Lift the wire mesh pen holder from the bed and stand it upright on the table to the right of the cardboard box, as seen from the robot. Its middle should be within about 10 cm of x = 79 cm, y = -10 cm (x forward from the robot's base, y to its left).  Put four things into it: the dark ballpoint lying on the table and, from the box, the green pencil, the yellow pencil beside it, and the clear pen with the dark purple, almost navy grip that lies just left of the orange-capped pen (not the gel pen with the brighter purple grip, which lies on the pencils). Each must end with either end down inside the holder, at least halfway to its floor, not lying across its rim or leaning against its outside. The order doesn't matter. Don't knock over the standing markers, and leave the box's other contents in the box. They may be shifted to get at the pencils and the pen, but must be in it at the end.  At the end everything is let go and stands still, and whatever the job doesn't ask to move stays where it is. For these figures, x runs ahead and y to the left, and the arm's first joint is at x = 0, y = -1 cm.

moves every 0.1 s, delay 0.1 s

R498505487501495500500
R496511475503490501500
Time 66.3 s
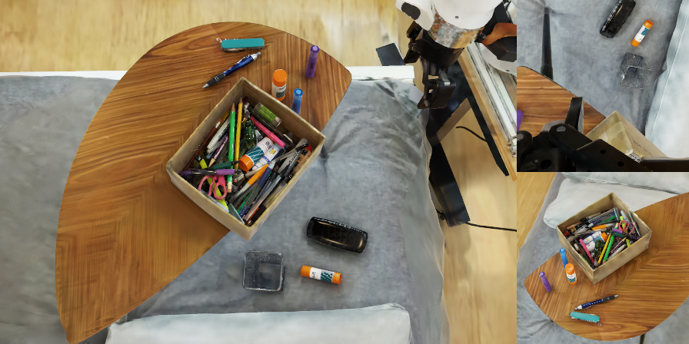C574 R570781367490598484516486402083e680716438

R491520451506481502495
R486527432508475503495
R482531420510470503492
R478533414510468502500
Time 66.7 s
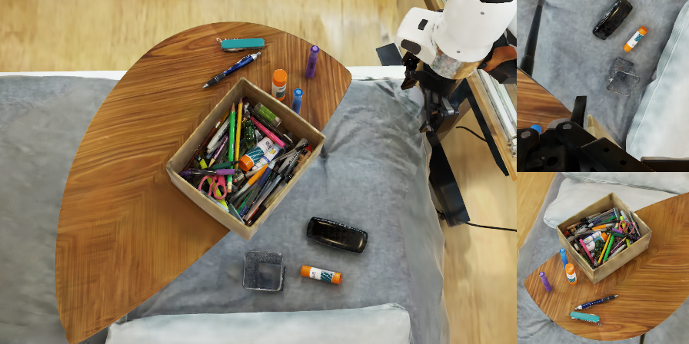C574 R571787355490599487533491406078e673714435

R475534413510467502492
R473534413510467502500
R472538415510467502493
R472542417510468502500
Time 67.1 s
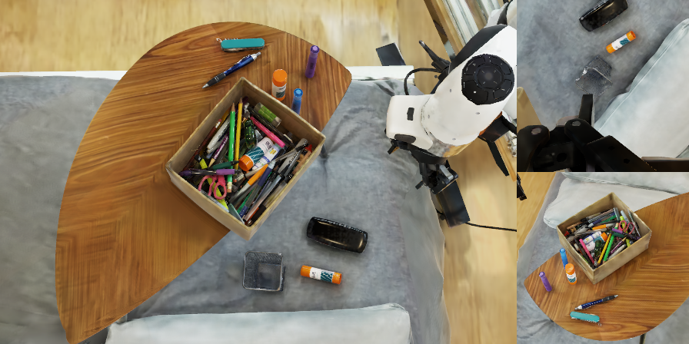C574 R567798332490599495561502421070e654711423

R470551423509469501493
R469558428508471501500
R467567438507474501494
R466573447506476501500
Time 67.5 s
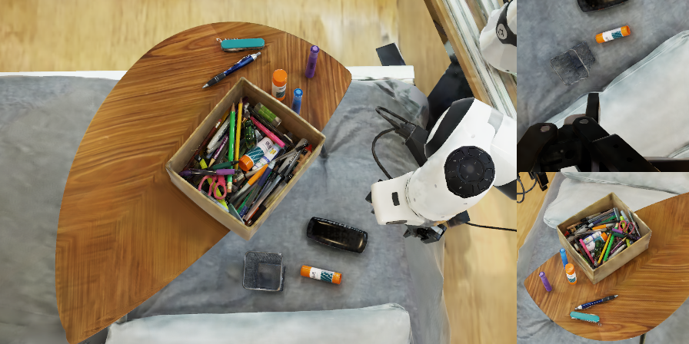C574 R562813312489599501582510443063e633716409

R466578458505479501495
R467580467505482501500
R467582477504485502495
R466582483503486502500
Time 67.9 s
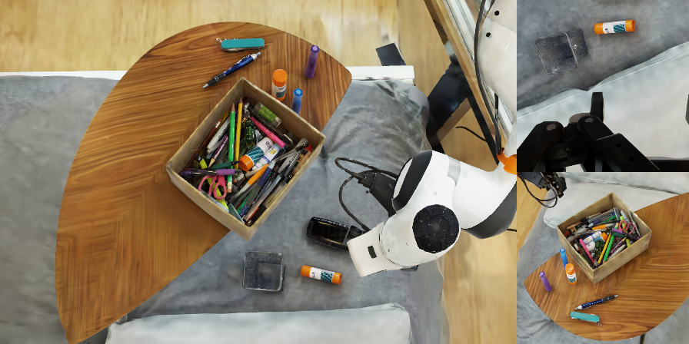C574 R555837302488599505591513461057e617727397

R467583487503487502500
R467583488503488502500
R467583488503488503500
R467583487502488503500
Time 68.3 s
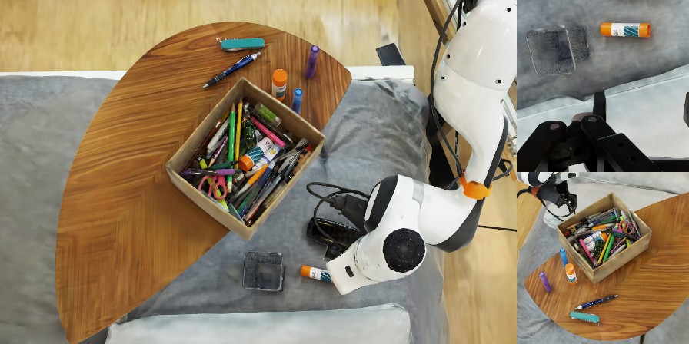C574 R548863301487599507595514472055e606740388

R467584487502488503494
R466585487502488503494
R464583490502489503493
R462581492501489502500
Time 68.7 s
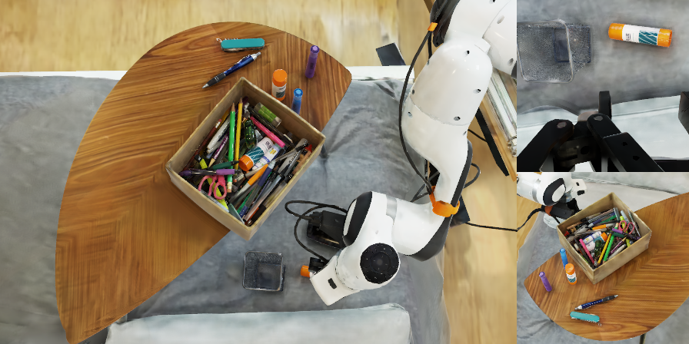C574 R542889300486599508597515483048e598757381

R459574498499492501500
R456567503497494499500
R457555506496496498500
R459546508495497497500
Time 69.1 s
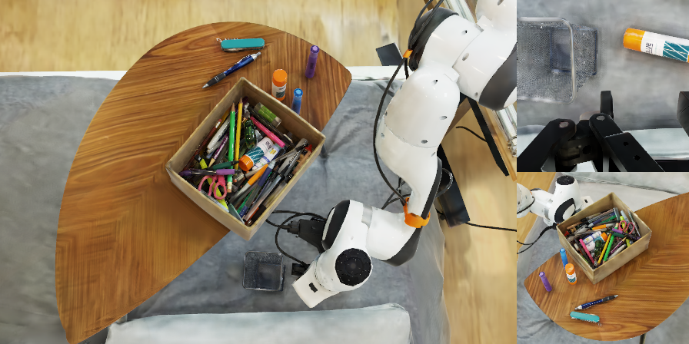C574 R534911302487599508599513490046e592775378

R466533505495498498500
R475523500495499498500
R485512494496499498500
R492505491497500499500
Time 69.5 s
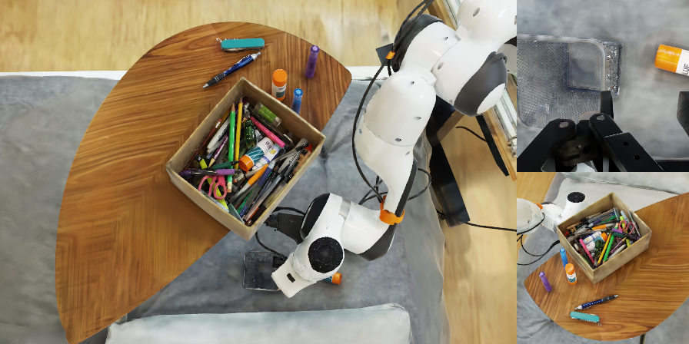C574 R525922307489599506599511491046e588786381

R496500490
R497499491
R497499493
R497499494
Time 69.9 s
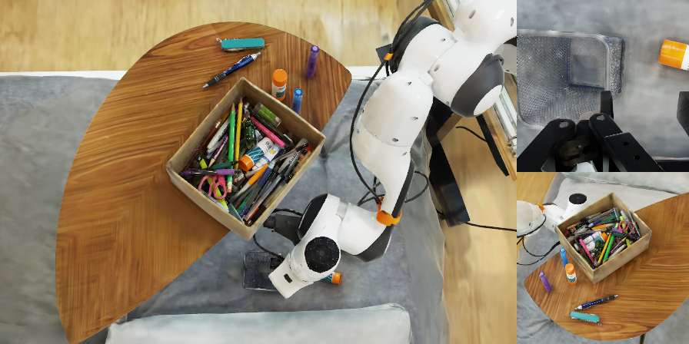C574 R524923306490599504599511491046e588789381

R497500496
R498500498
hold
hold
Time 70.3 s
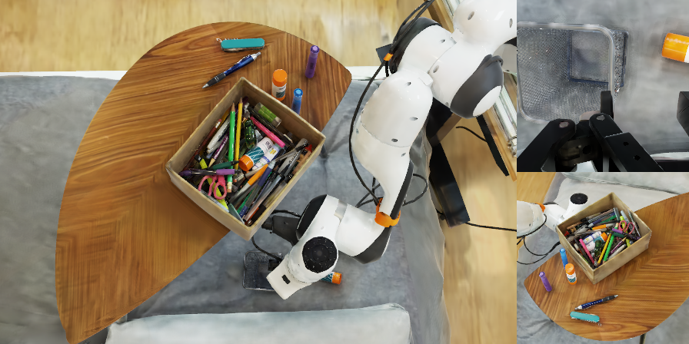C574 R523922305490599503599510490046e588790381

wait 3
R501499502
R501499502
R492506503499500498500
R484513504498500497500
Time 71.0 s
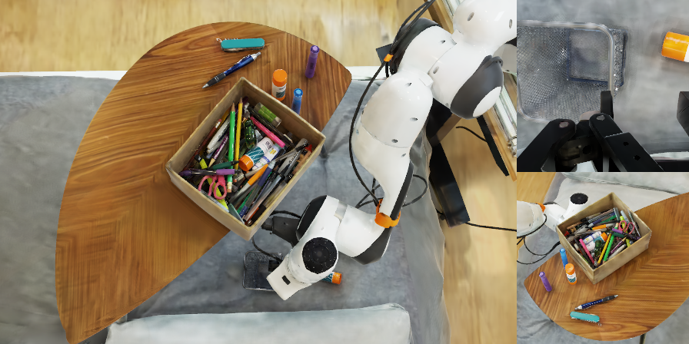C574 R523923304490599503599510491046e588791381

R481523504498500497500
R481531503497501497500
R486536501497501498500
R491537498
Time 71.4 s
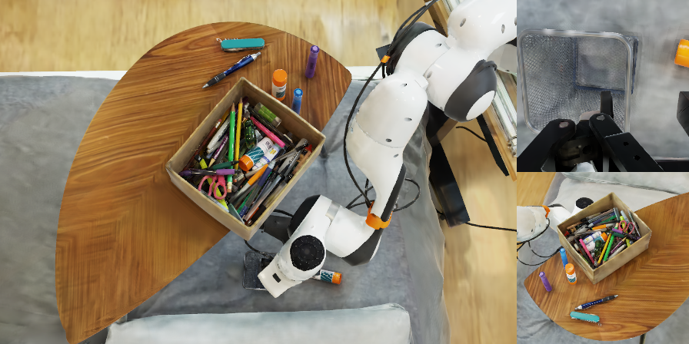C574 R519927306493600503599508491046e587797381

R493532497
R494525496
R494515495
R495507495
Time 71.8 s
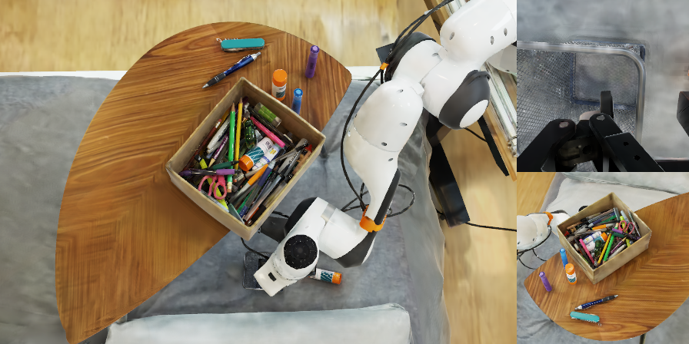C574 R518936307494600502599506490046e589808382

R496502495499500500460
R497500496499500500460
R497499497499500500460
R498500499500500500466
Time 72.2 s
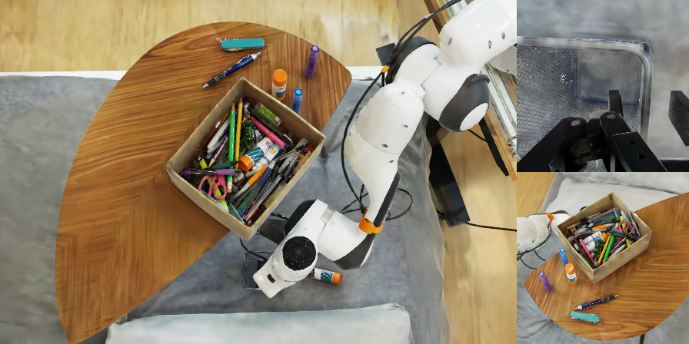C574 R517937306494600501599506491026e590811382

R499501499500500500474
R500501500500500500483
R500501500500500500492
hold
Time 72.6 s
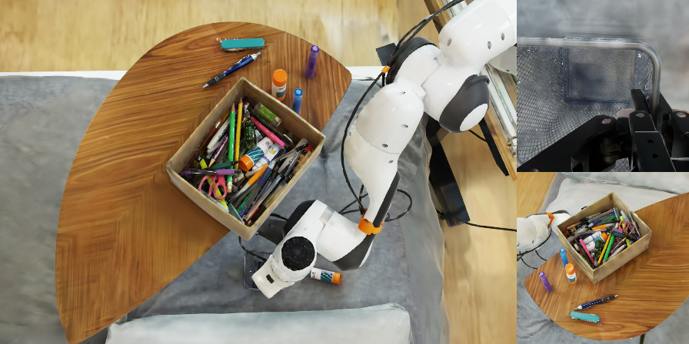C574 R517937306494600501599506490004e590812382

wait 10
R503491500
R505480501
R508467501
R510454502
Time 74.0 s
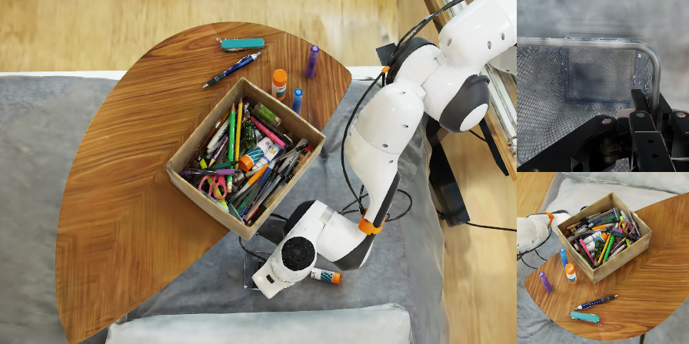C574 R518936305494600501599506491004e589809381

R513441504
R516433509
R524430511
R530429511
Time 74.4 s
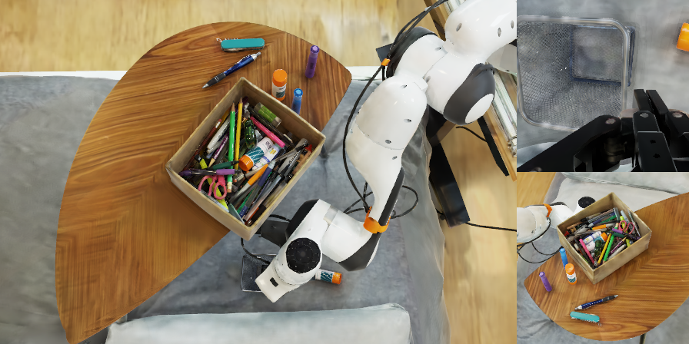C574 R519924302494600500599506492000e588797381

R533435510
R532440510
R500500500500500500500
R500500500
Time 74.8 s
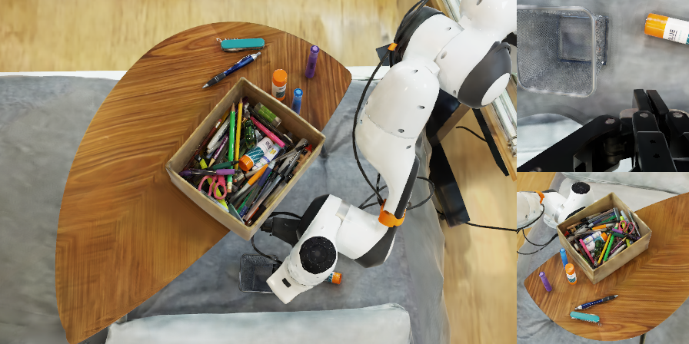C574 R526908300494600501600506493000e588781382

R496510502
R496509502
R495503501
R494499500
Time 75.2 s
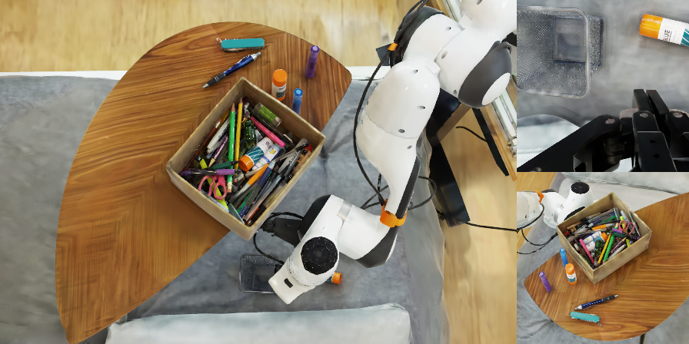C574 R526910301495600501600505492000e588780382

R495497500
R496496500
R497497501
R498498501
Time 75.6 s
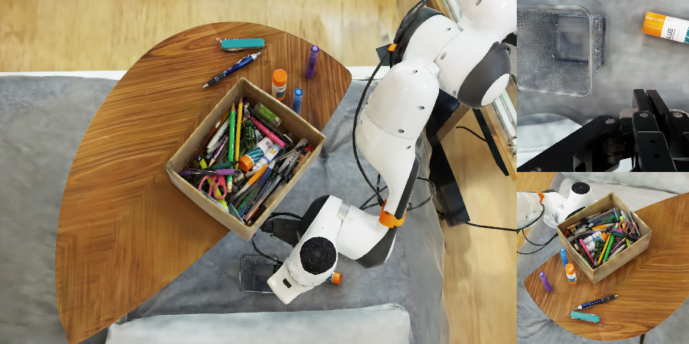C574 R526909300495600500600505492000e588781382

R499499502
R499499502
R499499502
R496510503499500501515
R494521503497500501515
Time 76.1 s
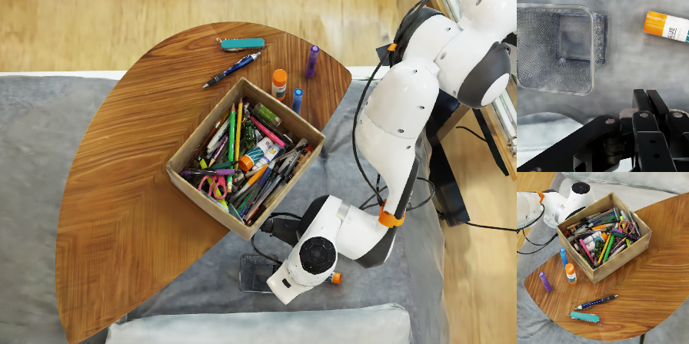C574 R525909300495600500600505492002e588781382

R490538503495500501537
R486552501492500502528
R477553505492500502529
R470548509493500503520
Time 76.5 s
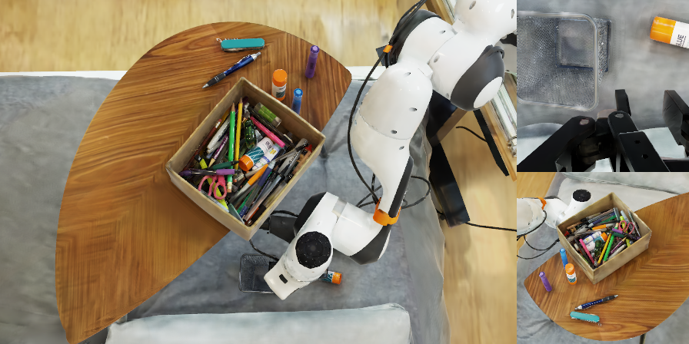C574 R524917302495600498600505492031e586786383

R470541507495500502512
R474535503496500502500
R482532495497500502500
R490532490497500502500
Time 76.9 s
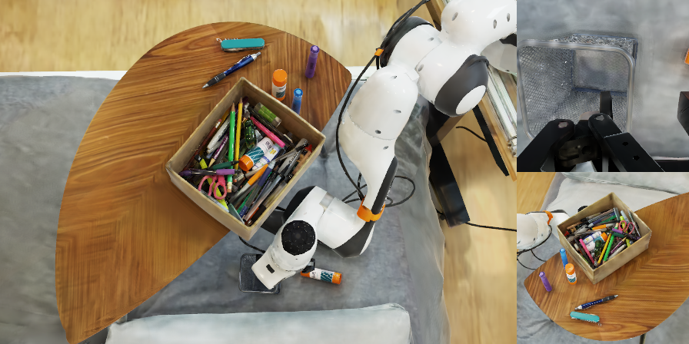C574 R516929307494600495600506492047e585799385

R495529488
R498525488
R498517490
R499510492
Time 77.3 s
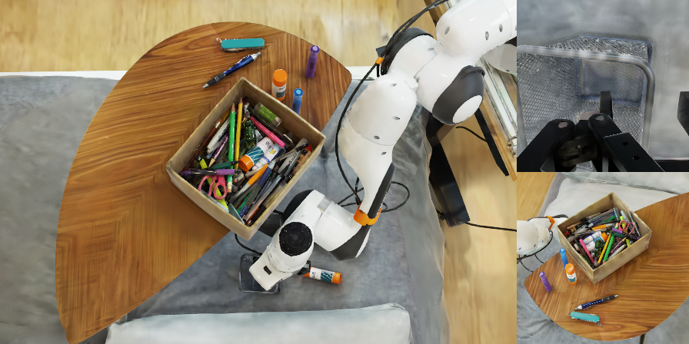C574 R515937306492599493599507493047e587808384

R499505493499501499460
R500502494499501499460
R501501494499501499460
R503502495499501498465
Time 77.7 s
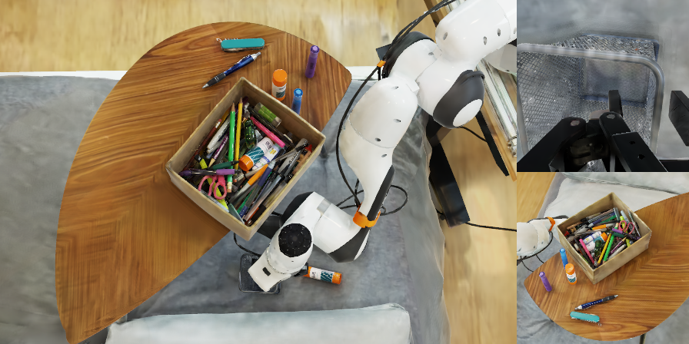C574 R514938305491599493599508492027e588812384

R503502496500501499474
R503502497500501499483
R501502499500500500492
hold
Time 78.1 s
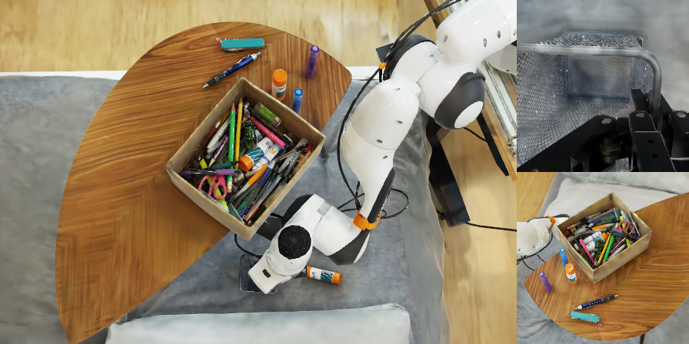C574 R514938304493599493599507492004e589813384

hold
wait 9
R502490501
R504480502
R508467502
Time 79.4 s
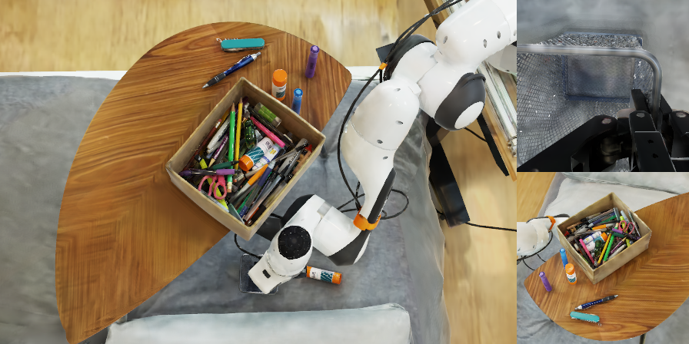C574 R514938304493599493599507492004e589812384

R510453503
R513440504
R516431507
R523426507
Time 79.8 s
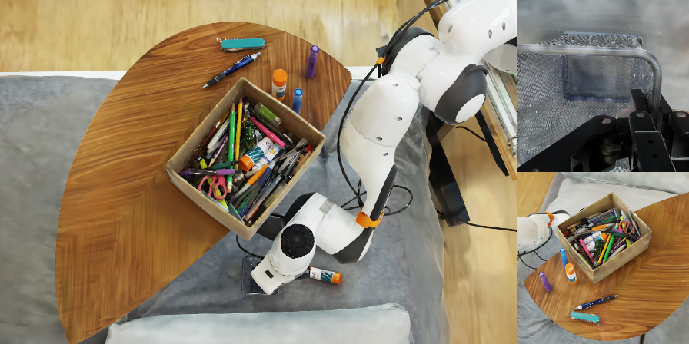C574 R517929302493599491600506493004e586800384

R529424506
R531429506
R531435506
R527449507
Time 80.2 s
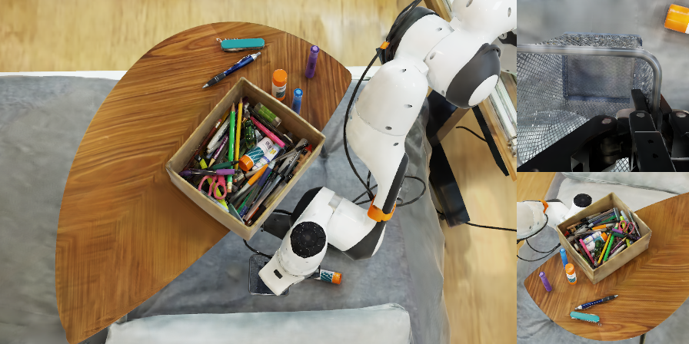C574 R522911301493599492600506493004e586783384

R522460507
R516472507
R511481506
R507485505
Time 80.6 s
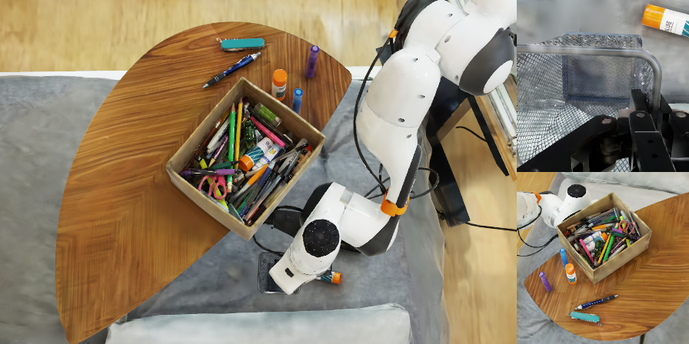C574 R526905301494600493600506494004e587774385

R504487504
R503487503499502501497
R502486502498502502497
R503487502
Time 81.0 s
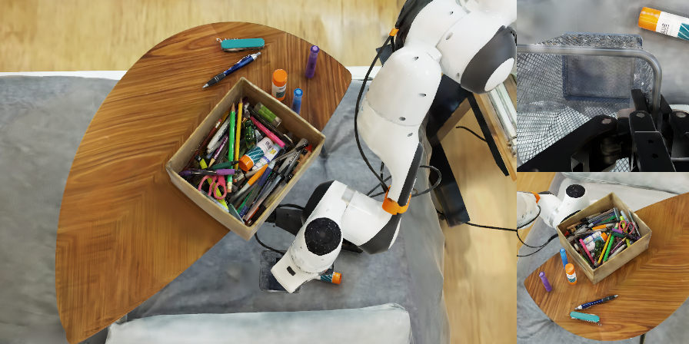C574 R527903302494600493600506492004e587771385

R504491502
R504496502
R502500501
R500503500
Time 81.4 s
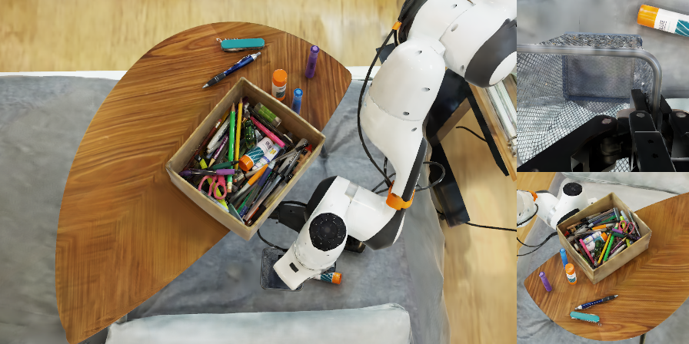C574 R528900302493599492599507492004e588768386

R499503499
R498503499
R497502498
R498502498
R498502498
R498502498
R498502498
R498502498
R498502498
R498502498
R498502498
R498502498
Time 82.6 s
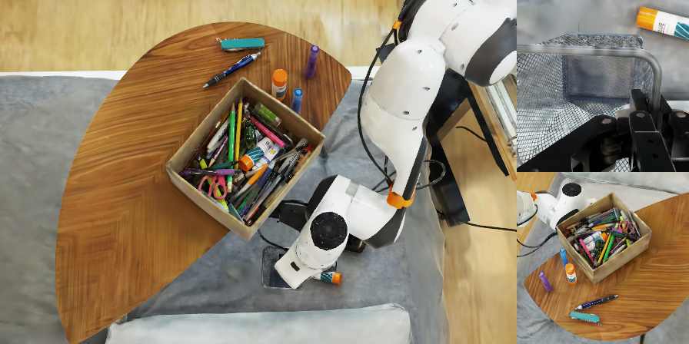C574 R528901303492599492599507492004e588768387

R499501498
hold
hold
hold
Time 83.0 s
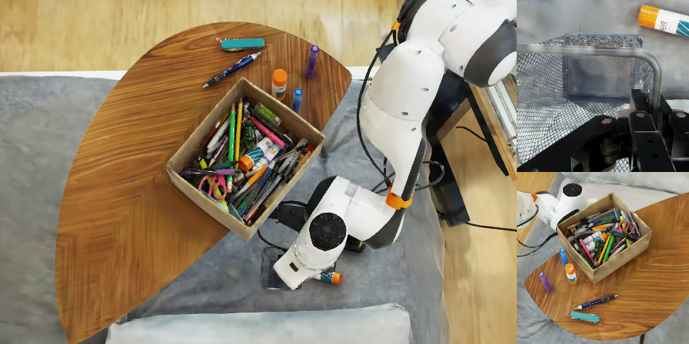C574 R527901302492599492599507491004e588769386

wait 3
R506488498
R511476495
R520453491
R528432490
R533416494503501499497
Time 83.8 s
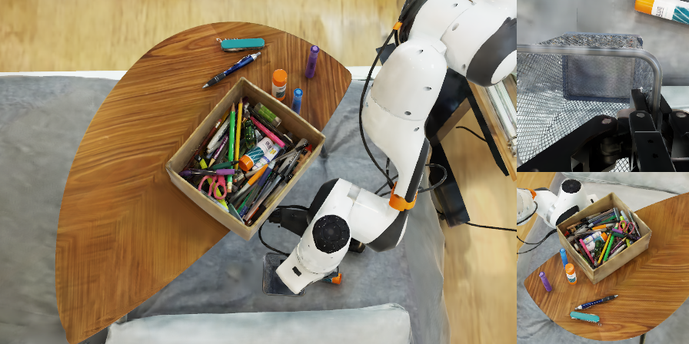C574 R529894297492599488599508493004e590764387

R537408500505503499497
R535405507505504498497
R531406513505505498497
R525407517504506499497
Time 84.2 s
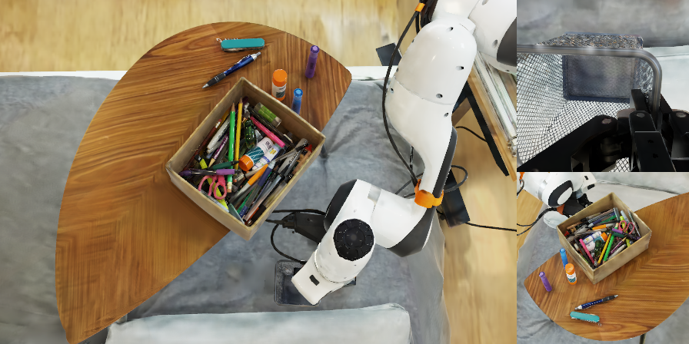C574 R535871291491599489599508493004e595752389

R520409520504507499497
R517410521504507498497
R516411521504508498497
R515411519503507498497
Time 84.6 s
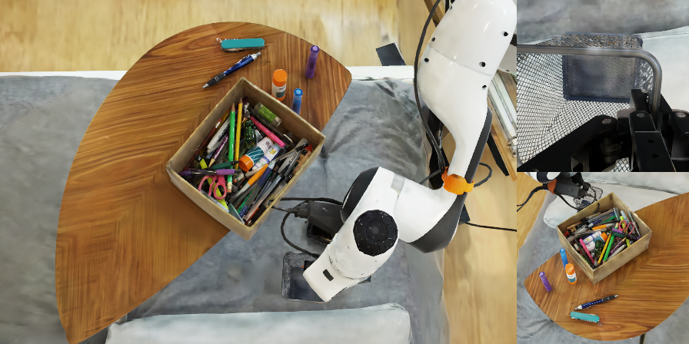C574 R537844292489599491599510489004e604738393

R515411516503507498497
R514410513502507498497
R513410511502507498497
R513411509501507498497
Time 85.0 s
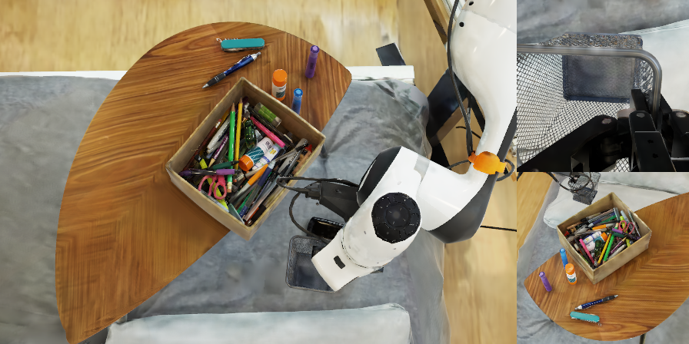C574 R538818294487599493598512484004e611730397

R512412508501507497497
R510413509501507497497
R508413510501507497497
R499419520501508497497
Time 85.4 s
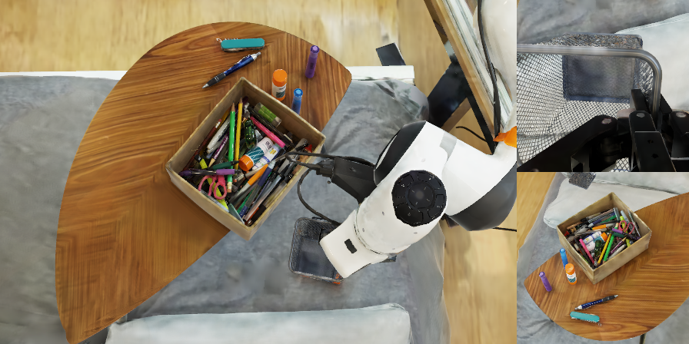C574 R539792296485599495597513479004e616726399

R491425530500508497497
R478444545500508497497
R468460557500507497497
R462480566500505497497
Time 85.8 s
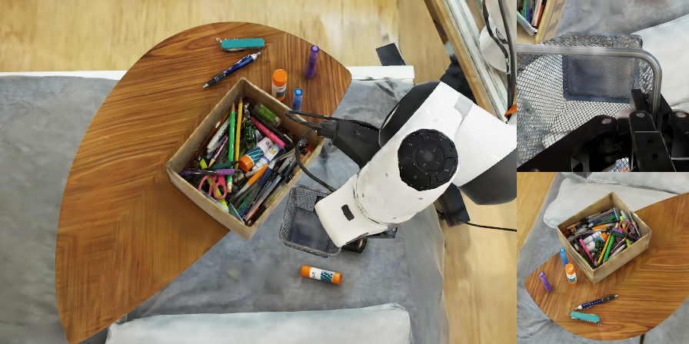C574 R533770305484599496595515471004e616725401

R460493571501504496497
R461501573501503496497
R463505573501503497497
R466506572500503497497
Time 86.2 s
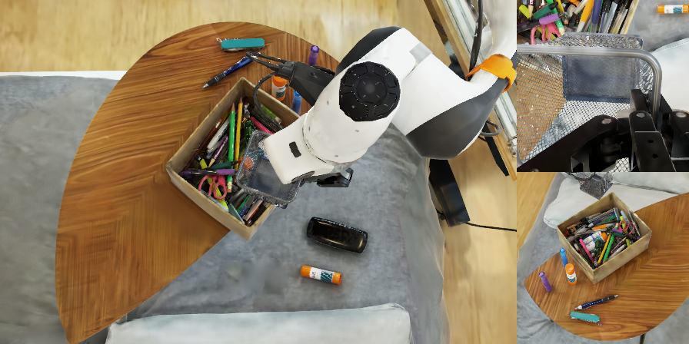C574 R516767325483599498593515465004e614724406

R466506570499503498497
R465505569499503499497
R463505568499503500497
R462505567
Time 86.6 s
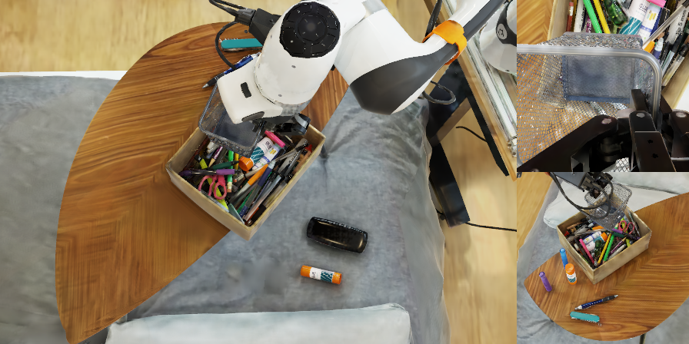C574 R501769348484599501591515461004e611724411

R461505565498502500497
R458508562497502499497
R454510559497502499497
R448523548496502499497
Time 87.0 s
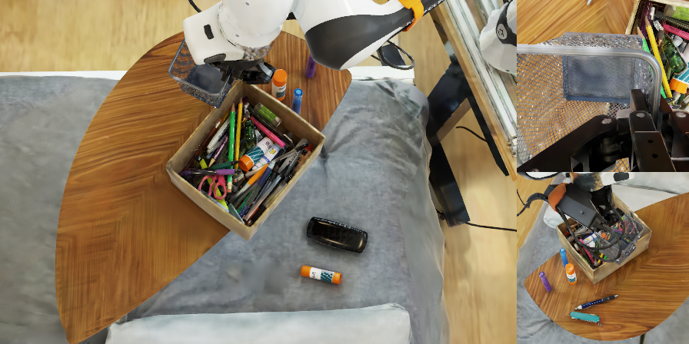C574 R487771373484599504588517456004e606726417

R443535537496501500497
R442551519496500500497
R442561506496498500497
R451565497497498500497
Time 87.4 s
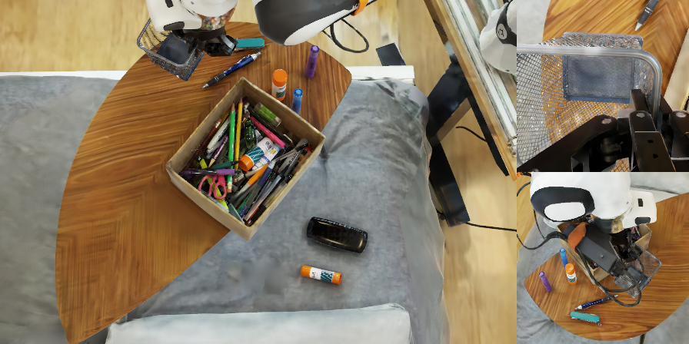C574 R473781384484599504587516454004e597732419

R459564494497498500497
R472555494
R481546495
R489530495
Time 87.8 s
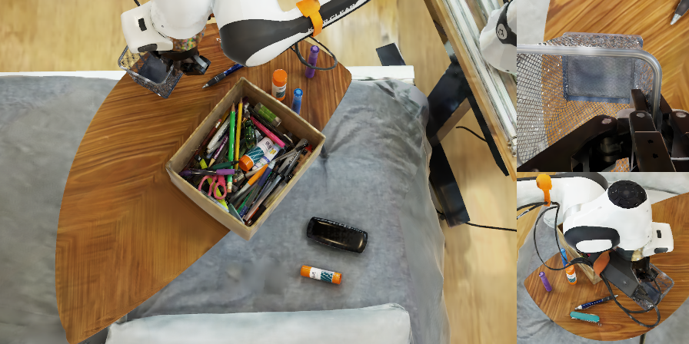C574 R462802384485599501588514454004e588743418

R495520497
R499509498
R501502499
R502499499
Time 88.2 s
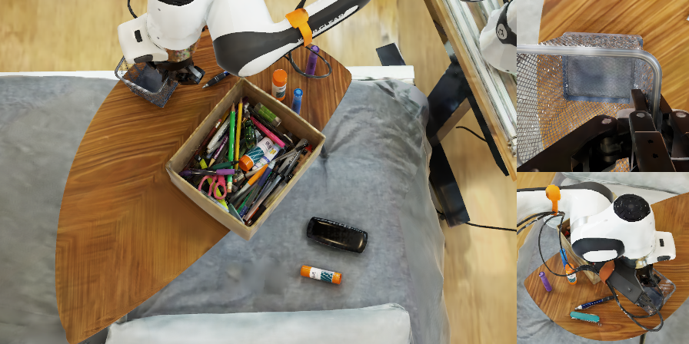C574 R460809383485599500588514454004e585746418

R502499500
R502499500
R502499500
R503499500
R504499500
R504498500
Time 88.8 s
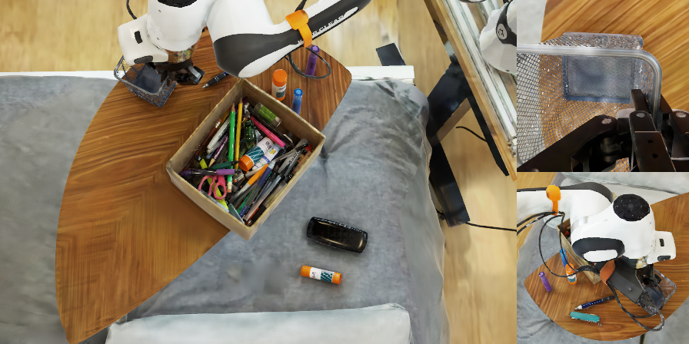C574 R459810383484599501588515455004e586746417

R504497500
R503497500
R503498499
R502500499
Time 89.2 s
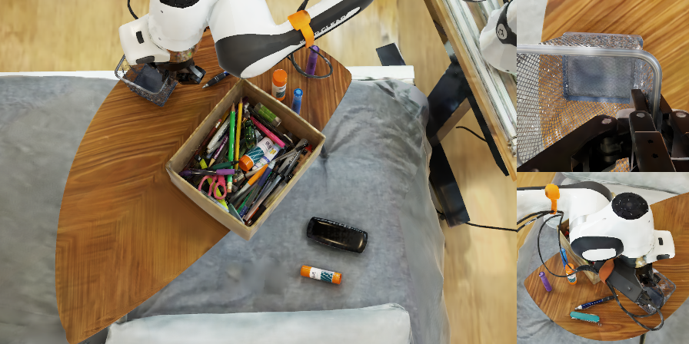C574 R460809383483599501588515455004e586745417

hold
hold
hold
hold
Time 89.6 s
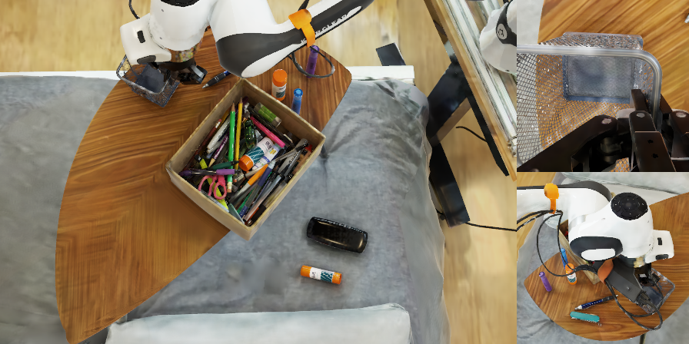C574 R460809383484599501588515455004e587745417

hold
R499503500
R499506500
R499507500
R499508500
R499509500
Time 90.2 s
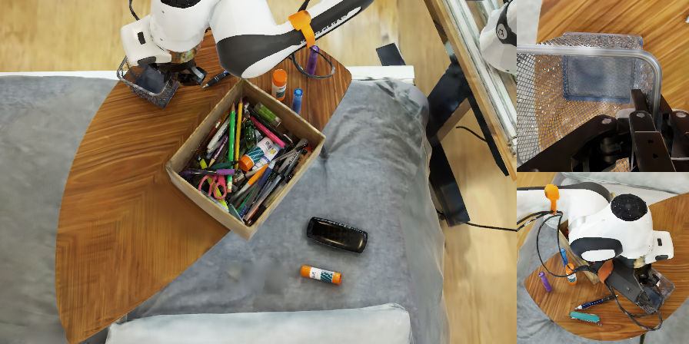C574 R460810383484599501588515455004e587745417

R499508500
R499508500
R499509500
R499508500
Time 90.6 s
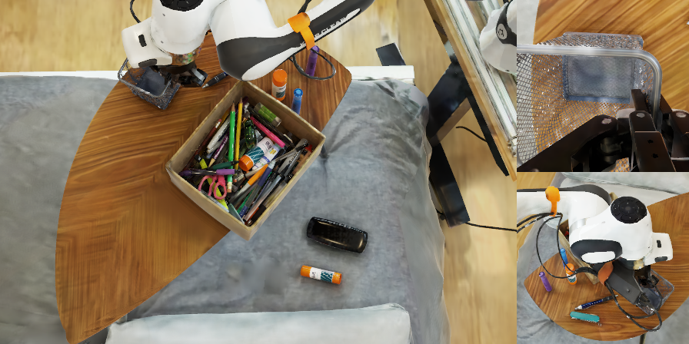C574 R460812383484599501588515455004e587745417

R499509500
R499509500
R499508500
R499508500
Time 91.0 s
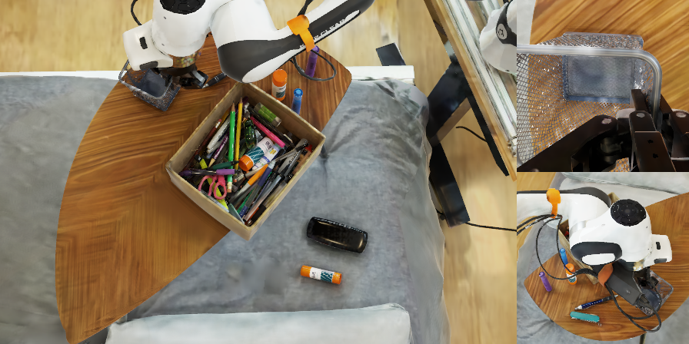C574 R461815383484599501588515455004e587745417

R498509500
R498508500
R499507500
R500500500
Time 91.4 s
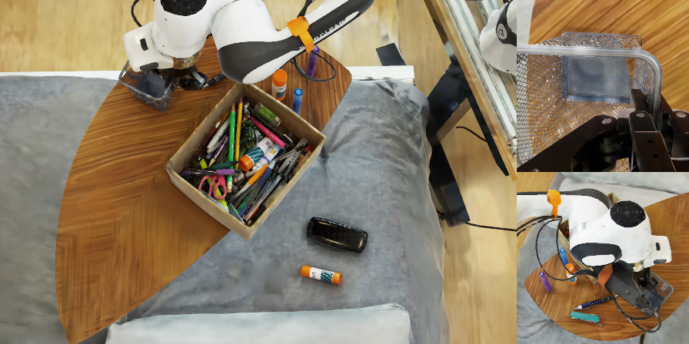C574 R460816383484599501588515456004e587745418

hold
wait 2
R500500500500500500537
R500500500500500500537
R500500500500500500534
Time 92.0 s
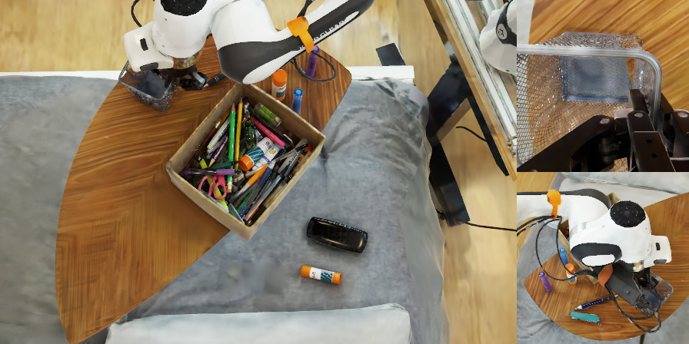C574 R460816383483599501588515456014e587745418

R500500500500500500526
R500500500500500500518
R500500500500500500509
hold
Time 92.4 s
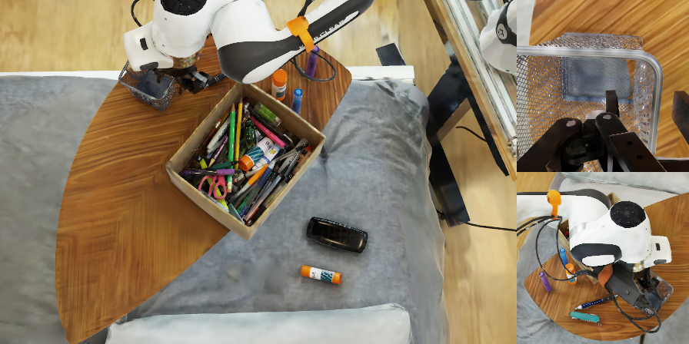C574 R460816383483599501588515455040e587745418

hold
hold
hold
hold
hold
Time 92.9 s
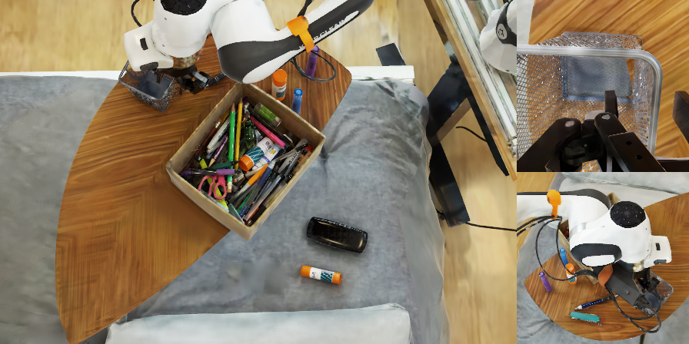C574 R460815383483599500588515455041e587744418

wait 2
R500488500
R501477500
R501460501
R503448502500501499500
R514461511497510493495
R525480518494518488495
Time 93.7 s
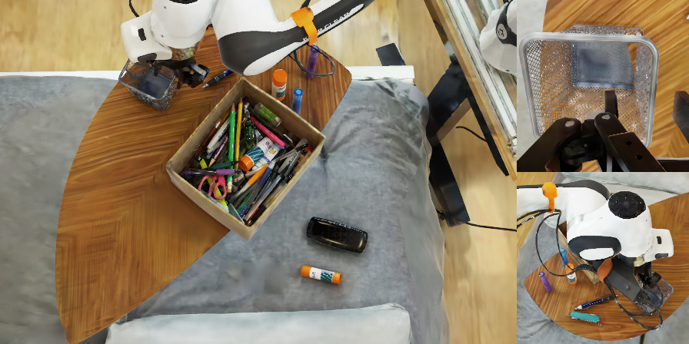C574 R460806383483598500588516454040e587743418

R533502524491525483491
R537516528490529482495
R538525527490530481492
R541530524490530482500
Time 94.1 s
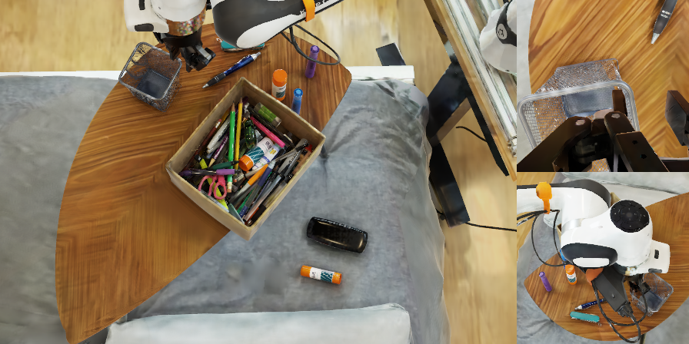C574 R468804391496600495576500435030e588742421

R536536513492524485495
R530541505495518488500
R521536498497512492500
R513529494498508496500
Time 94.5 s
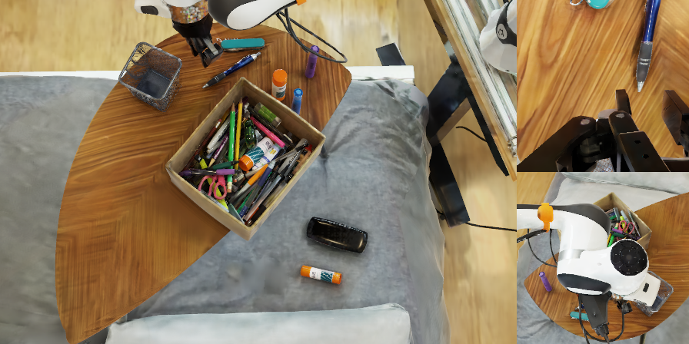C574 R476815396509599487560484421025e589740426

R507517494499505499500
R504507496499504500500
R502500497500503500500
R502497497500503500500
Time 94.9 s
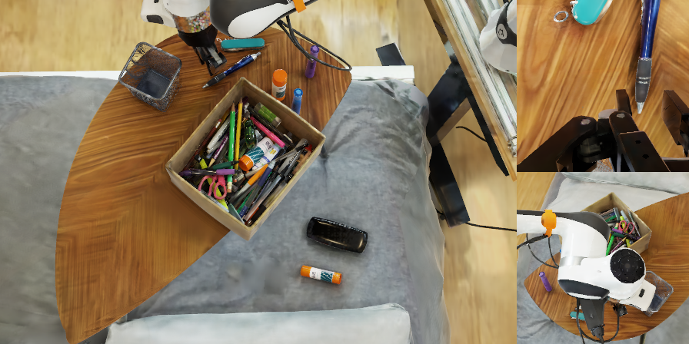C574 R479822395511598486556482419025e589740426

R501497498
R502498498
R502499498
hold
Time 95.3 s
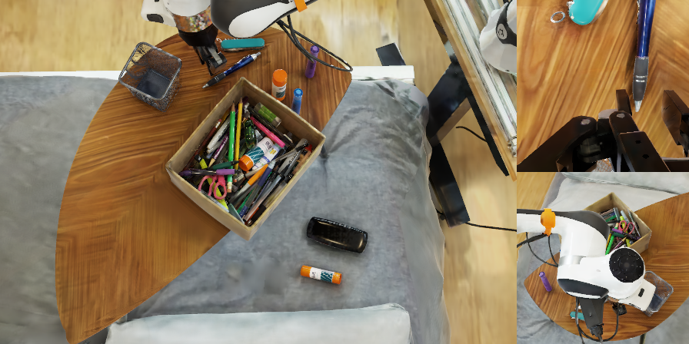C574 R479821395511598486555482419025e589740426

hold
hold
hold
hold
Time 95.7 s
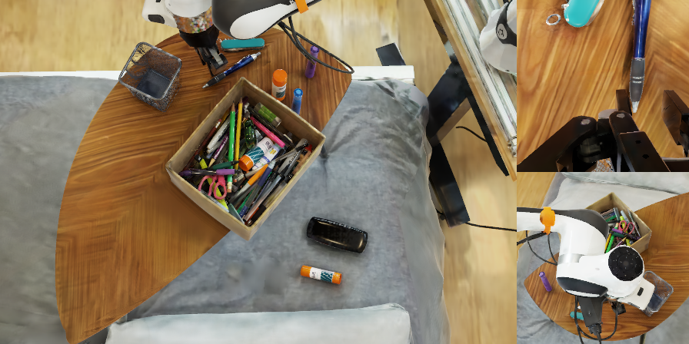C574 R479821395511598486554482418025e590739425

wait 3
R502510498499501500500
R505519497
R508527496
R510531496500502500500
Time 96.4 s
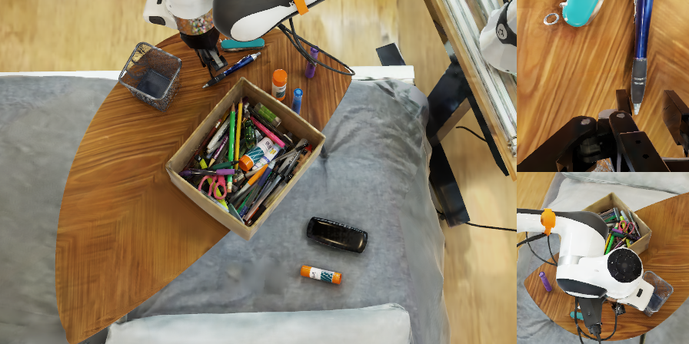C574 R479824394510598485554482418025e590739425

R508526496
R507519497
R505511498
R503505498
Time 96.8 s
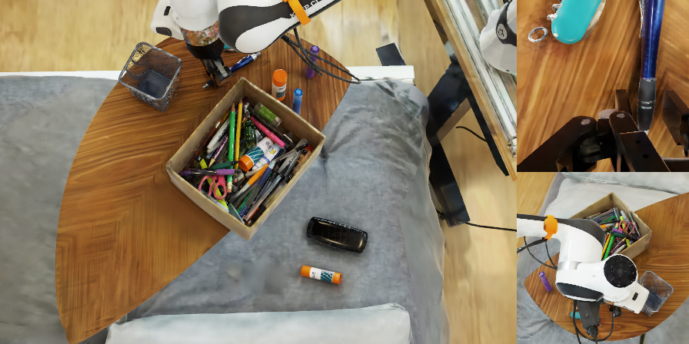C574 R481832393510598485553482417025e590739425

R503502499
R502502499
R502502499500500499475
R502502499500500499475
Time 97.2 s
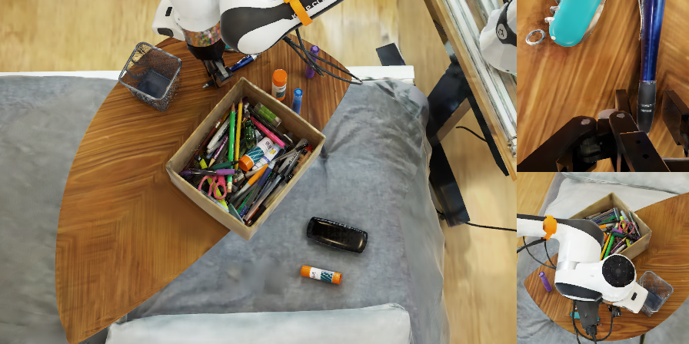C574 R481832393509598485553482417024e590738425

R502502499500500499478
R502502499500500500487
R501502499500500500490
R501502499500500500490
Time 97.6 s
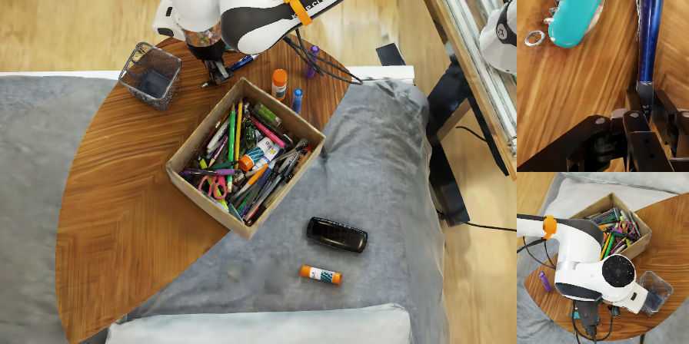C574 R481832393509598485552482417011e590738425

R501502499500500500490
R501502499
R501502499
R501502499
R501502499
R501502499
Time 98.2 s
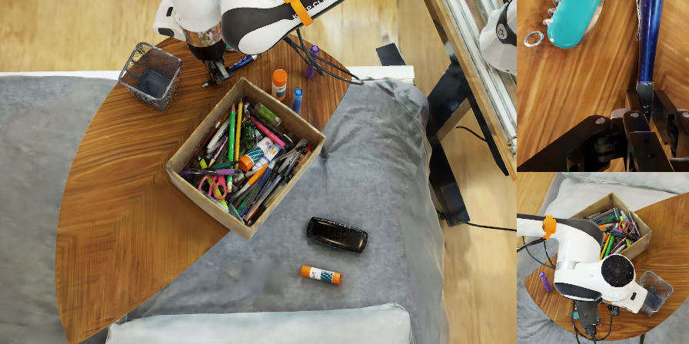C574 R482832393509598485552483417010e591738425

R501502499
R501502499
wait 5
R500488499
R500475499
R500454499500499502490
R500433500499499505490
R501414501498499511490
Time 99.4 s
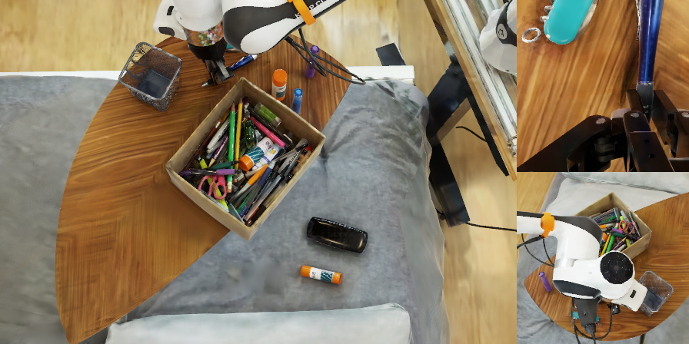C574 R481829392507599485553483417010e593736425

R503403502496500516490
R505401503495499521490
R504404504494498524490
R491422498490495526490
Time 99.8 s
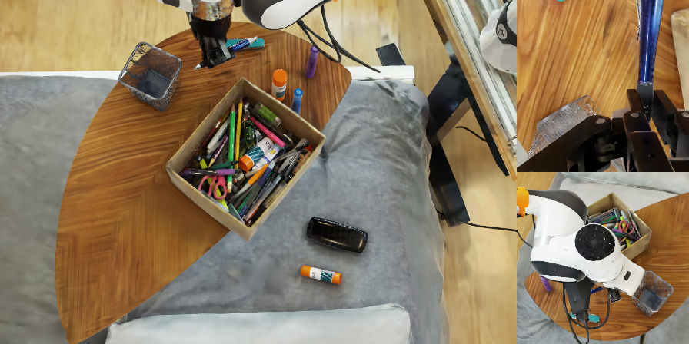C574 R479799391488597480554490416010e605726425

R478440491487492527490
R463460486485489527490
R452474483484488527490
R446481482484487527490
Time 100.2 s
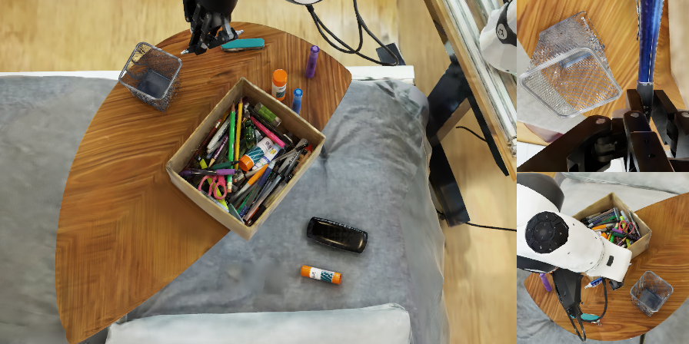C574 R474784387467588466560492420010e613720427

R443482481483487528491
R440484482483486528491
R438484483482487528491
R436486486482488526491
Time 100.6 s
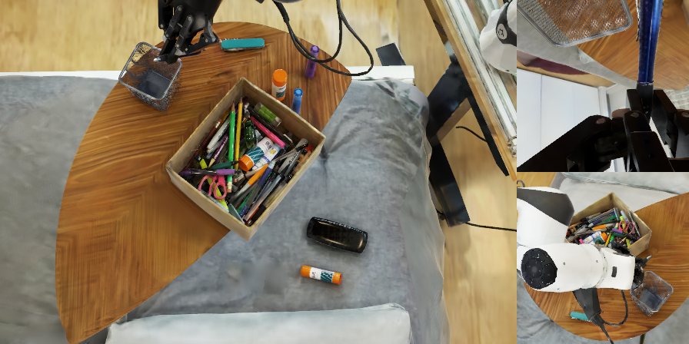C574 R461782381452570447570494428010e609723428

R434485488481489525491
R438486492482490522491
R442486495483491520491
R451484499486494517491
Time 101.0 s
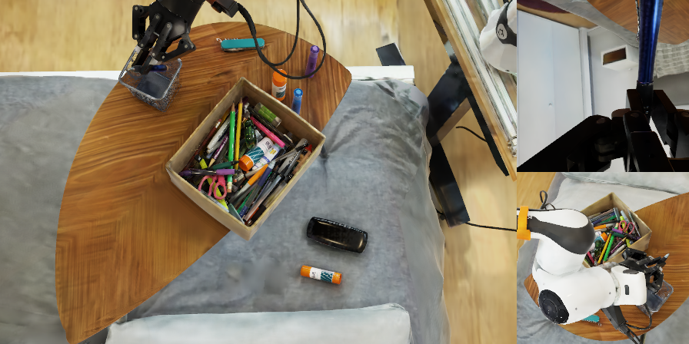C574 R449783376446550432577496436010e599730432

R459482500489495514491
R470479501492496511491
R477477501495497509491
R483477502496497508491
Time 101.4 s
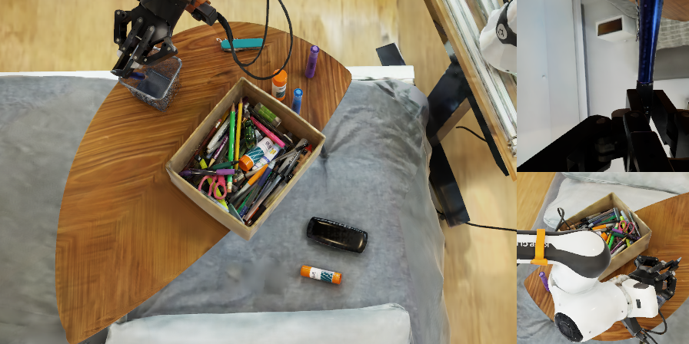C574 R441785375445540427579496438010e591737435

R486478503497497507491
R487479504497497507491
R488481505498497507491
R489483505498498506491
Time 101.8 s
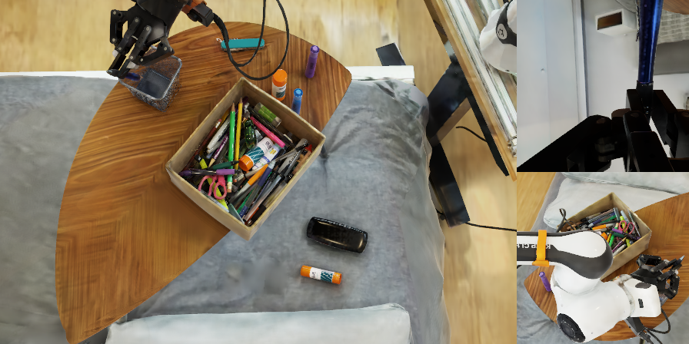C574 R439783375444538426579497439010e590739436

R492486505498498504491
R495489503498499502491
R498493500
R500497498
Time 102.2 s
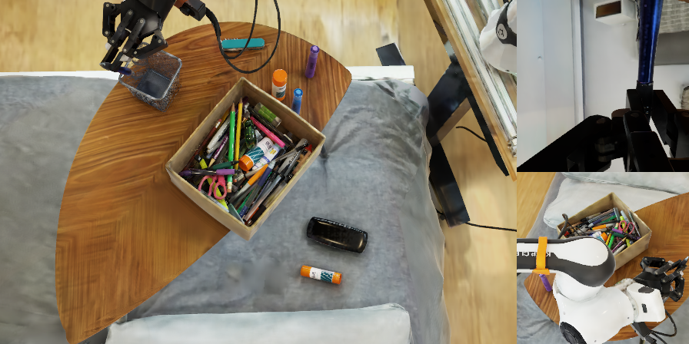C574 R437780377444534425580499440010e589740437

R501500497
R502501498
R501502499
R501502500
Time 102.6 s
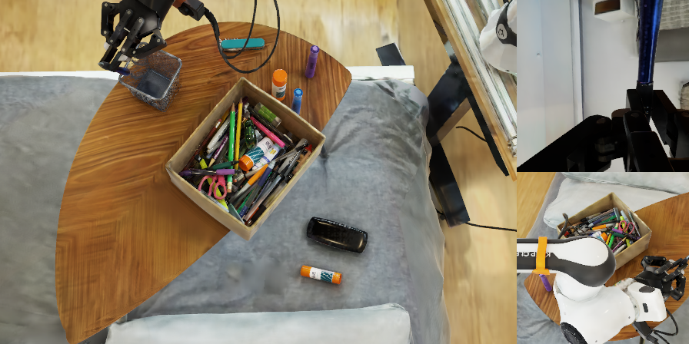C574 R437779376444534424580499441010e588741437

R501502500
R501502500
R501502500
R501502500
R501502501
R501502501
R501502502
R501502502
hold
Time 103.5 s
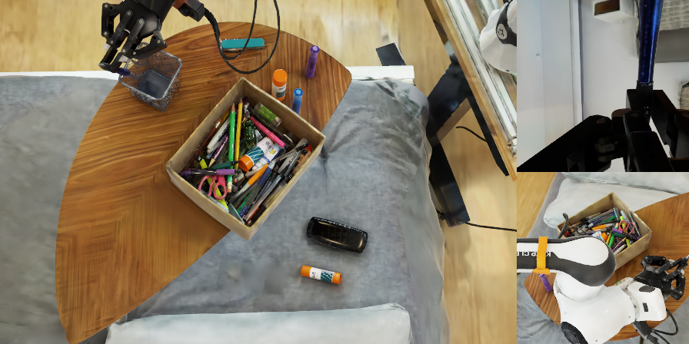C574 R437779376444534424581499441010e588741437

hold
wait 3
R502509502
R504519504
R506530508
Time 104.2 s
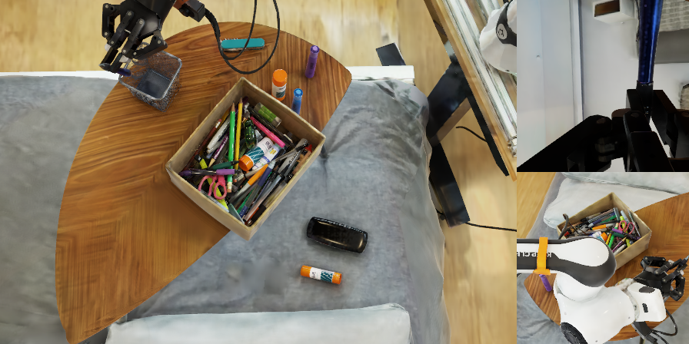C574 R437780376445534424580498441010e588741437

R507537511
R508539514
R508540514
R507535512501499503491
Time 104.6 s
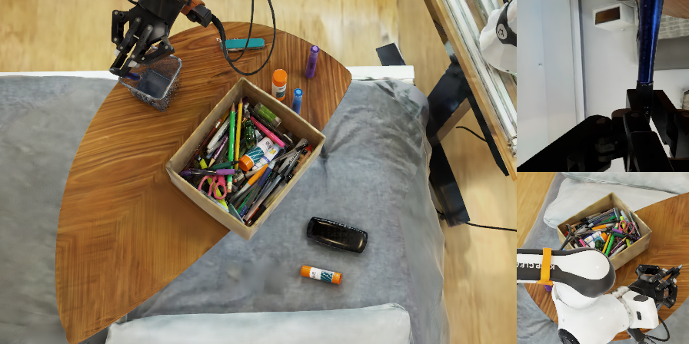C574 R440793379445536425580497440010e588741439

R506531509500499503491
R504523506500499503491
R502517504500500503491
R500509501500500503491
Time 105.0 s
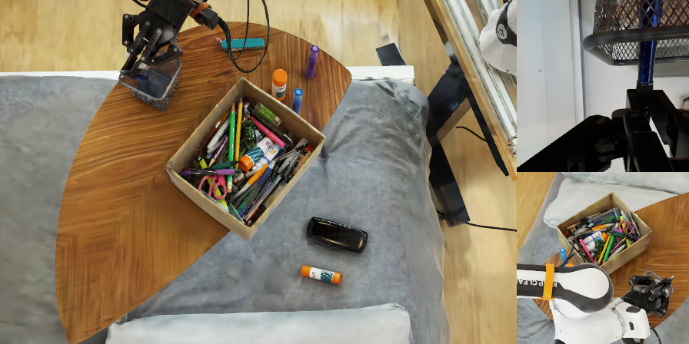C574 R442801382445536425580497440010e588742441

R499503499499500503491
R498499498499499503514
R498498499499499504512
R497498500499499504512
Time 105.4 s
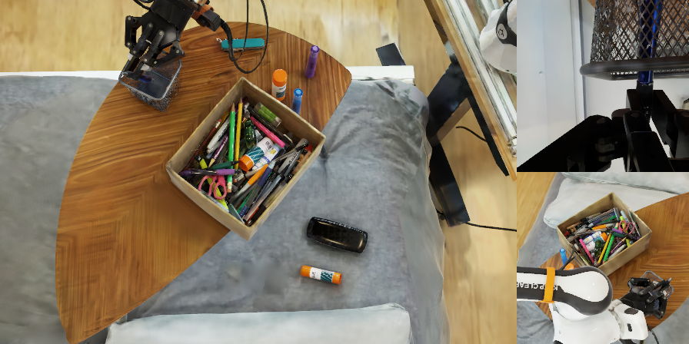C574 R442803382445537425580498440014e588742441

R497498500499500503500
R497499500
R498500500
R498500499
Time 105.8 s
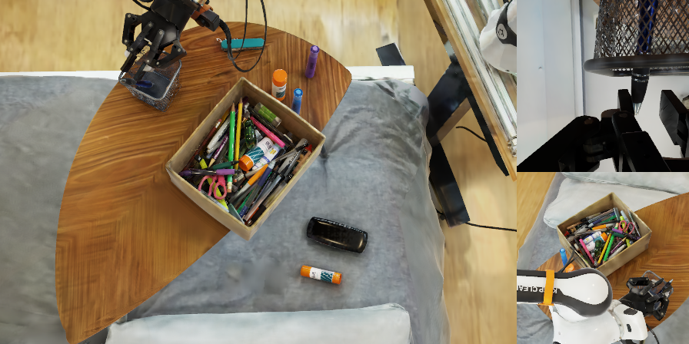C574 R442802382444535425580499440022e588742442

hold
hold
R499498500
R499498500
R499499500
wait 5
R506491509
R513483518
R522470527507499495500
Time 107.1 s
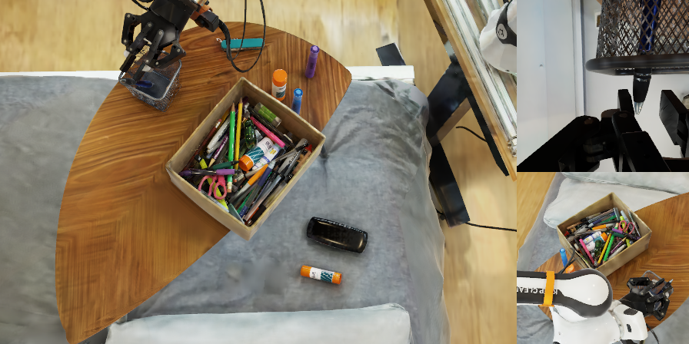C574 R441802384443534425580499439022e589741443

R532460531514498489500
R547467510522496482500
R558477489527496477500
R567493465530496474500
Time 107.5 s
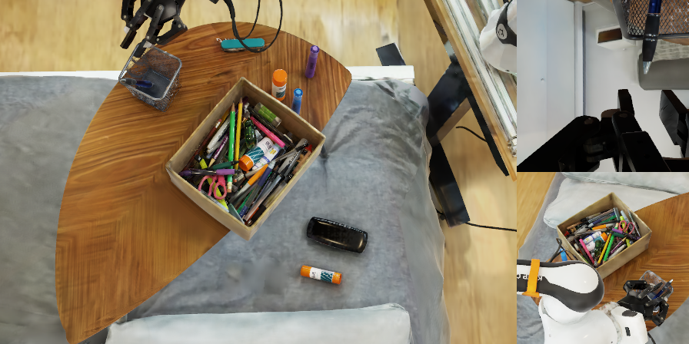C574 R445792390447546429581501441022e594736441

R571504452531497473500
R572511450532498473500
R571513454532499474500
R568513460532500475500
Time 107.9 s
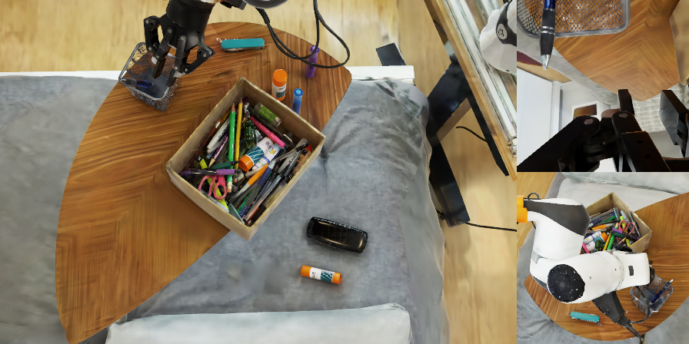C574 R462790372465575443585500447022e601728430

R564511464532500475500
R561510464531500475500
R558511463530501475500
R552519462525501477500
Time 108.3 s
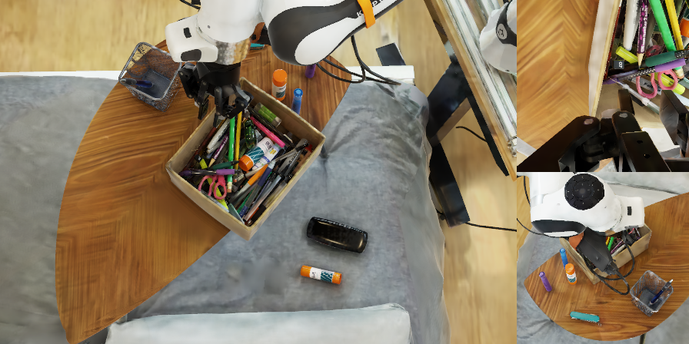C574 R484792355487594467587495451022e604727420

R546529462521501478500
R536535470515501481500
R528535479511502484500
R518528490509502488500
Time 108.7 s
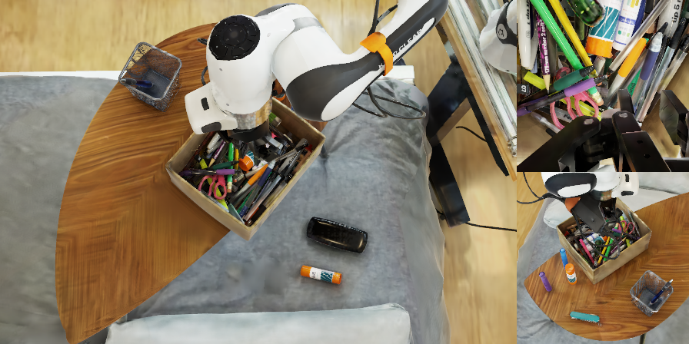C574 R501798339508598483587485453022e600733411

R512519498508503491500
R506509505507503495500
R502502509506504497500
R501499511506504498500
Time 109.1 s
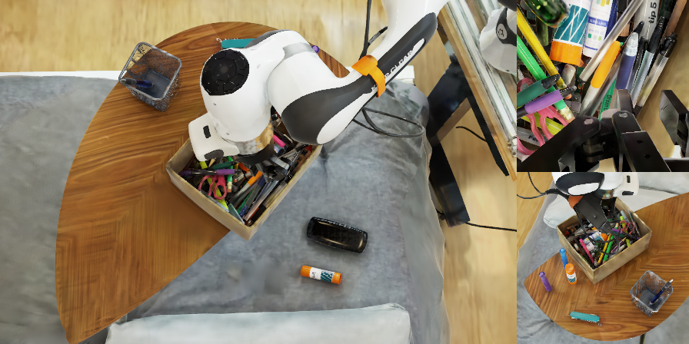C574 R505805334516598486586479453022e596737407

R501499512506503498500
R501500512506503498500
R500502511506503499500
R499502509504503499500
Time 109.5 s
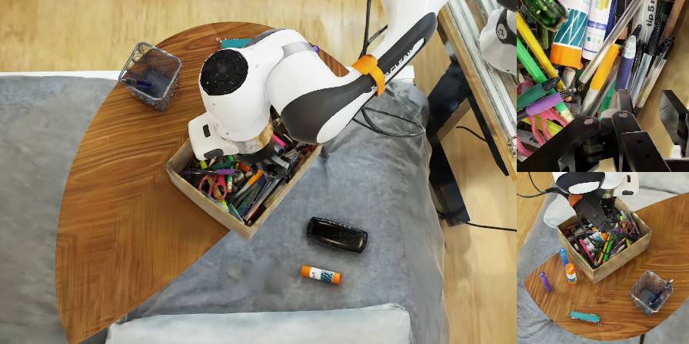C574 R505804336517598487585479452022e596738407

R499502506503502500500
R500501503
hold
hold
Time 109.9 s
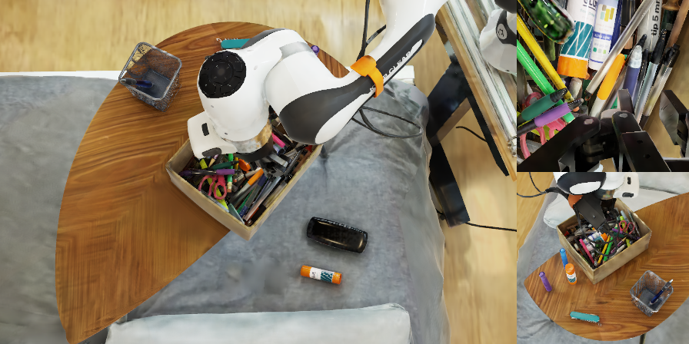C574 R505805337517598490584480450022e595738407

hold
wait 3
R501509499
R501518498
R503527497
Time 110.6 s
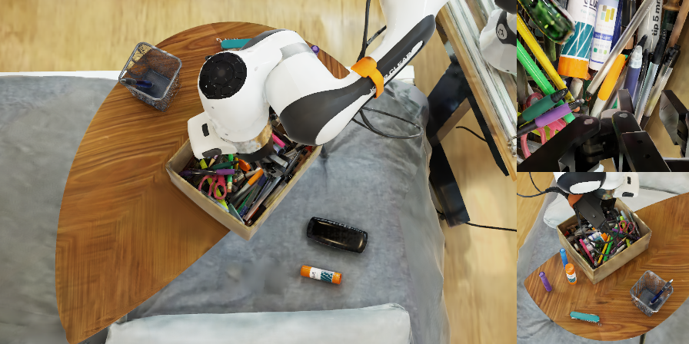C574 R505805337517598491584481449022e595738406

R502534496499499500500
R502531496
R501526497
R501517497
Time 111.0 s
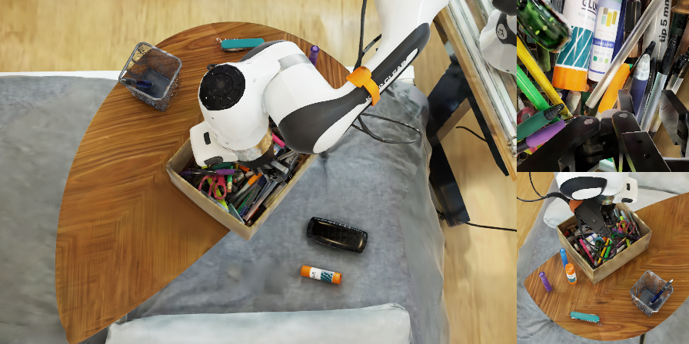C574 R506813337519598491584480449022e595739406

R500511498
R500507498
R500505499
R500504499499499502478
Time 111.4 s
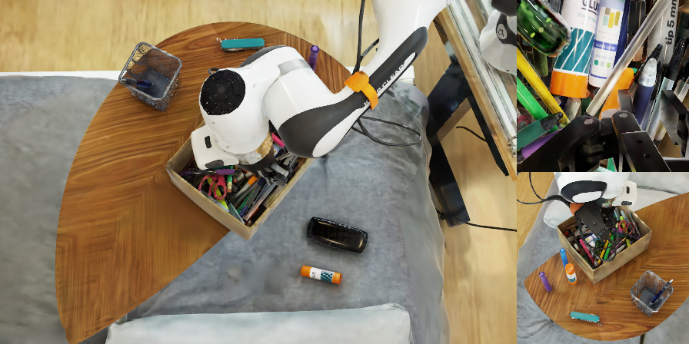C574 R506815336519598491584479449022e595739406

R500504499499499502479
R500503499499499502481
R500503499499499502489
R502503499499499502490
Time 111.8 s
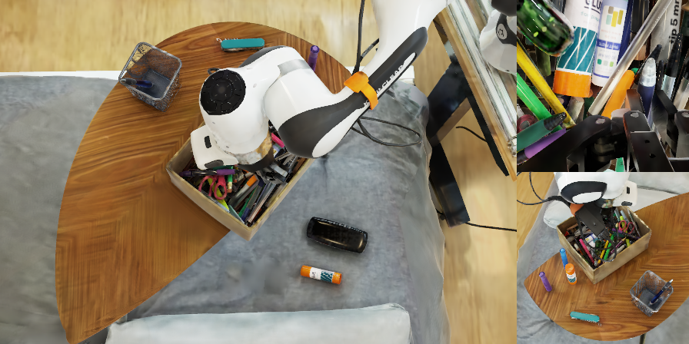C574 R505816336518598491584480449010e595739406

R503502499499499501490
R503501499499499501490
R503501499
R503501499
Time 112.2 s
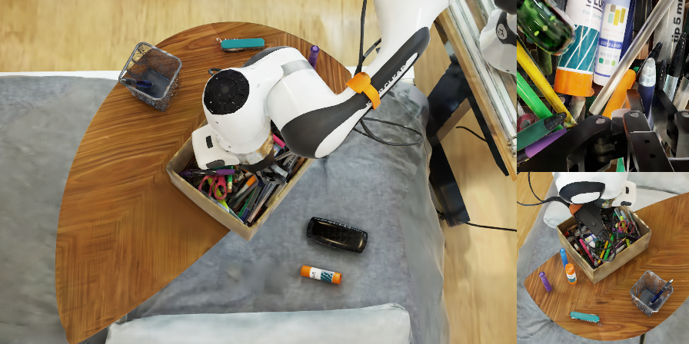C574 R505816336516598491584481449010e596738406

R503501499
R502501499
R502501499
R502501499
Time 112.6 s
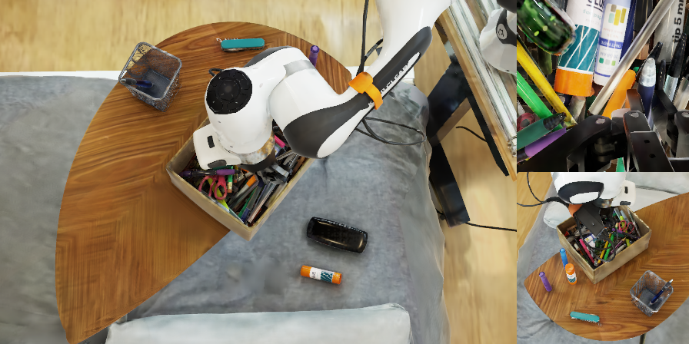C574 R505816336516598491585482450010e596737407

R502501499
R502501499
R502501499
R502501499
R502501499
R502501499
R505491504
R507482509500499499490
R508458511502497505490
R509434514504495510490
R498420528507489514490
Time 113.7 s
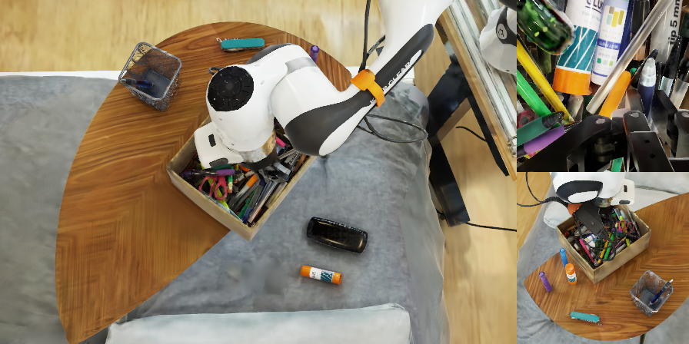C574 R506813336515598490586482452010e598736407

R487417544511483517490
R471434560514477515490
R458453569516474512490
R447468572516472510490
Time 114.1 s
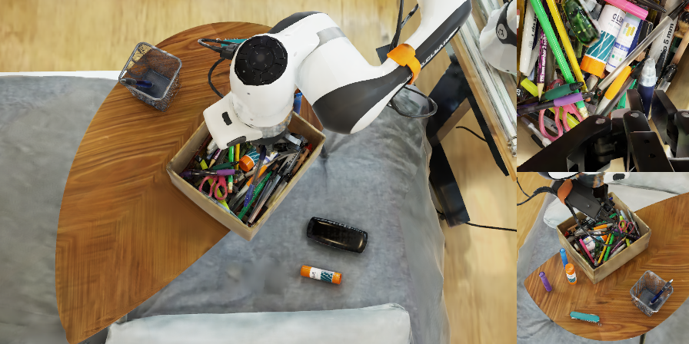C574 R504792346502600499595498469010e605729410

R440475571516472508490
R439476566516471508490
R439475562516471507490
R440474557516471508490
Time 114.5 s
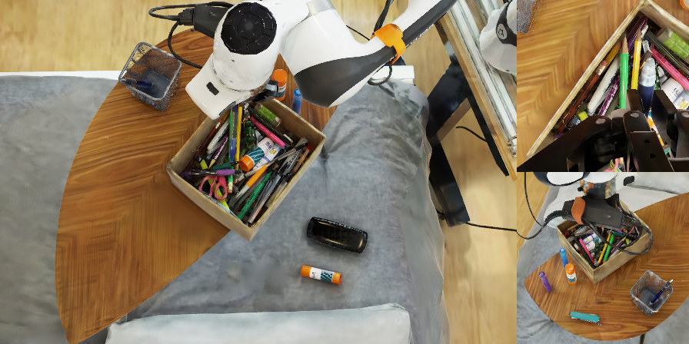C574 R491786366491599513600508501010e603730412

R440472555516471508490
R439473551517472509490
R436474548518473510490
R434479542520474512490
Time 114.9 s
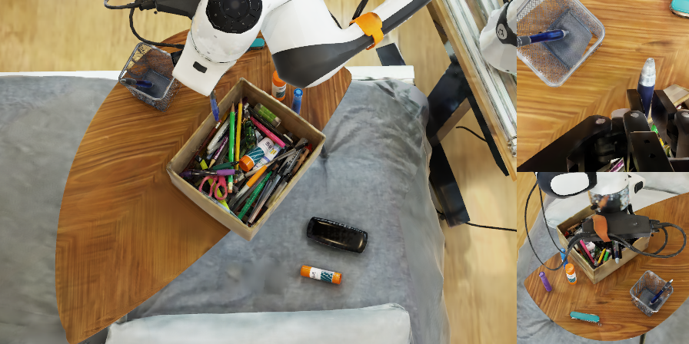C574 R477781381481595524594511533010e599732414

R432483538521475513490
R432488532523477514490
R433491529524479514490
R437494525524481515490
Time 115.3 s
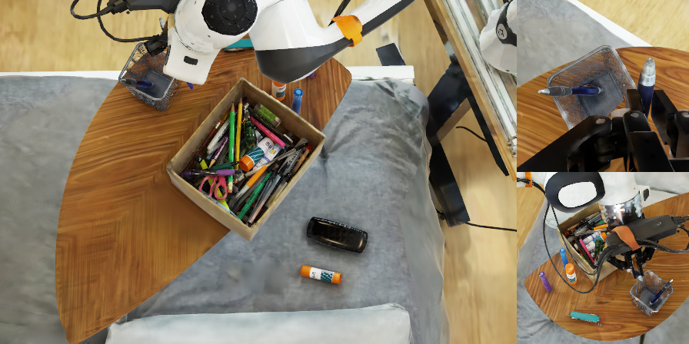C574 R461779392464586535580510559010e596735414

R441495522524482515490
R451495518521484513490
R459494515518487512490
R469491511514490510490
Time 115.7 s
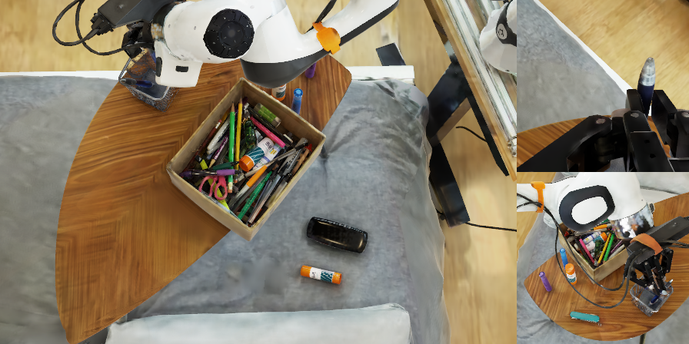C574 R446782398448573543566503575010e592738414

R476489509511493509490
R484487506507496507490
R488486504504498506490
R490485502503500505490
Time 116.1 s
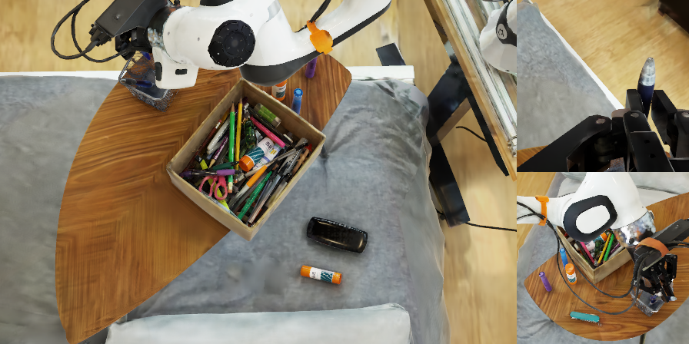C574 R441783400441567545560499580010e592739414

R491485502502500505490
R491485502502501505490
R491485503502501505490
R492486502502501505490
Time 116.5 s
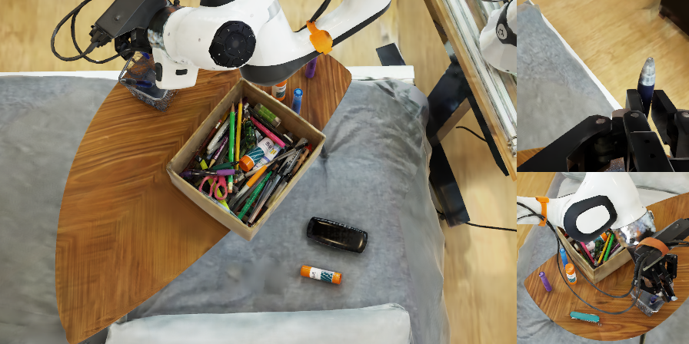C574 R441783400440566545559498581010e592739414

R494489501501501504490
R495494500500501503490
R497499499
R498502499
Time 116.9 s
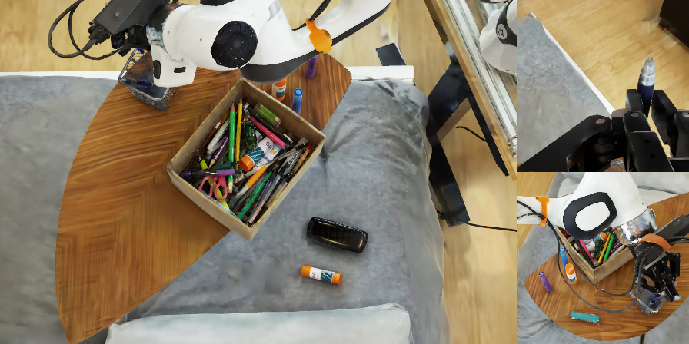C574 R439779400438563547559499581010e592739414

R498503500
R498503500
R499502500
hold
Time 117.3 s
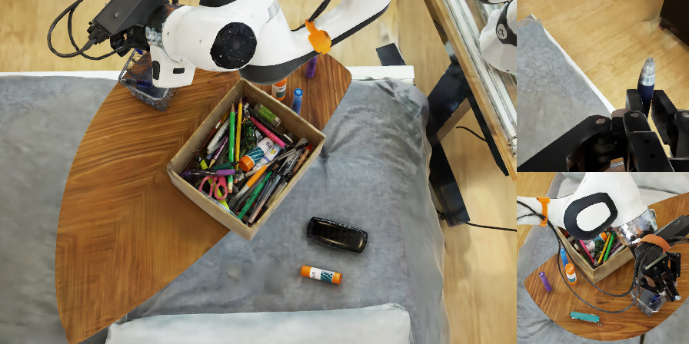C574 R439780400438563547560499580010e591740414

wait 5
R503510499
R505519497
R508531495
R512540493
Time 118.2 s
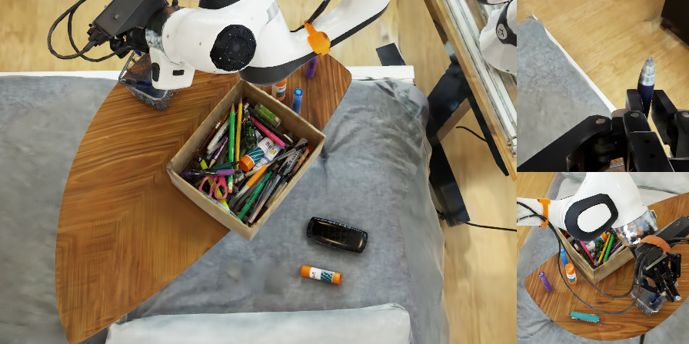C574 R439782400438563546560500580010e591740414

R515544493
R517544493
R517538495
R517533496
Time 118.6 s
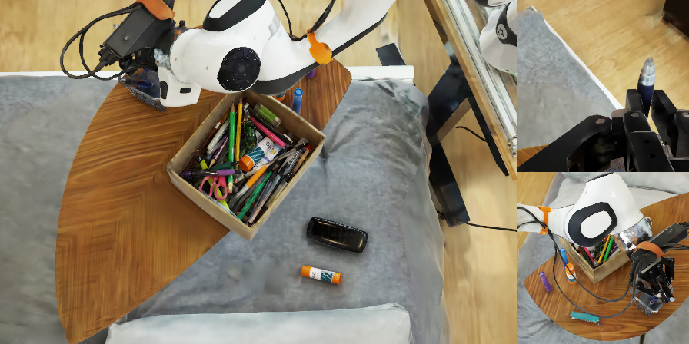C574 R441794397438563546560500580010e591740413

R515525498
R514519499
R512511501
R510506502
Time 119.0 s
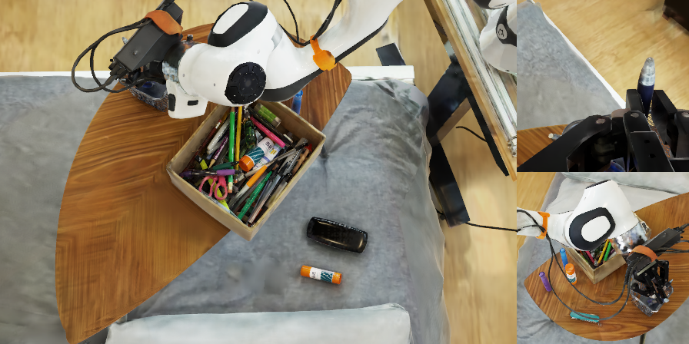C574 R443802395438563547560500580010e591740412

R509502503500500499525
R508500503500500499525
R508500503500500500525
R508500503500500500522
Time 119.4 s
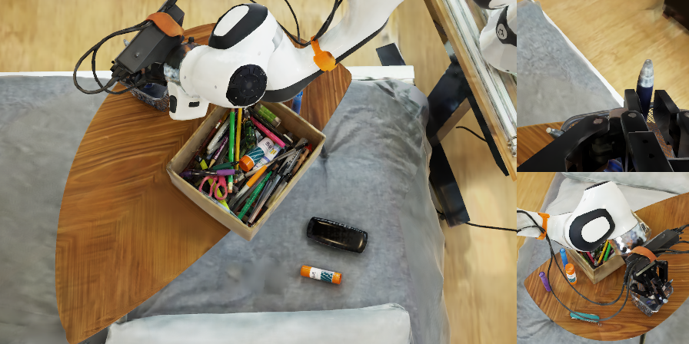C574 R443803395438563547560500580017e591740412

R508499503500500499514
R508498502500500499506
R506498501
R504499500
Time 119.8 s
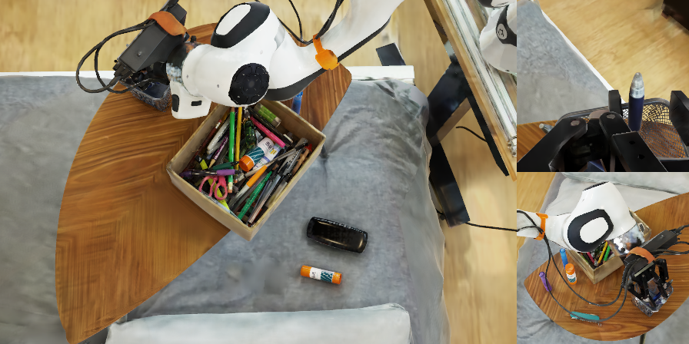C574 R444803396438563547560499580035e592739412

R502500500
hold
hold
R499501499
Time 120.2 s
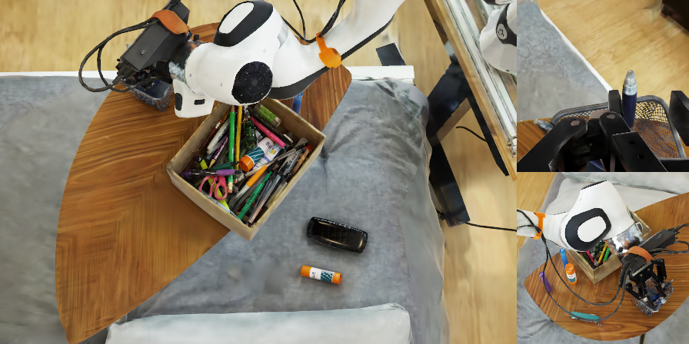C574 R446802396438563547560499580035e593738412

R498501499
R498501499
hold
hold
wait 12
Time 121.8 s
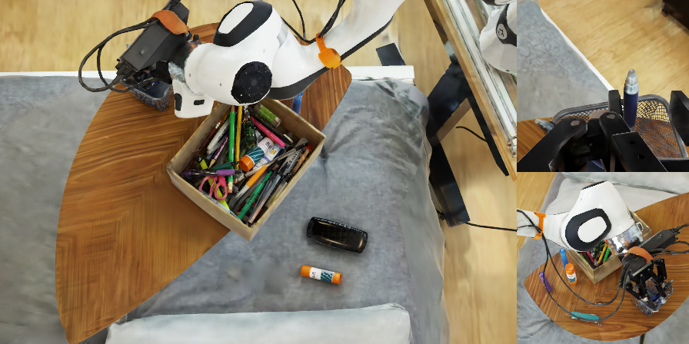C574 R445803396438564546560500580035e593738412

R506489495
R514478490
R523461484496504496500
R533447481493509491500
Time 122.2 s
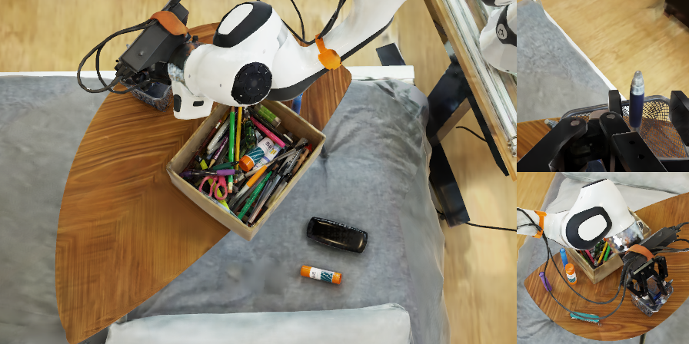C574 R445801394438564545560501580035e593738412

R541453477488514487500
R544465472483517486500
R544486468480519486500
R542502467478520487500
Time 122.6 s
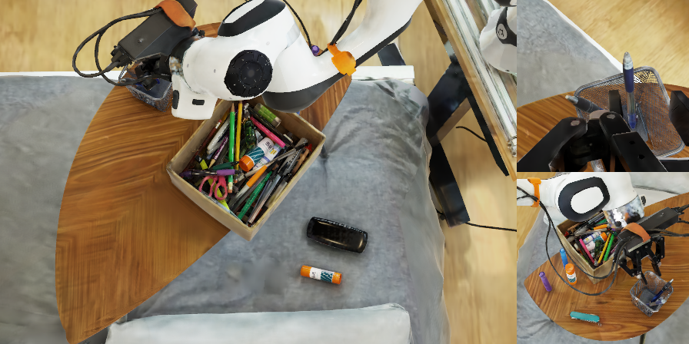C574 R456788384453578541572507569035e596736410

R539510467477522489500
R537514466477524490500
R537514465476524490500
R538513465476524490500
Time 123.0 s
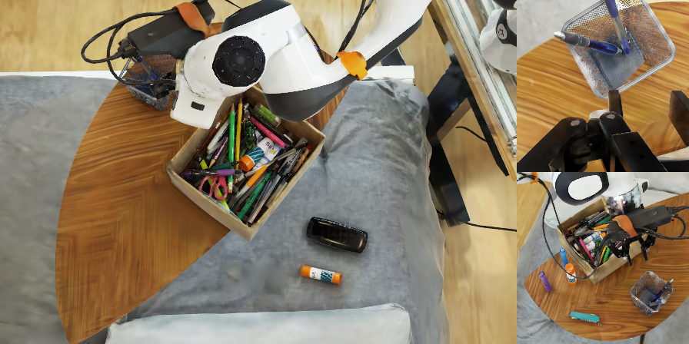C574 R467791373469591528586515549035e596737409

R540513465476524489500
R542513465477525488500
R545519466480525487500
R548526465484524486500
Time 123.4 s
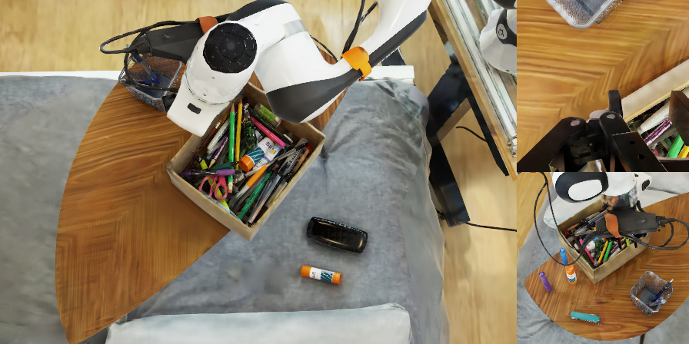C574 R475795362480597511595516527035e596737409

R547531470490521485500
R545532474494518486500
R537526483497514488500
R530520489499510491500
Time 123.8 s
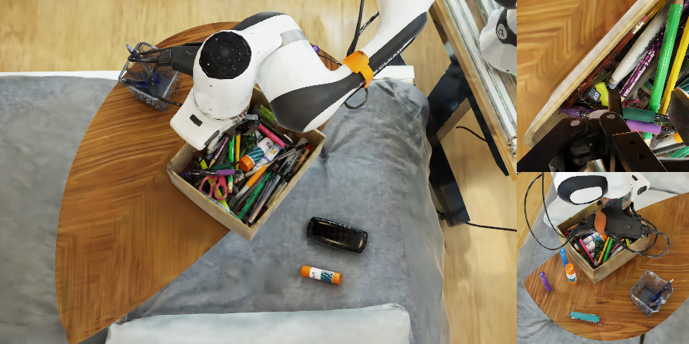C574 R485804351493600500600507505035e595737409

R523511497500506493500
R518504501501504495500
R515500504502502496500
R514498505502501497500
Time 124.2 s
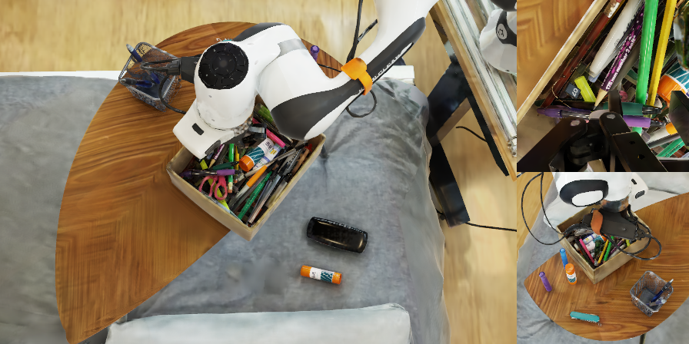C574 R488808348498600498600502499035e595738408

R513498505502501497500
R513498505502501497500
R512498505502501498500
R509497504
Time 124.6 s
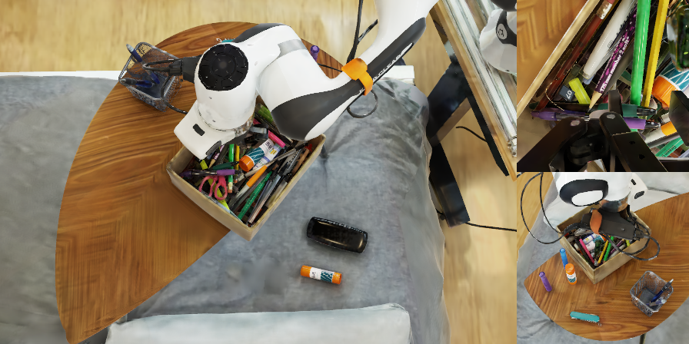C574 R490808348500600499600500498035e595738408

R506497505
R504497505
R502499504
R500500503
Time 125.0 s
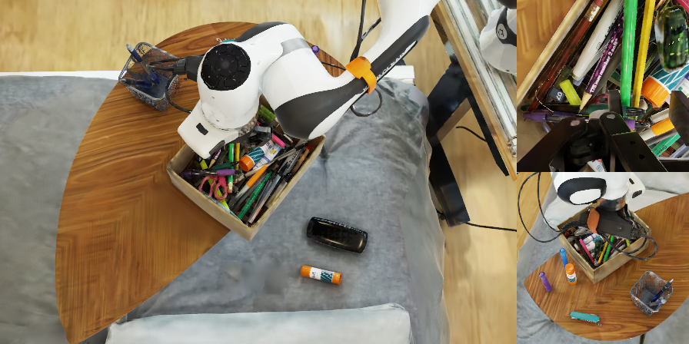C574 R492807349501600500600499497035e596737409

hold
R498501500
R497501500
R497501500
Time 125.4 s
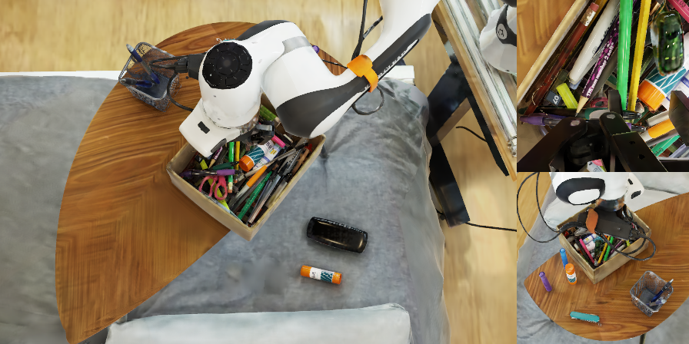C574 R492808350501600500600499497035e596736409

R497500499
R497500499
R498500498
R498500498
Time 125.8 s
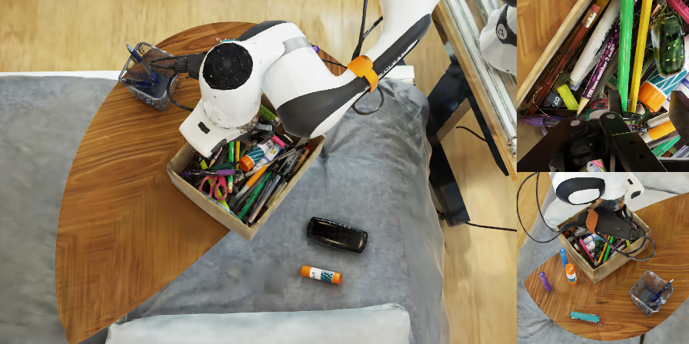C574 R492807350501600500600499498035e596736409

R498500498
R497501499
R497501499
R497501499
R498501499
R498501499
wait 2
R498509499505501499500
R497517499509502499500
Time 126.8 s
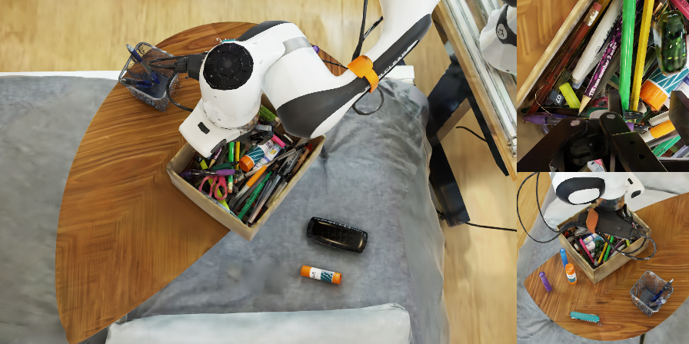C574 R492807350500600500600500498035e596737408

R497527498513503499500
R498533497515504498500
R498530498511503498500
R498524500507502498500
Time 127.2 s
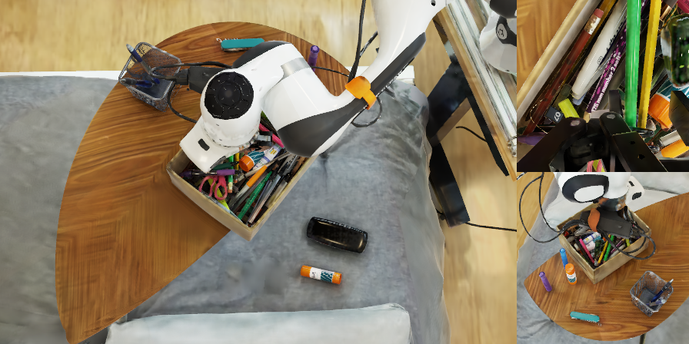C574 R491815349500599511600501495035e594740405

R498514503504501498500
R499506505502501498500
R501506503502501498500
R501504501
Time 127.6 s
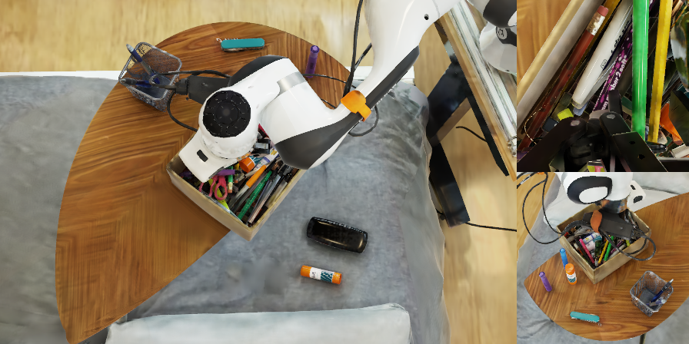C574 R490820350500599514600501494035e593743403

R502502500501500498465
R502502500501500498465
R502502499501500498468
R503503500501500498477
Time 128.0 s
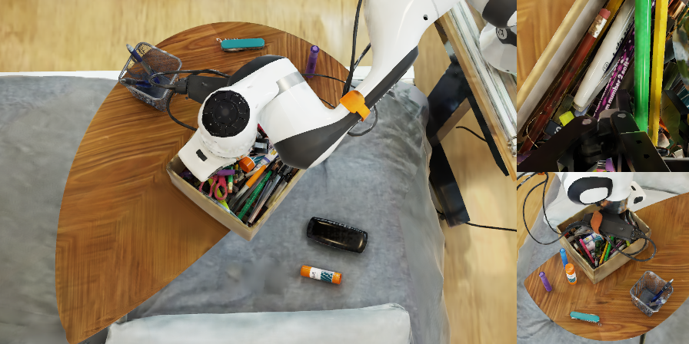C574 R490820350500599515600501494020e592743403

R502503500501500498484
R502503500501500498484
R502503500501500498484
R501503500
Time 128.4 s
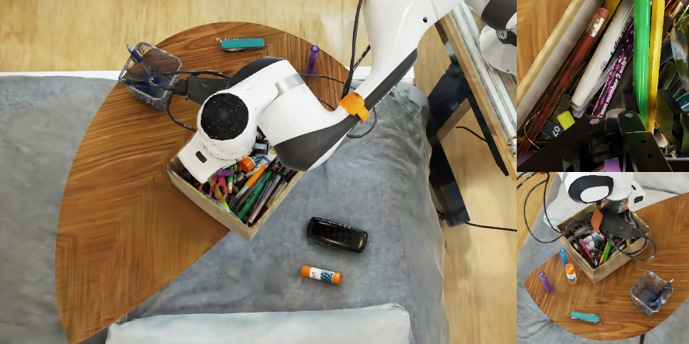C574 R491820350501599516600500494016e592744402

R501503500
R501503500
R501503500
R501503500
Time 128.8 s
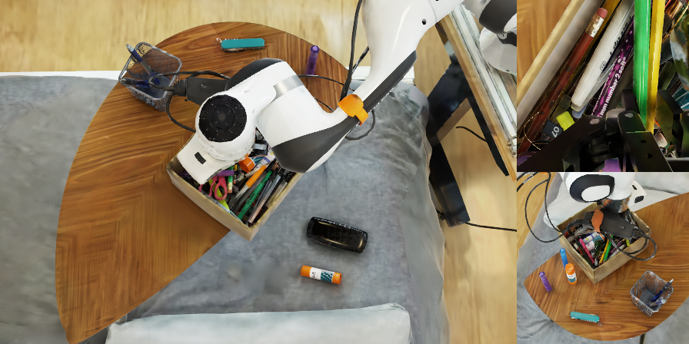C574 R491820350501599516600500494016e592745402

R501503500
R501503500
R501503500
R501503500
R501503500
R501503500
R501503500
R501493500
R501482500
R504472500
R505464499
R513460498497499501490
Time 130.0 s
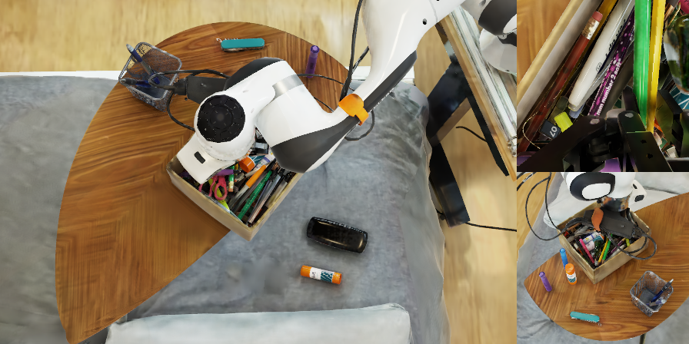C574 R491817350503598517600498493016e592745402

R522459497495499502490
R522448498488500502490
R521438500481500502490
R513431504474501503490
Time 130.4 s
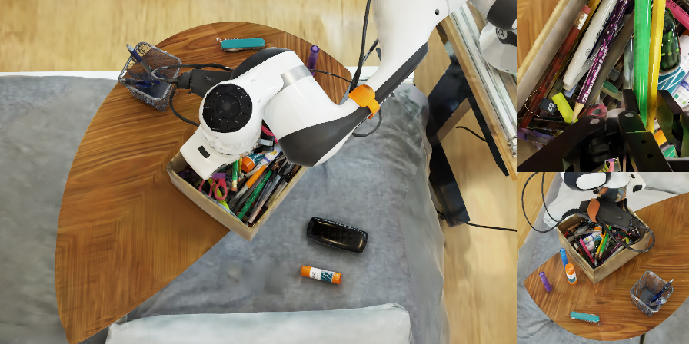C574 R494807348502599512600499492016e594742403

R505430509470501504490
R494439514469502506490
R485449516469504507490
R474465518468506509490
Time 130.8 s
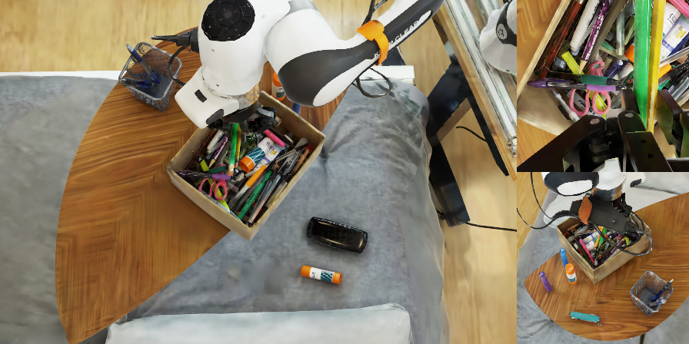C574 R492788349500599484599498489016e599732412

R465476519468509510490
R459484523468510511490
R457486526468511511490
R457487529469512511490
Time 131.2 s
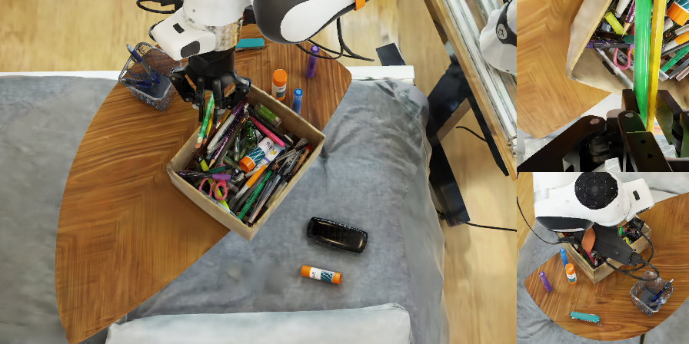C574 R479781354491588453598499480016e600729421

R457486530469512511490
R457488531469512512490
R456491532469512512490
R458495533471512513490
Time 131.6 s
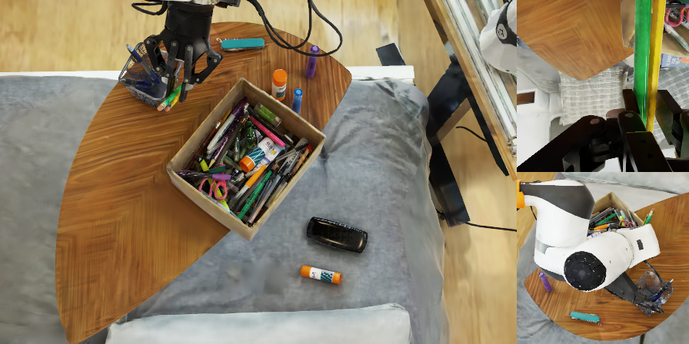C574 R465779363478567429595498469016e598730429

R460498534472512514490
R467499530477510513490
R473500526481509512490
R481498519487507509490
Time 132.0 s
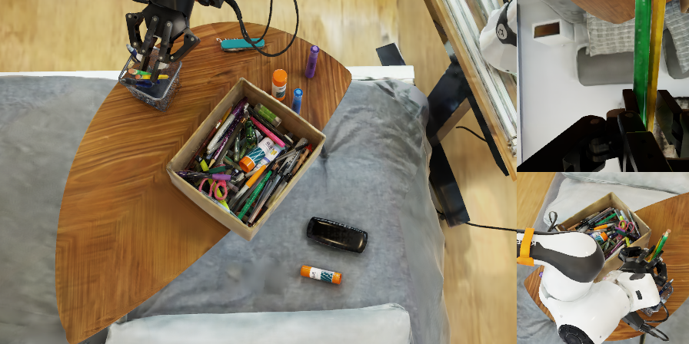C574 R452780373464538415592497460016e594735437

R487496514491506508490
R493494508495505506490
R496492505498505505490
R498492504500504504490
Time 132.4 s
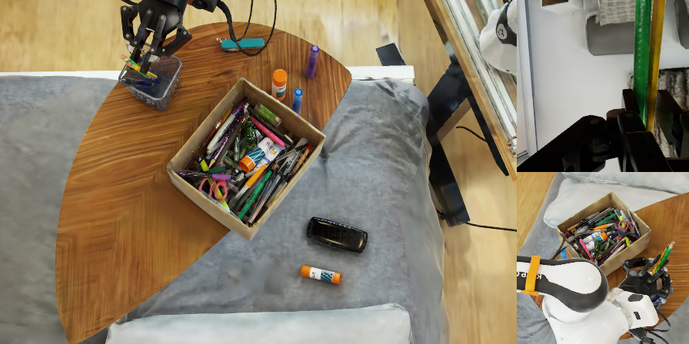C574 R449781375461529413591497458016e591737440

R499492504501504503490
R500493505501503503490
R500494505501503503490
R501495505501503502490
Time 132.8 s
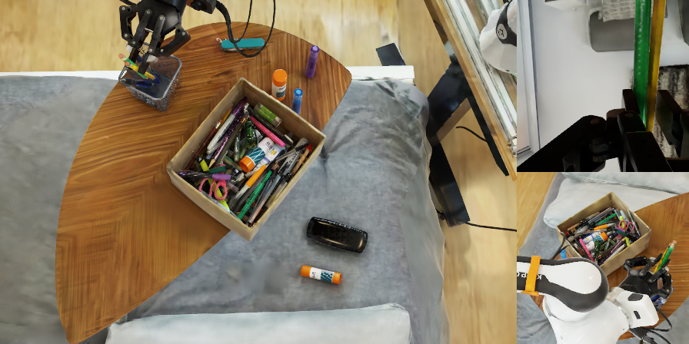C574 R448779375459528413590498457016e591737440

R503497504
R505500502
R506501501
R505501500
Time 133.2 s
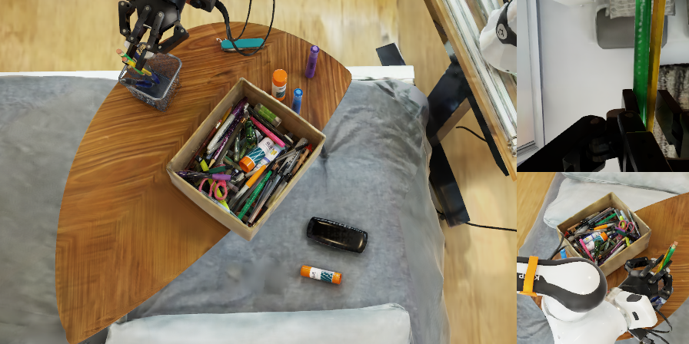C574 R448778376457527414589500455016e592737440

R504500500
hold
hold
hold
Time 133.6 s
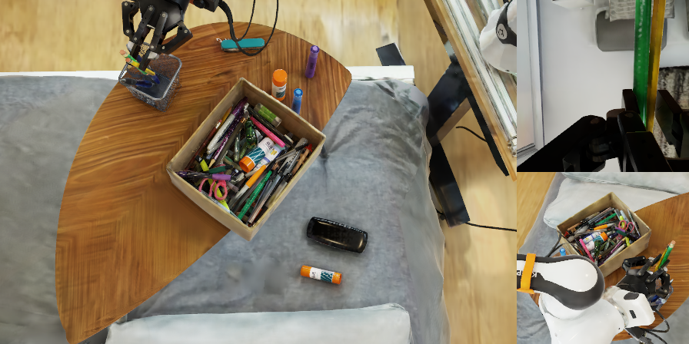C574 R449778376457528414589500455016e593736440

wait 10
R499510501
R500520503
R502532504
R502540506
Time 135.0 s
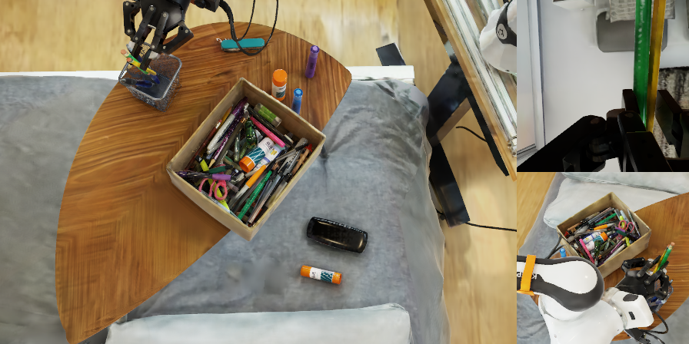C574 R449781377457529414589499455016e593736440

R503544507
R503544509
R503538508
R503533507
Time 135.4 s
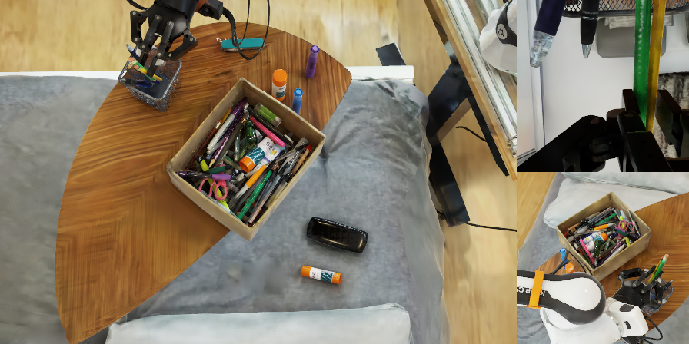C574 R450793379457529414589499455016e591738442

R502525505
R502519503
R501512501
R500506500
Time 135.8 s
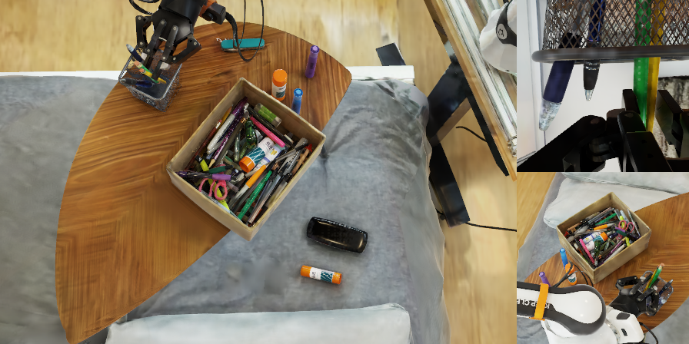C574 R451801381457529414589499455016e590740443

R500503500500500501520
R500502499500500501520
R500502499500500501520
R500502499500500501512
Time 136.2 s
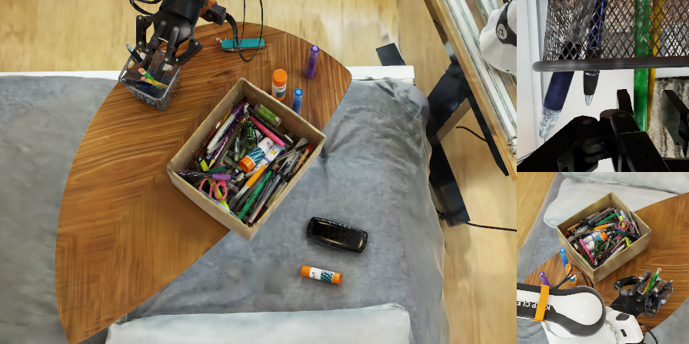C574 R451801381457528414589499455028e590740444

hold
hold
hold
hold
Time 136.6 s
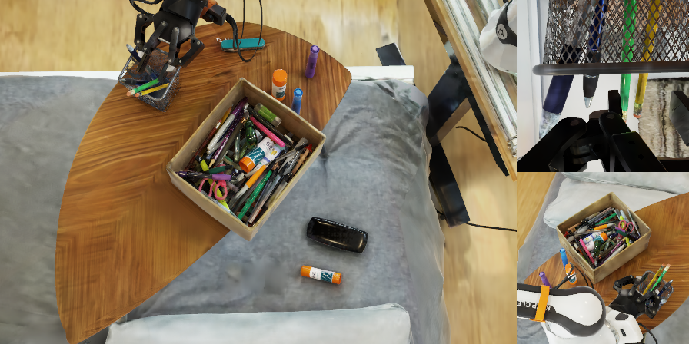C574 R451802381457528414589500455036e590740444

hold
hold
hold
hold
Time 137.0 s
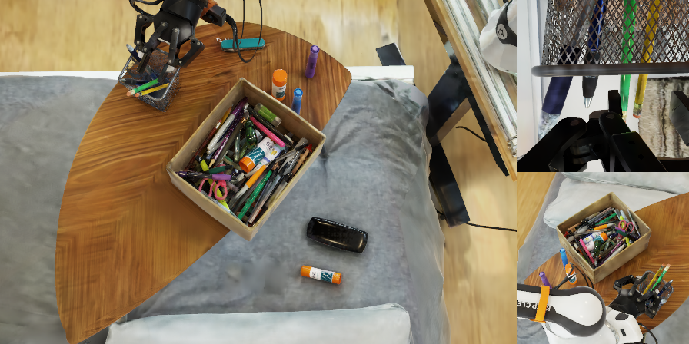C574 R451802381457528414589500455036e590740444

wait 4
R504493509
R509486518
R514471527
R520457532
R523450526
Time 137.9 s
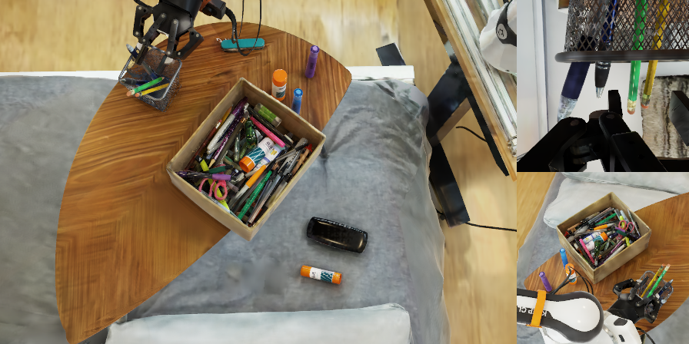C574 R451799386455527415589501453036e591739445

R524449519501498498500
R522460510501498496500
R520472504501497496500
R518487501501497495500
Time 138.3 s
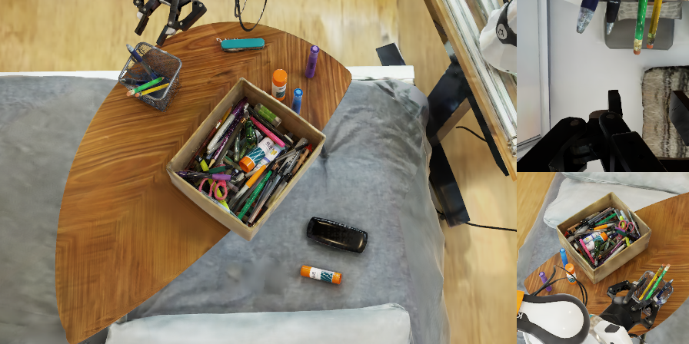C574 R453783393454525415588503453036e597733446

R516496501501497495500
R514501501501497495500
R513501501501497496500
R513500501501497496500
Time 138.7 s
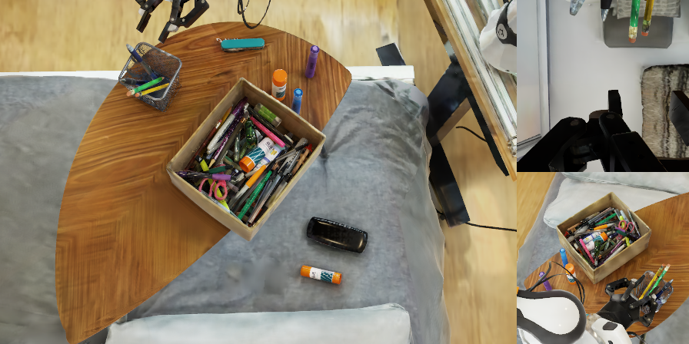C574 R454783392454526415588502453036e598732446

R512499501501497496500
R510499502502498497500
R507498502502499498500
R505499500
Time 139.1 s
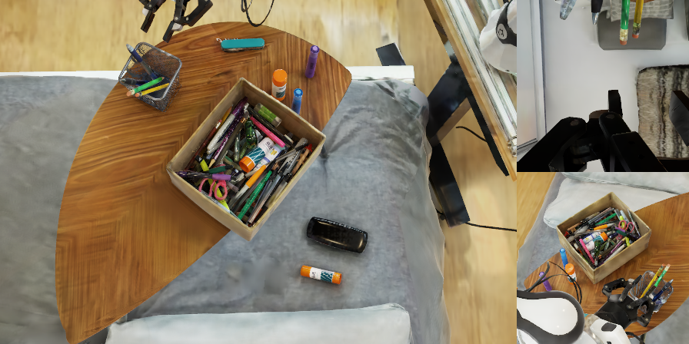C574 R456782393457527414589500455036e599731446

R503500499
R501501498
R499502499
R498502499
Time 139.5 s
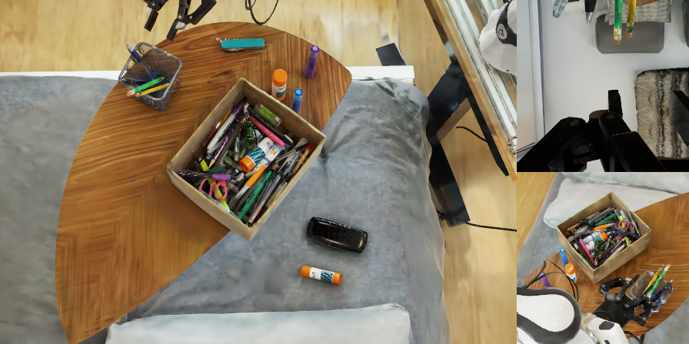C574 R458782393457528414589500455036e601730445

R497501499
R497500499
R497500499
R497500500
R497500500
R497500500
R497499500
R497499500
R497499500
R497499501
R497500500
R497500500
R497500500
R497501500
R498501500
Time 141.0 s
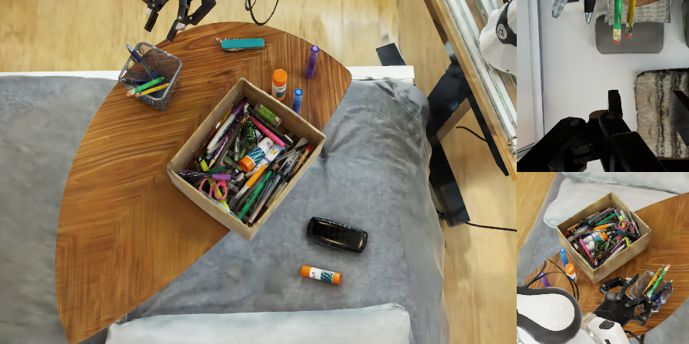C574 R458782393457529414589500455036e600730445

R498501500
hold
hold
hold
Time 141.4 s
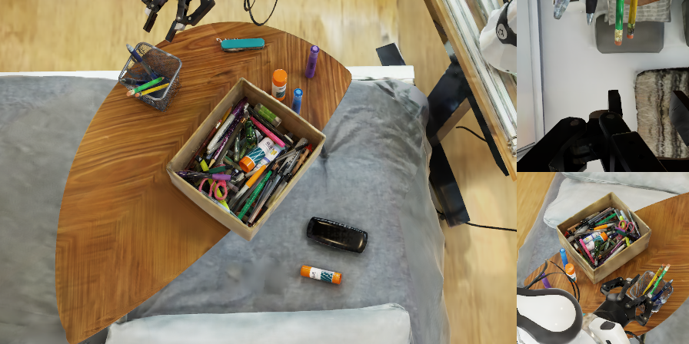C574 R457782393457528414589500455036e600730445

hold
hold
hold
hold
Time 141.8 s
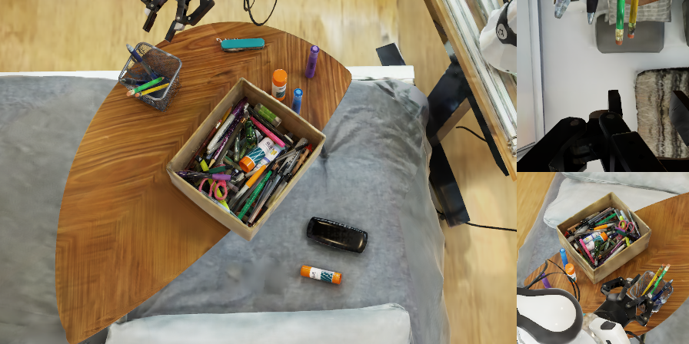C574 R457782393457528414589500455036e600730445

hold
hold
hold
hold
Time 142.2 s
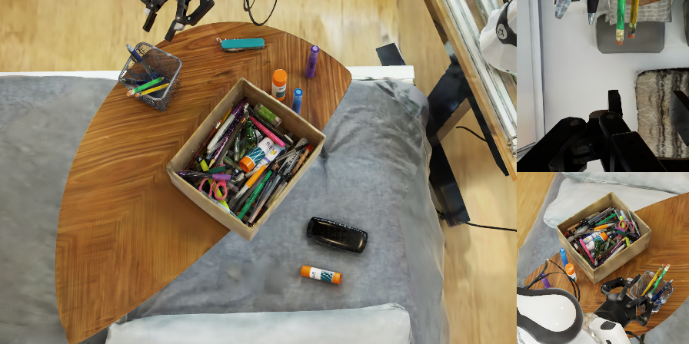C574 R457782393457528414589500455036e600730445

hold
hold
hold
hold
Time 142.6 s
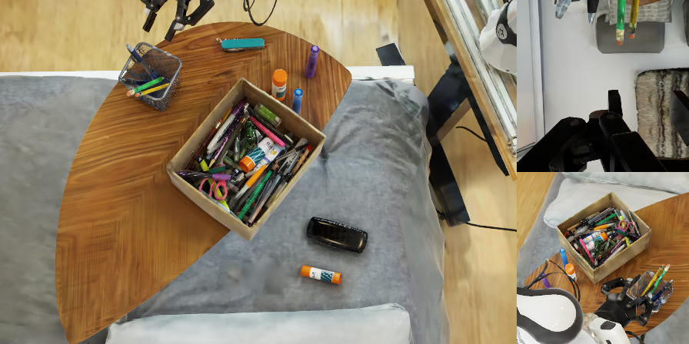C574 R457782393457528414589500455036e600730445

done
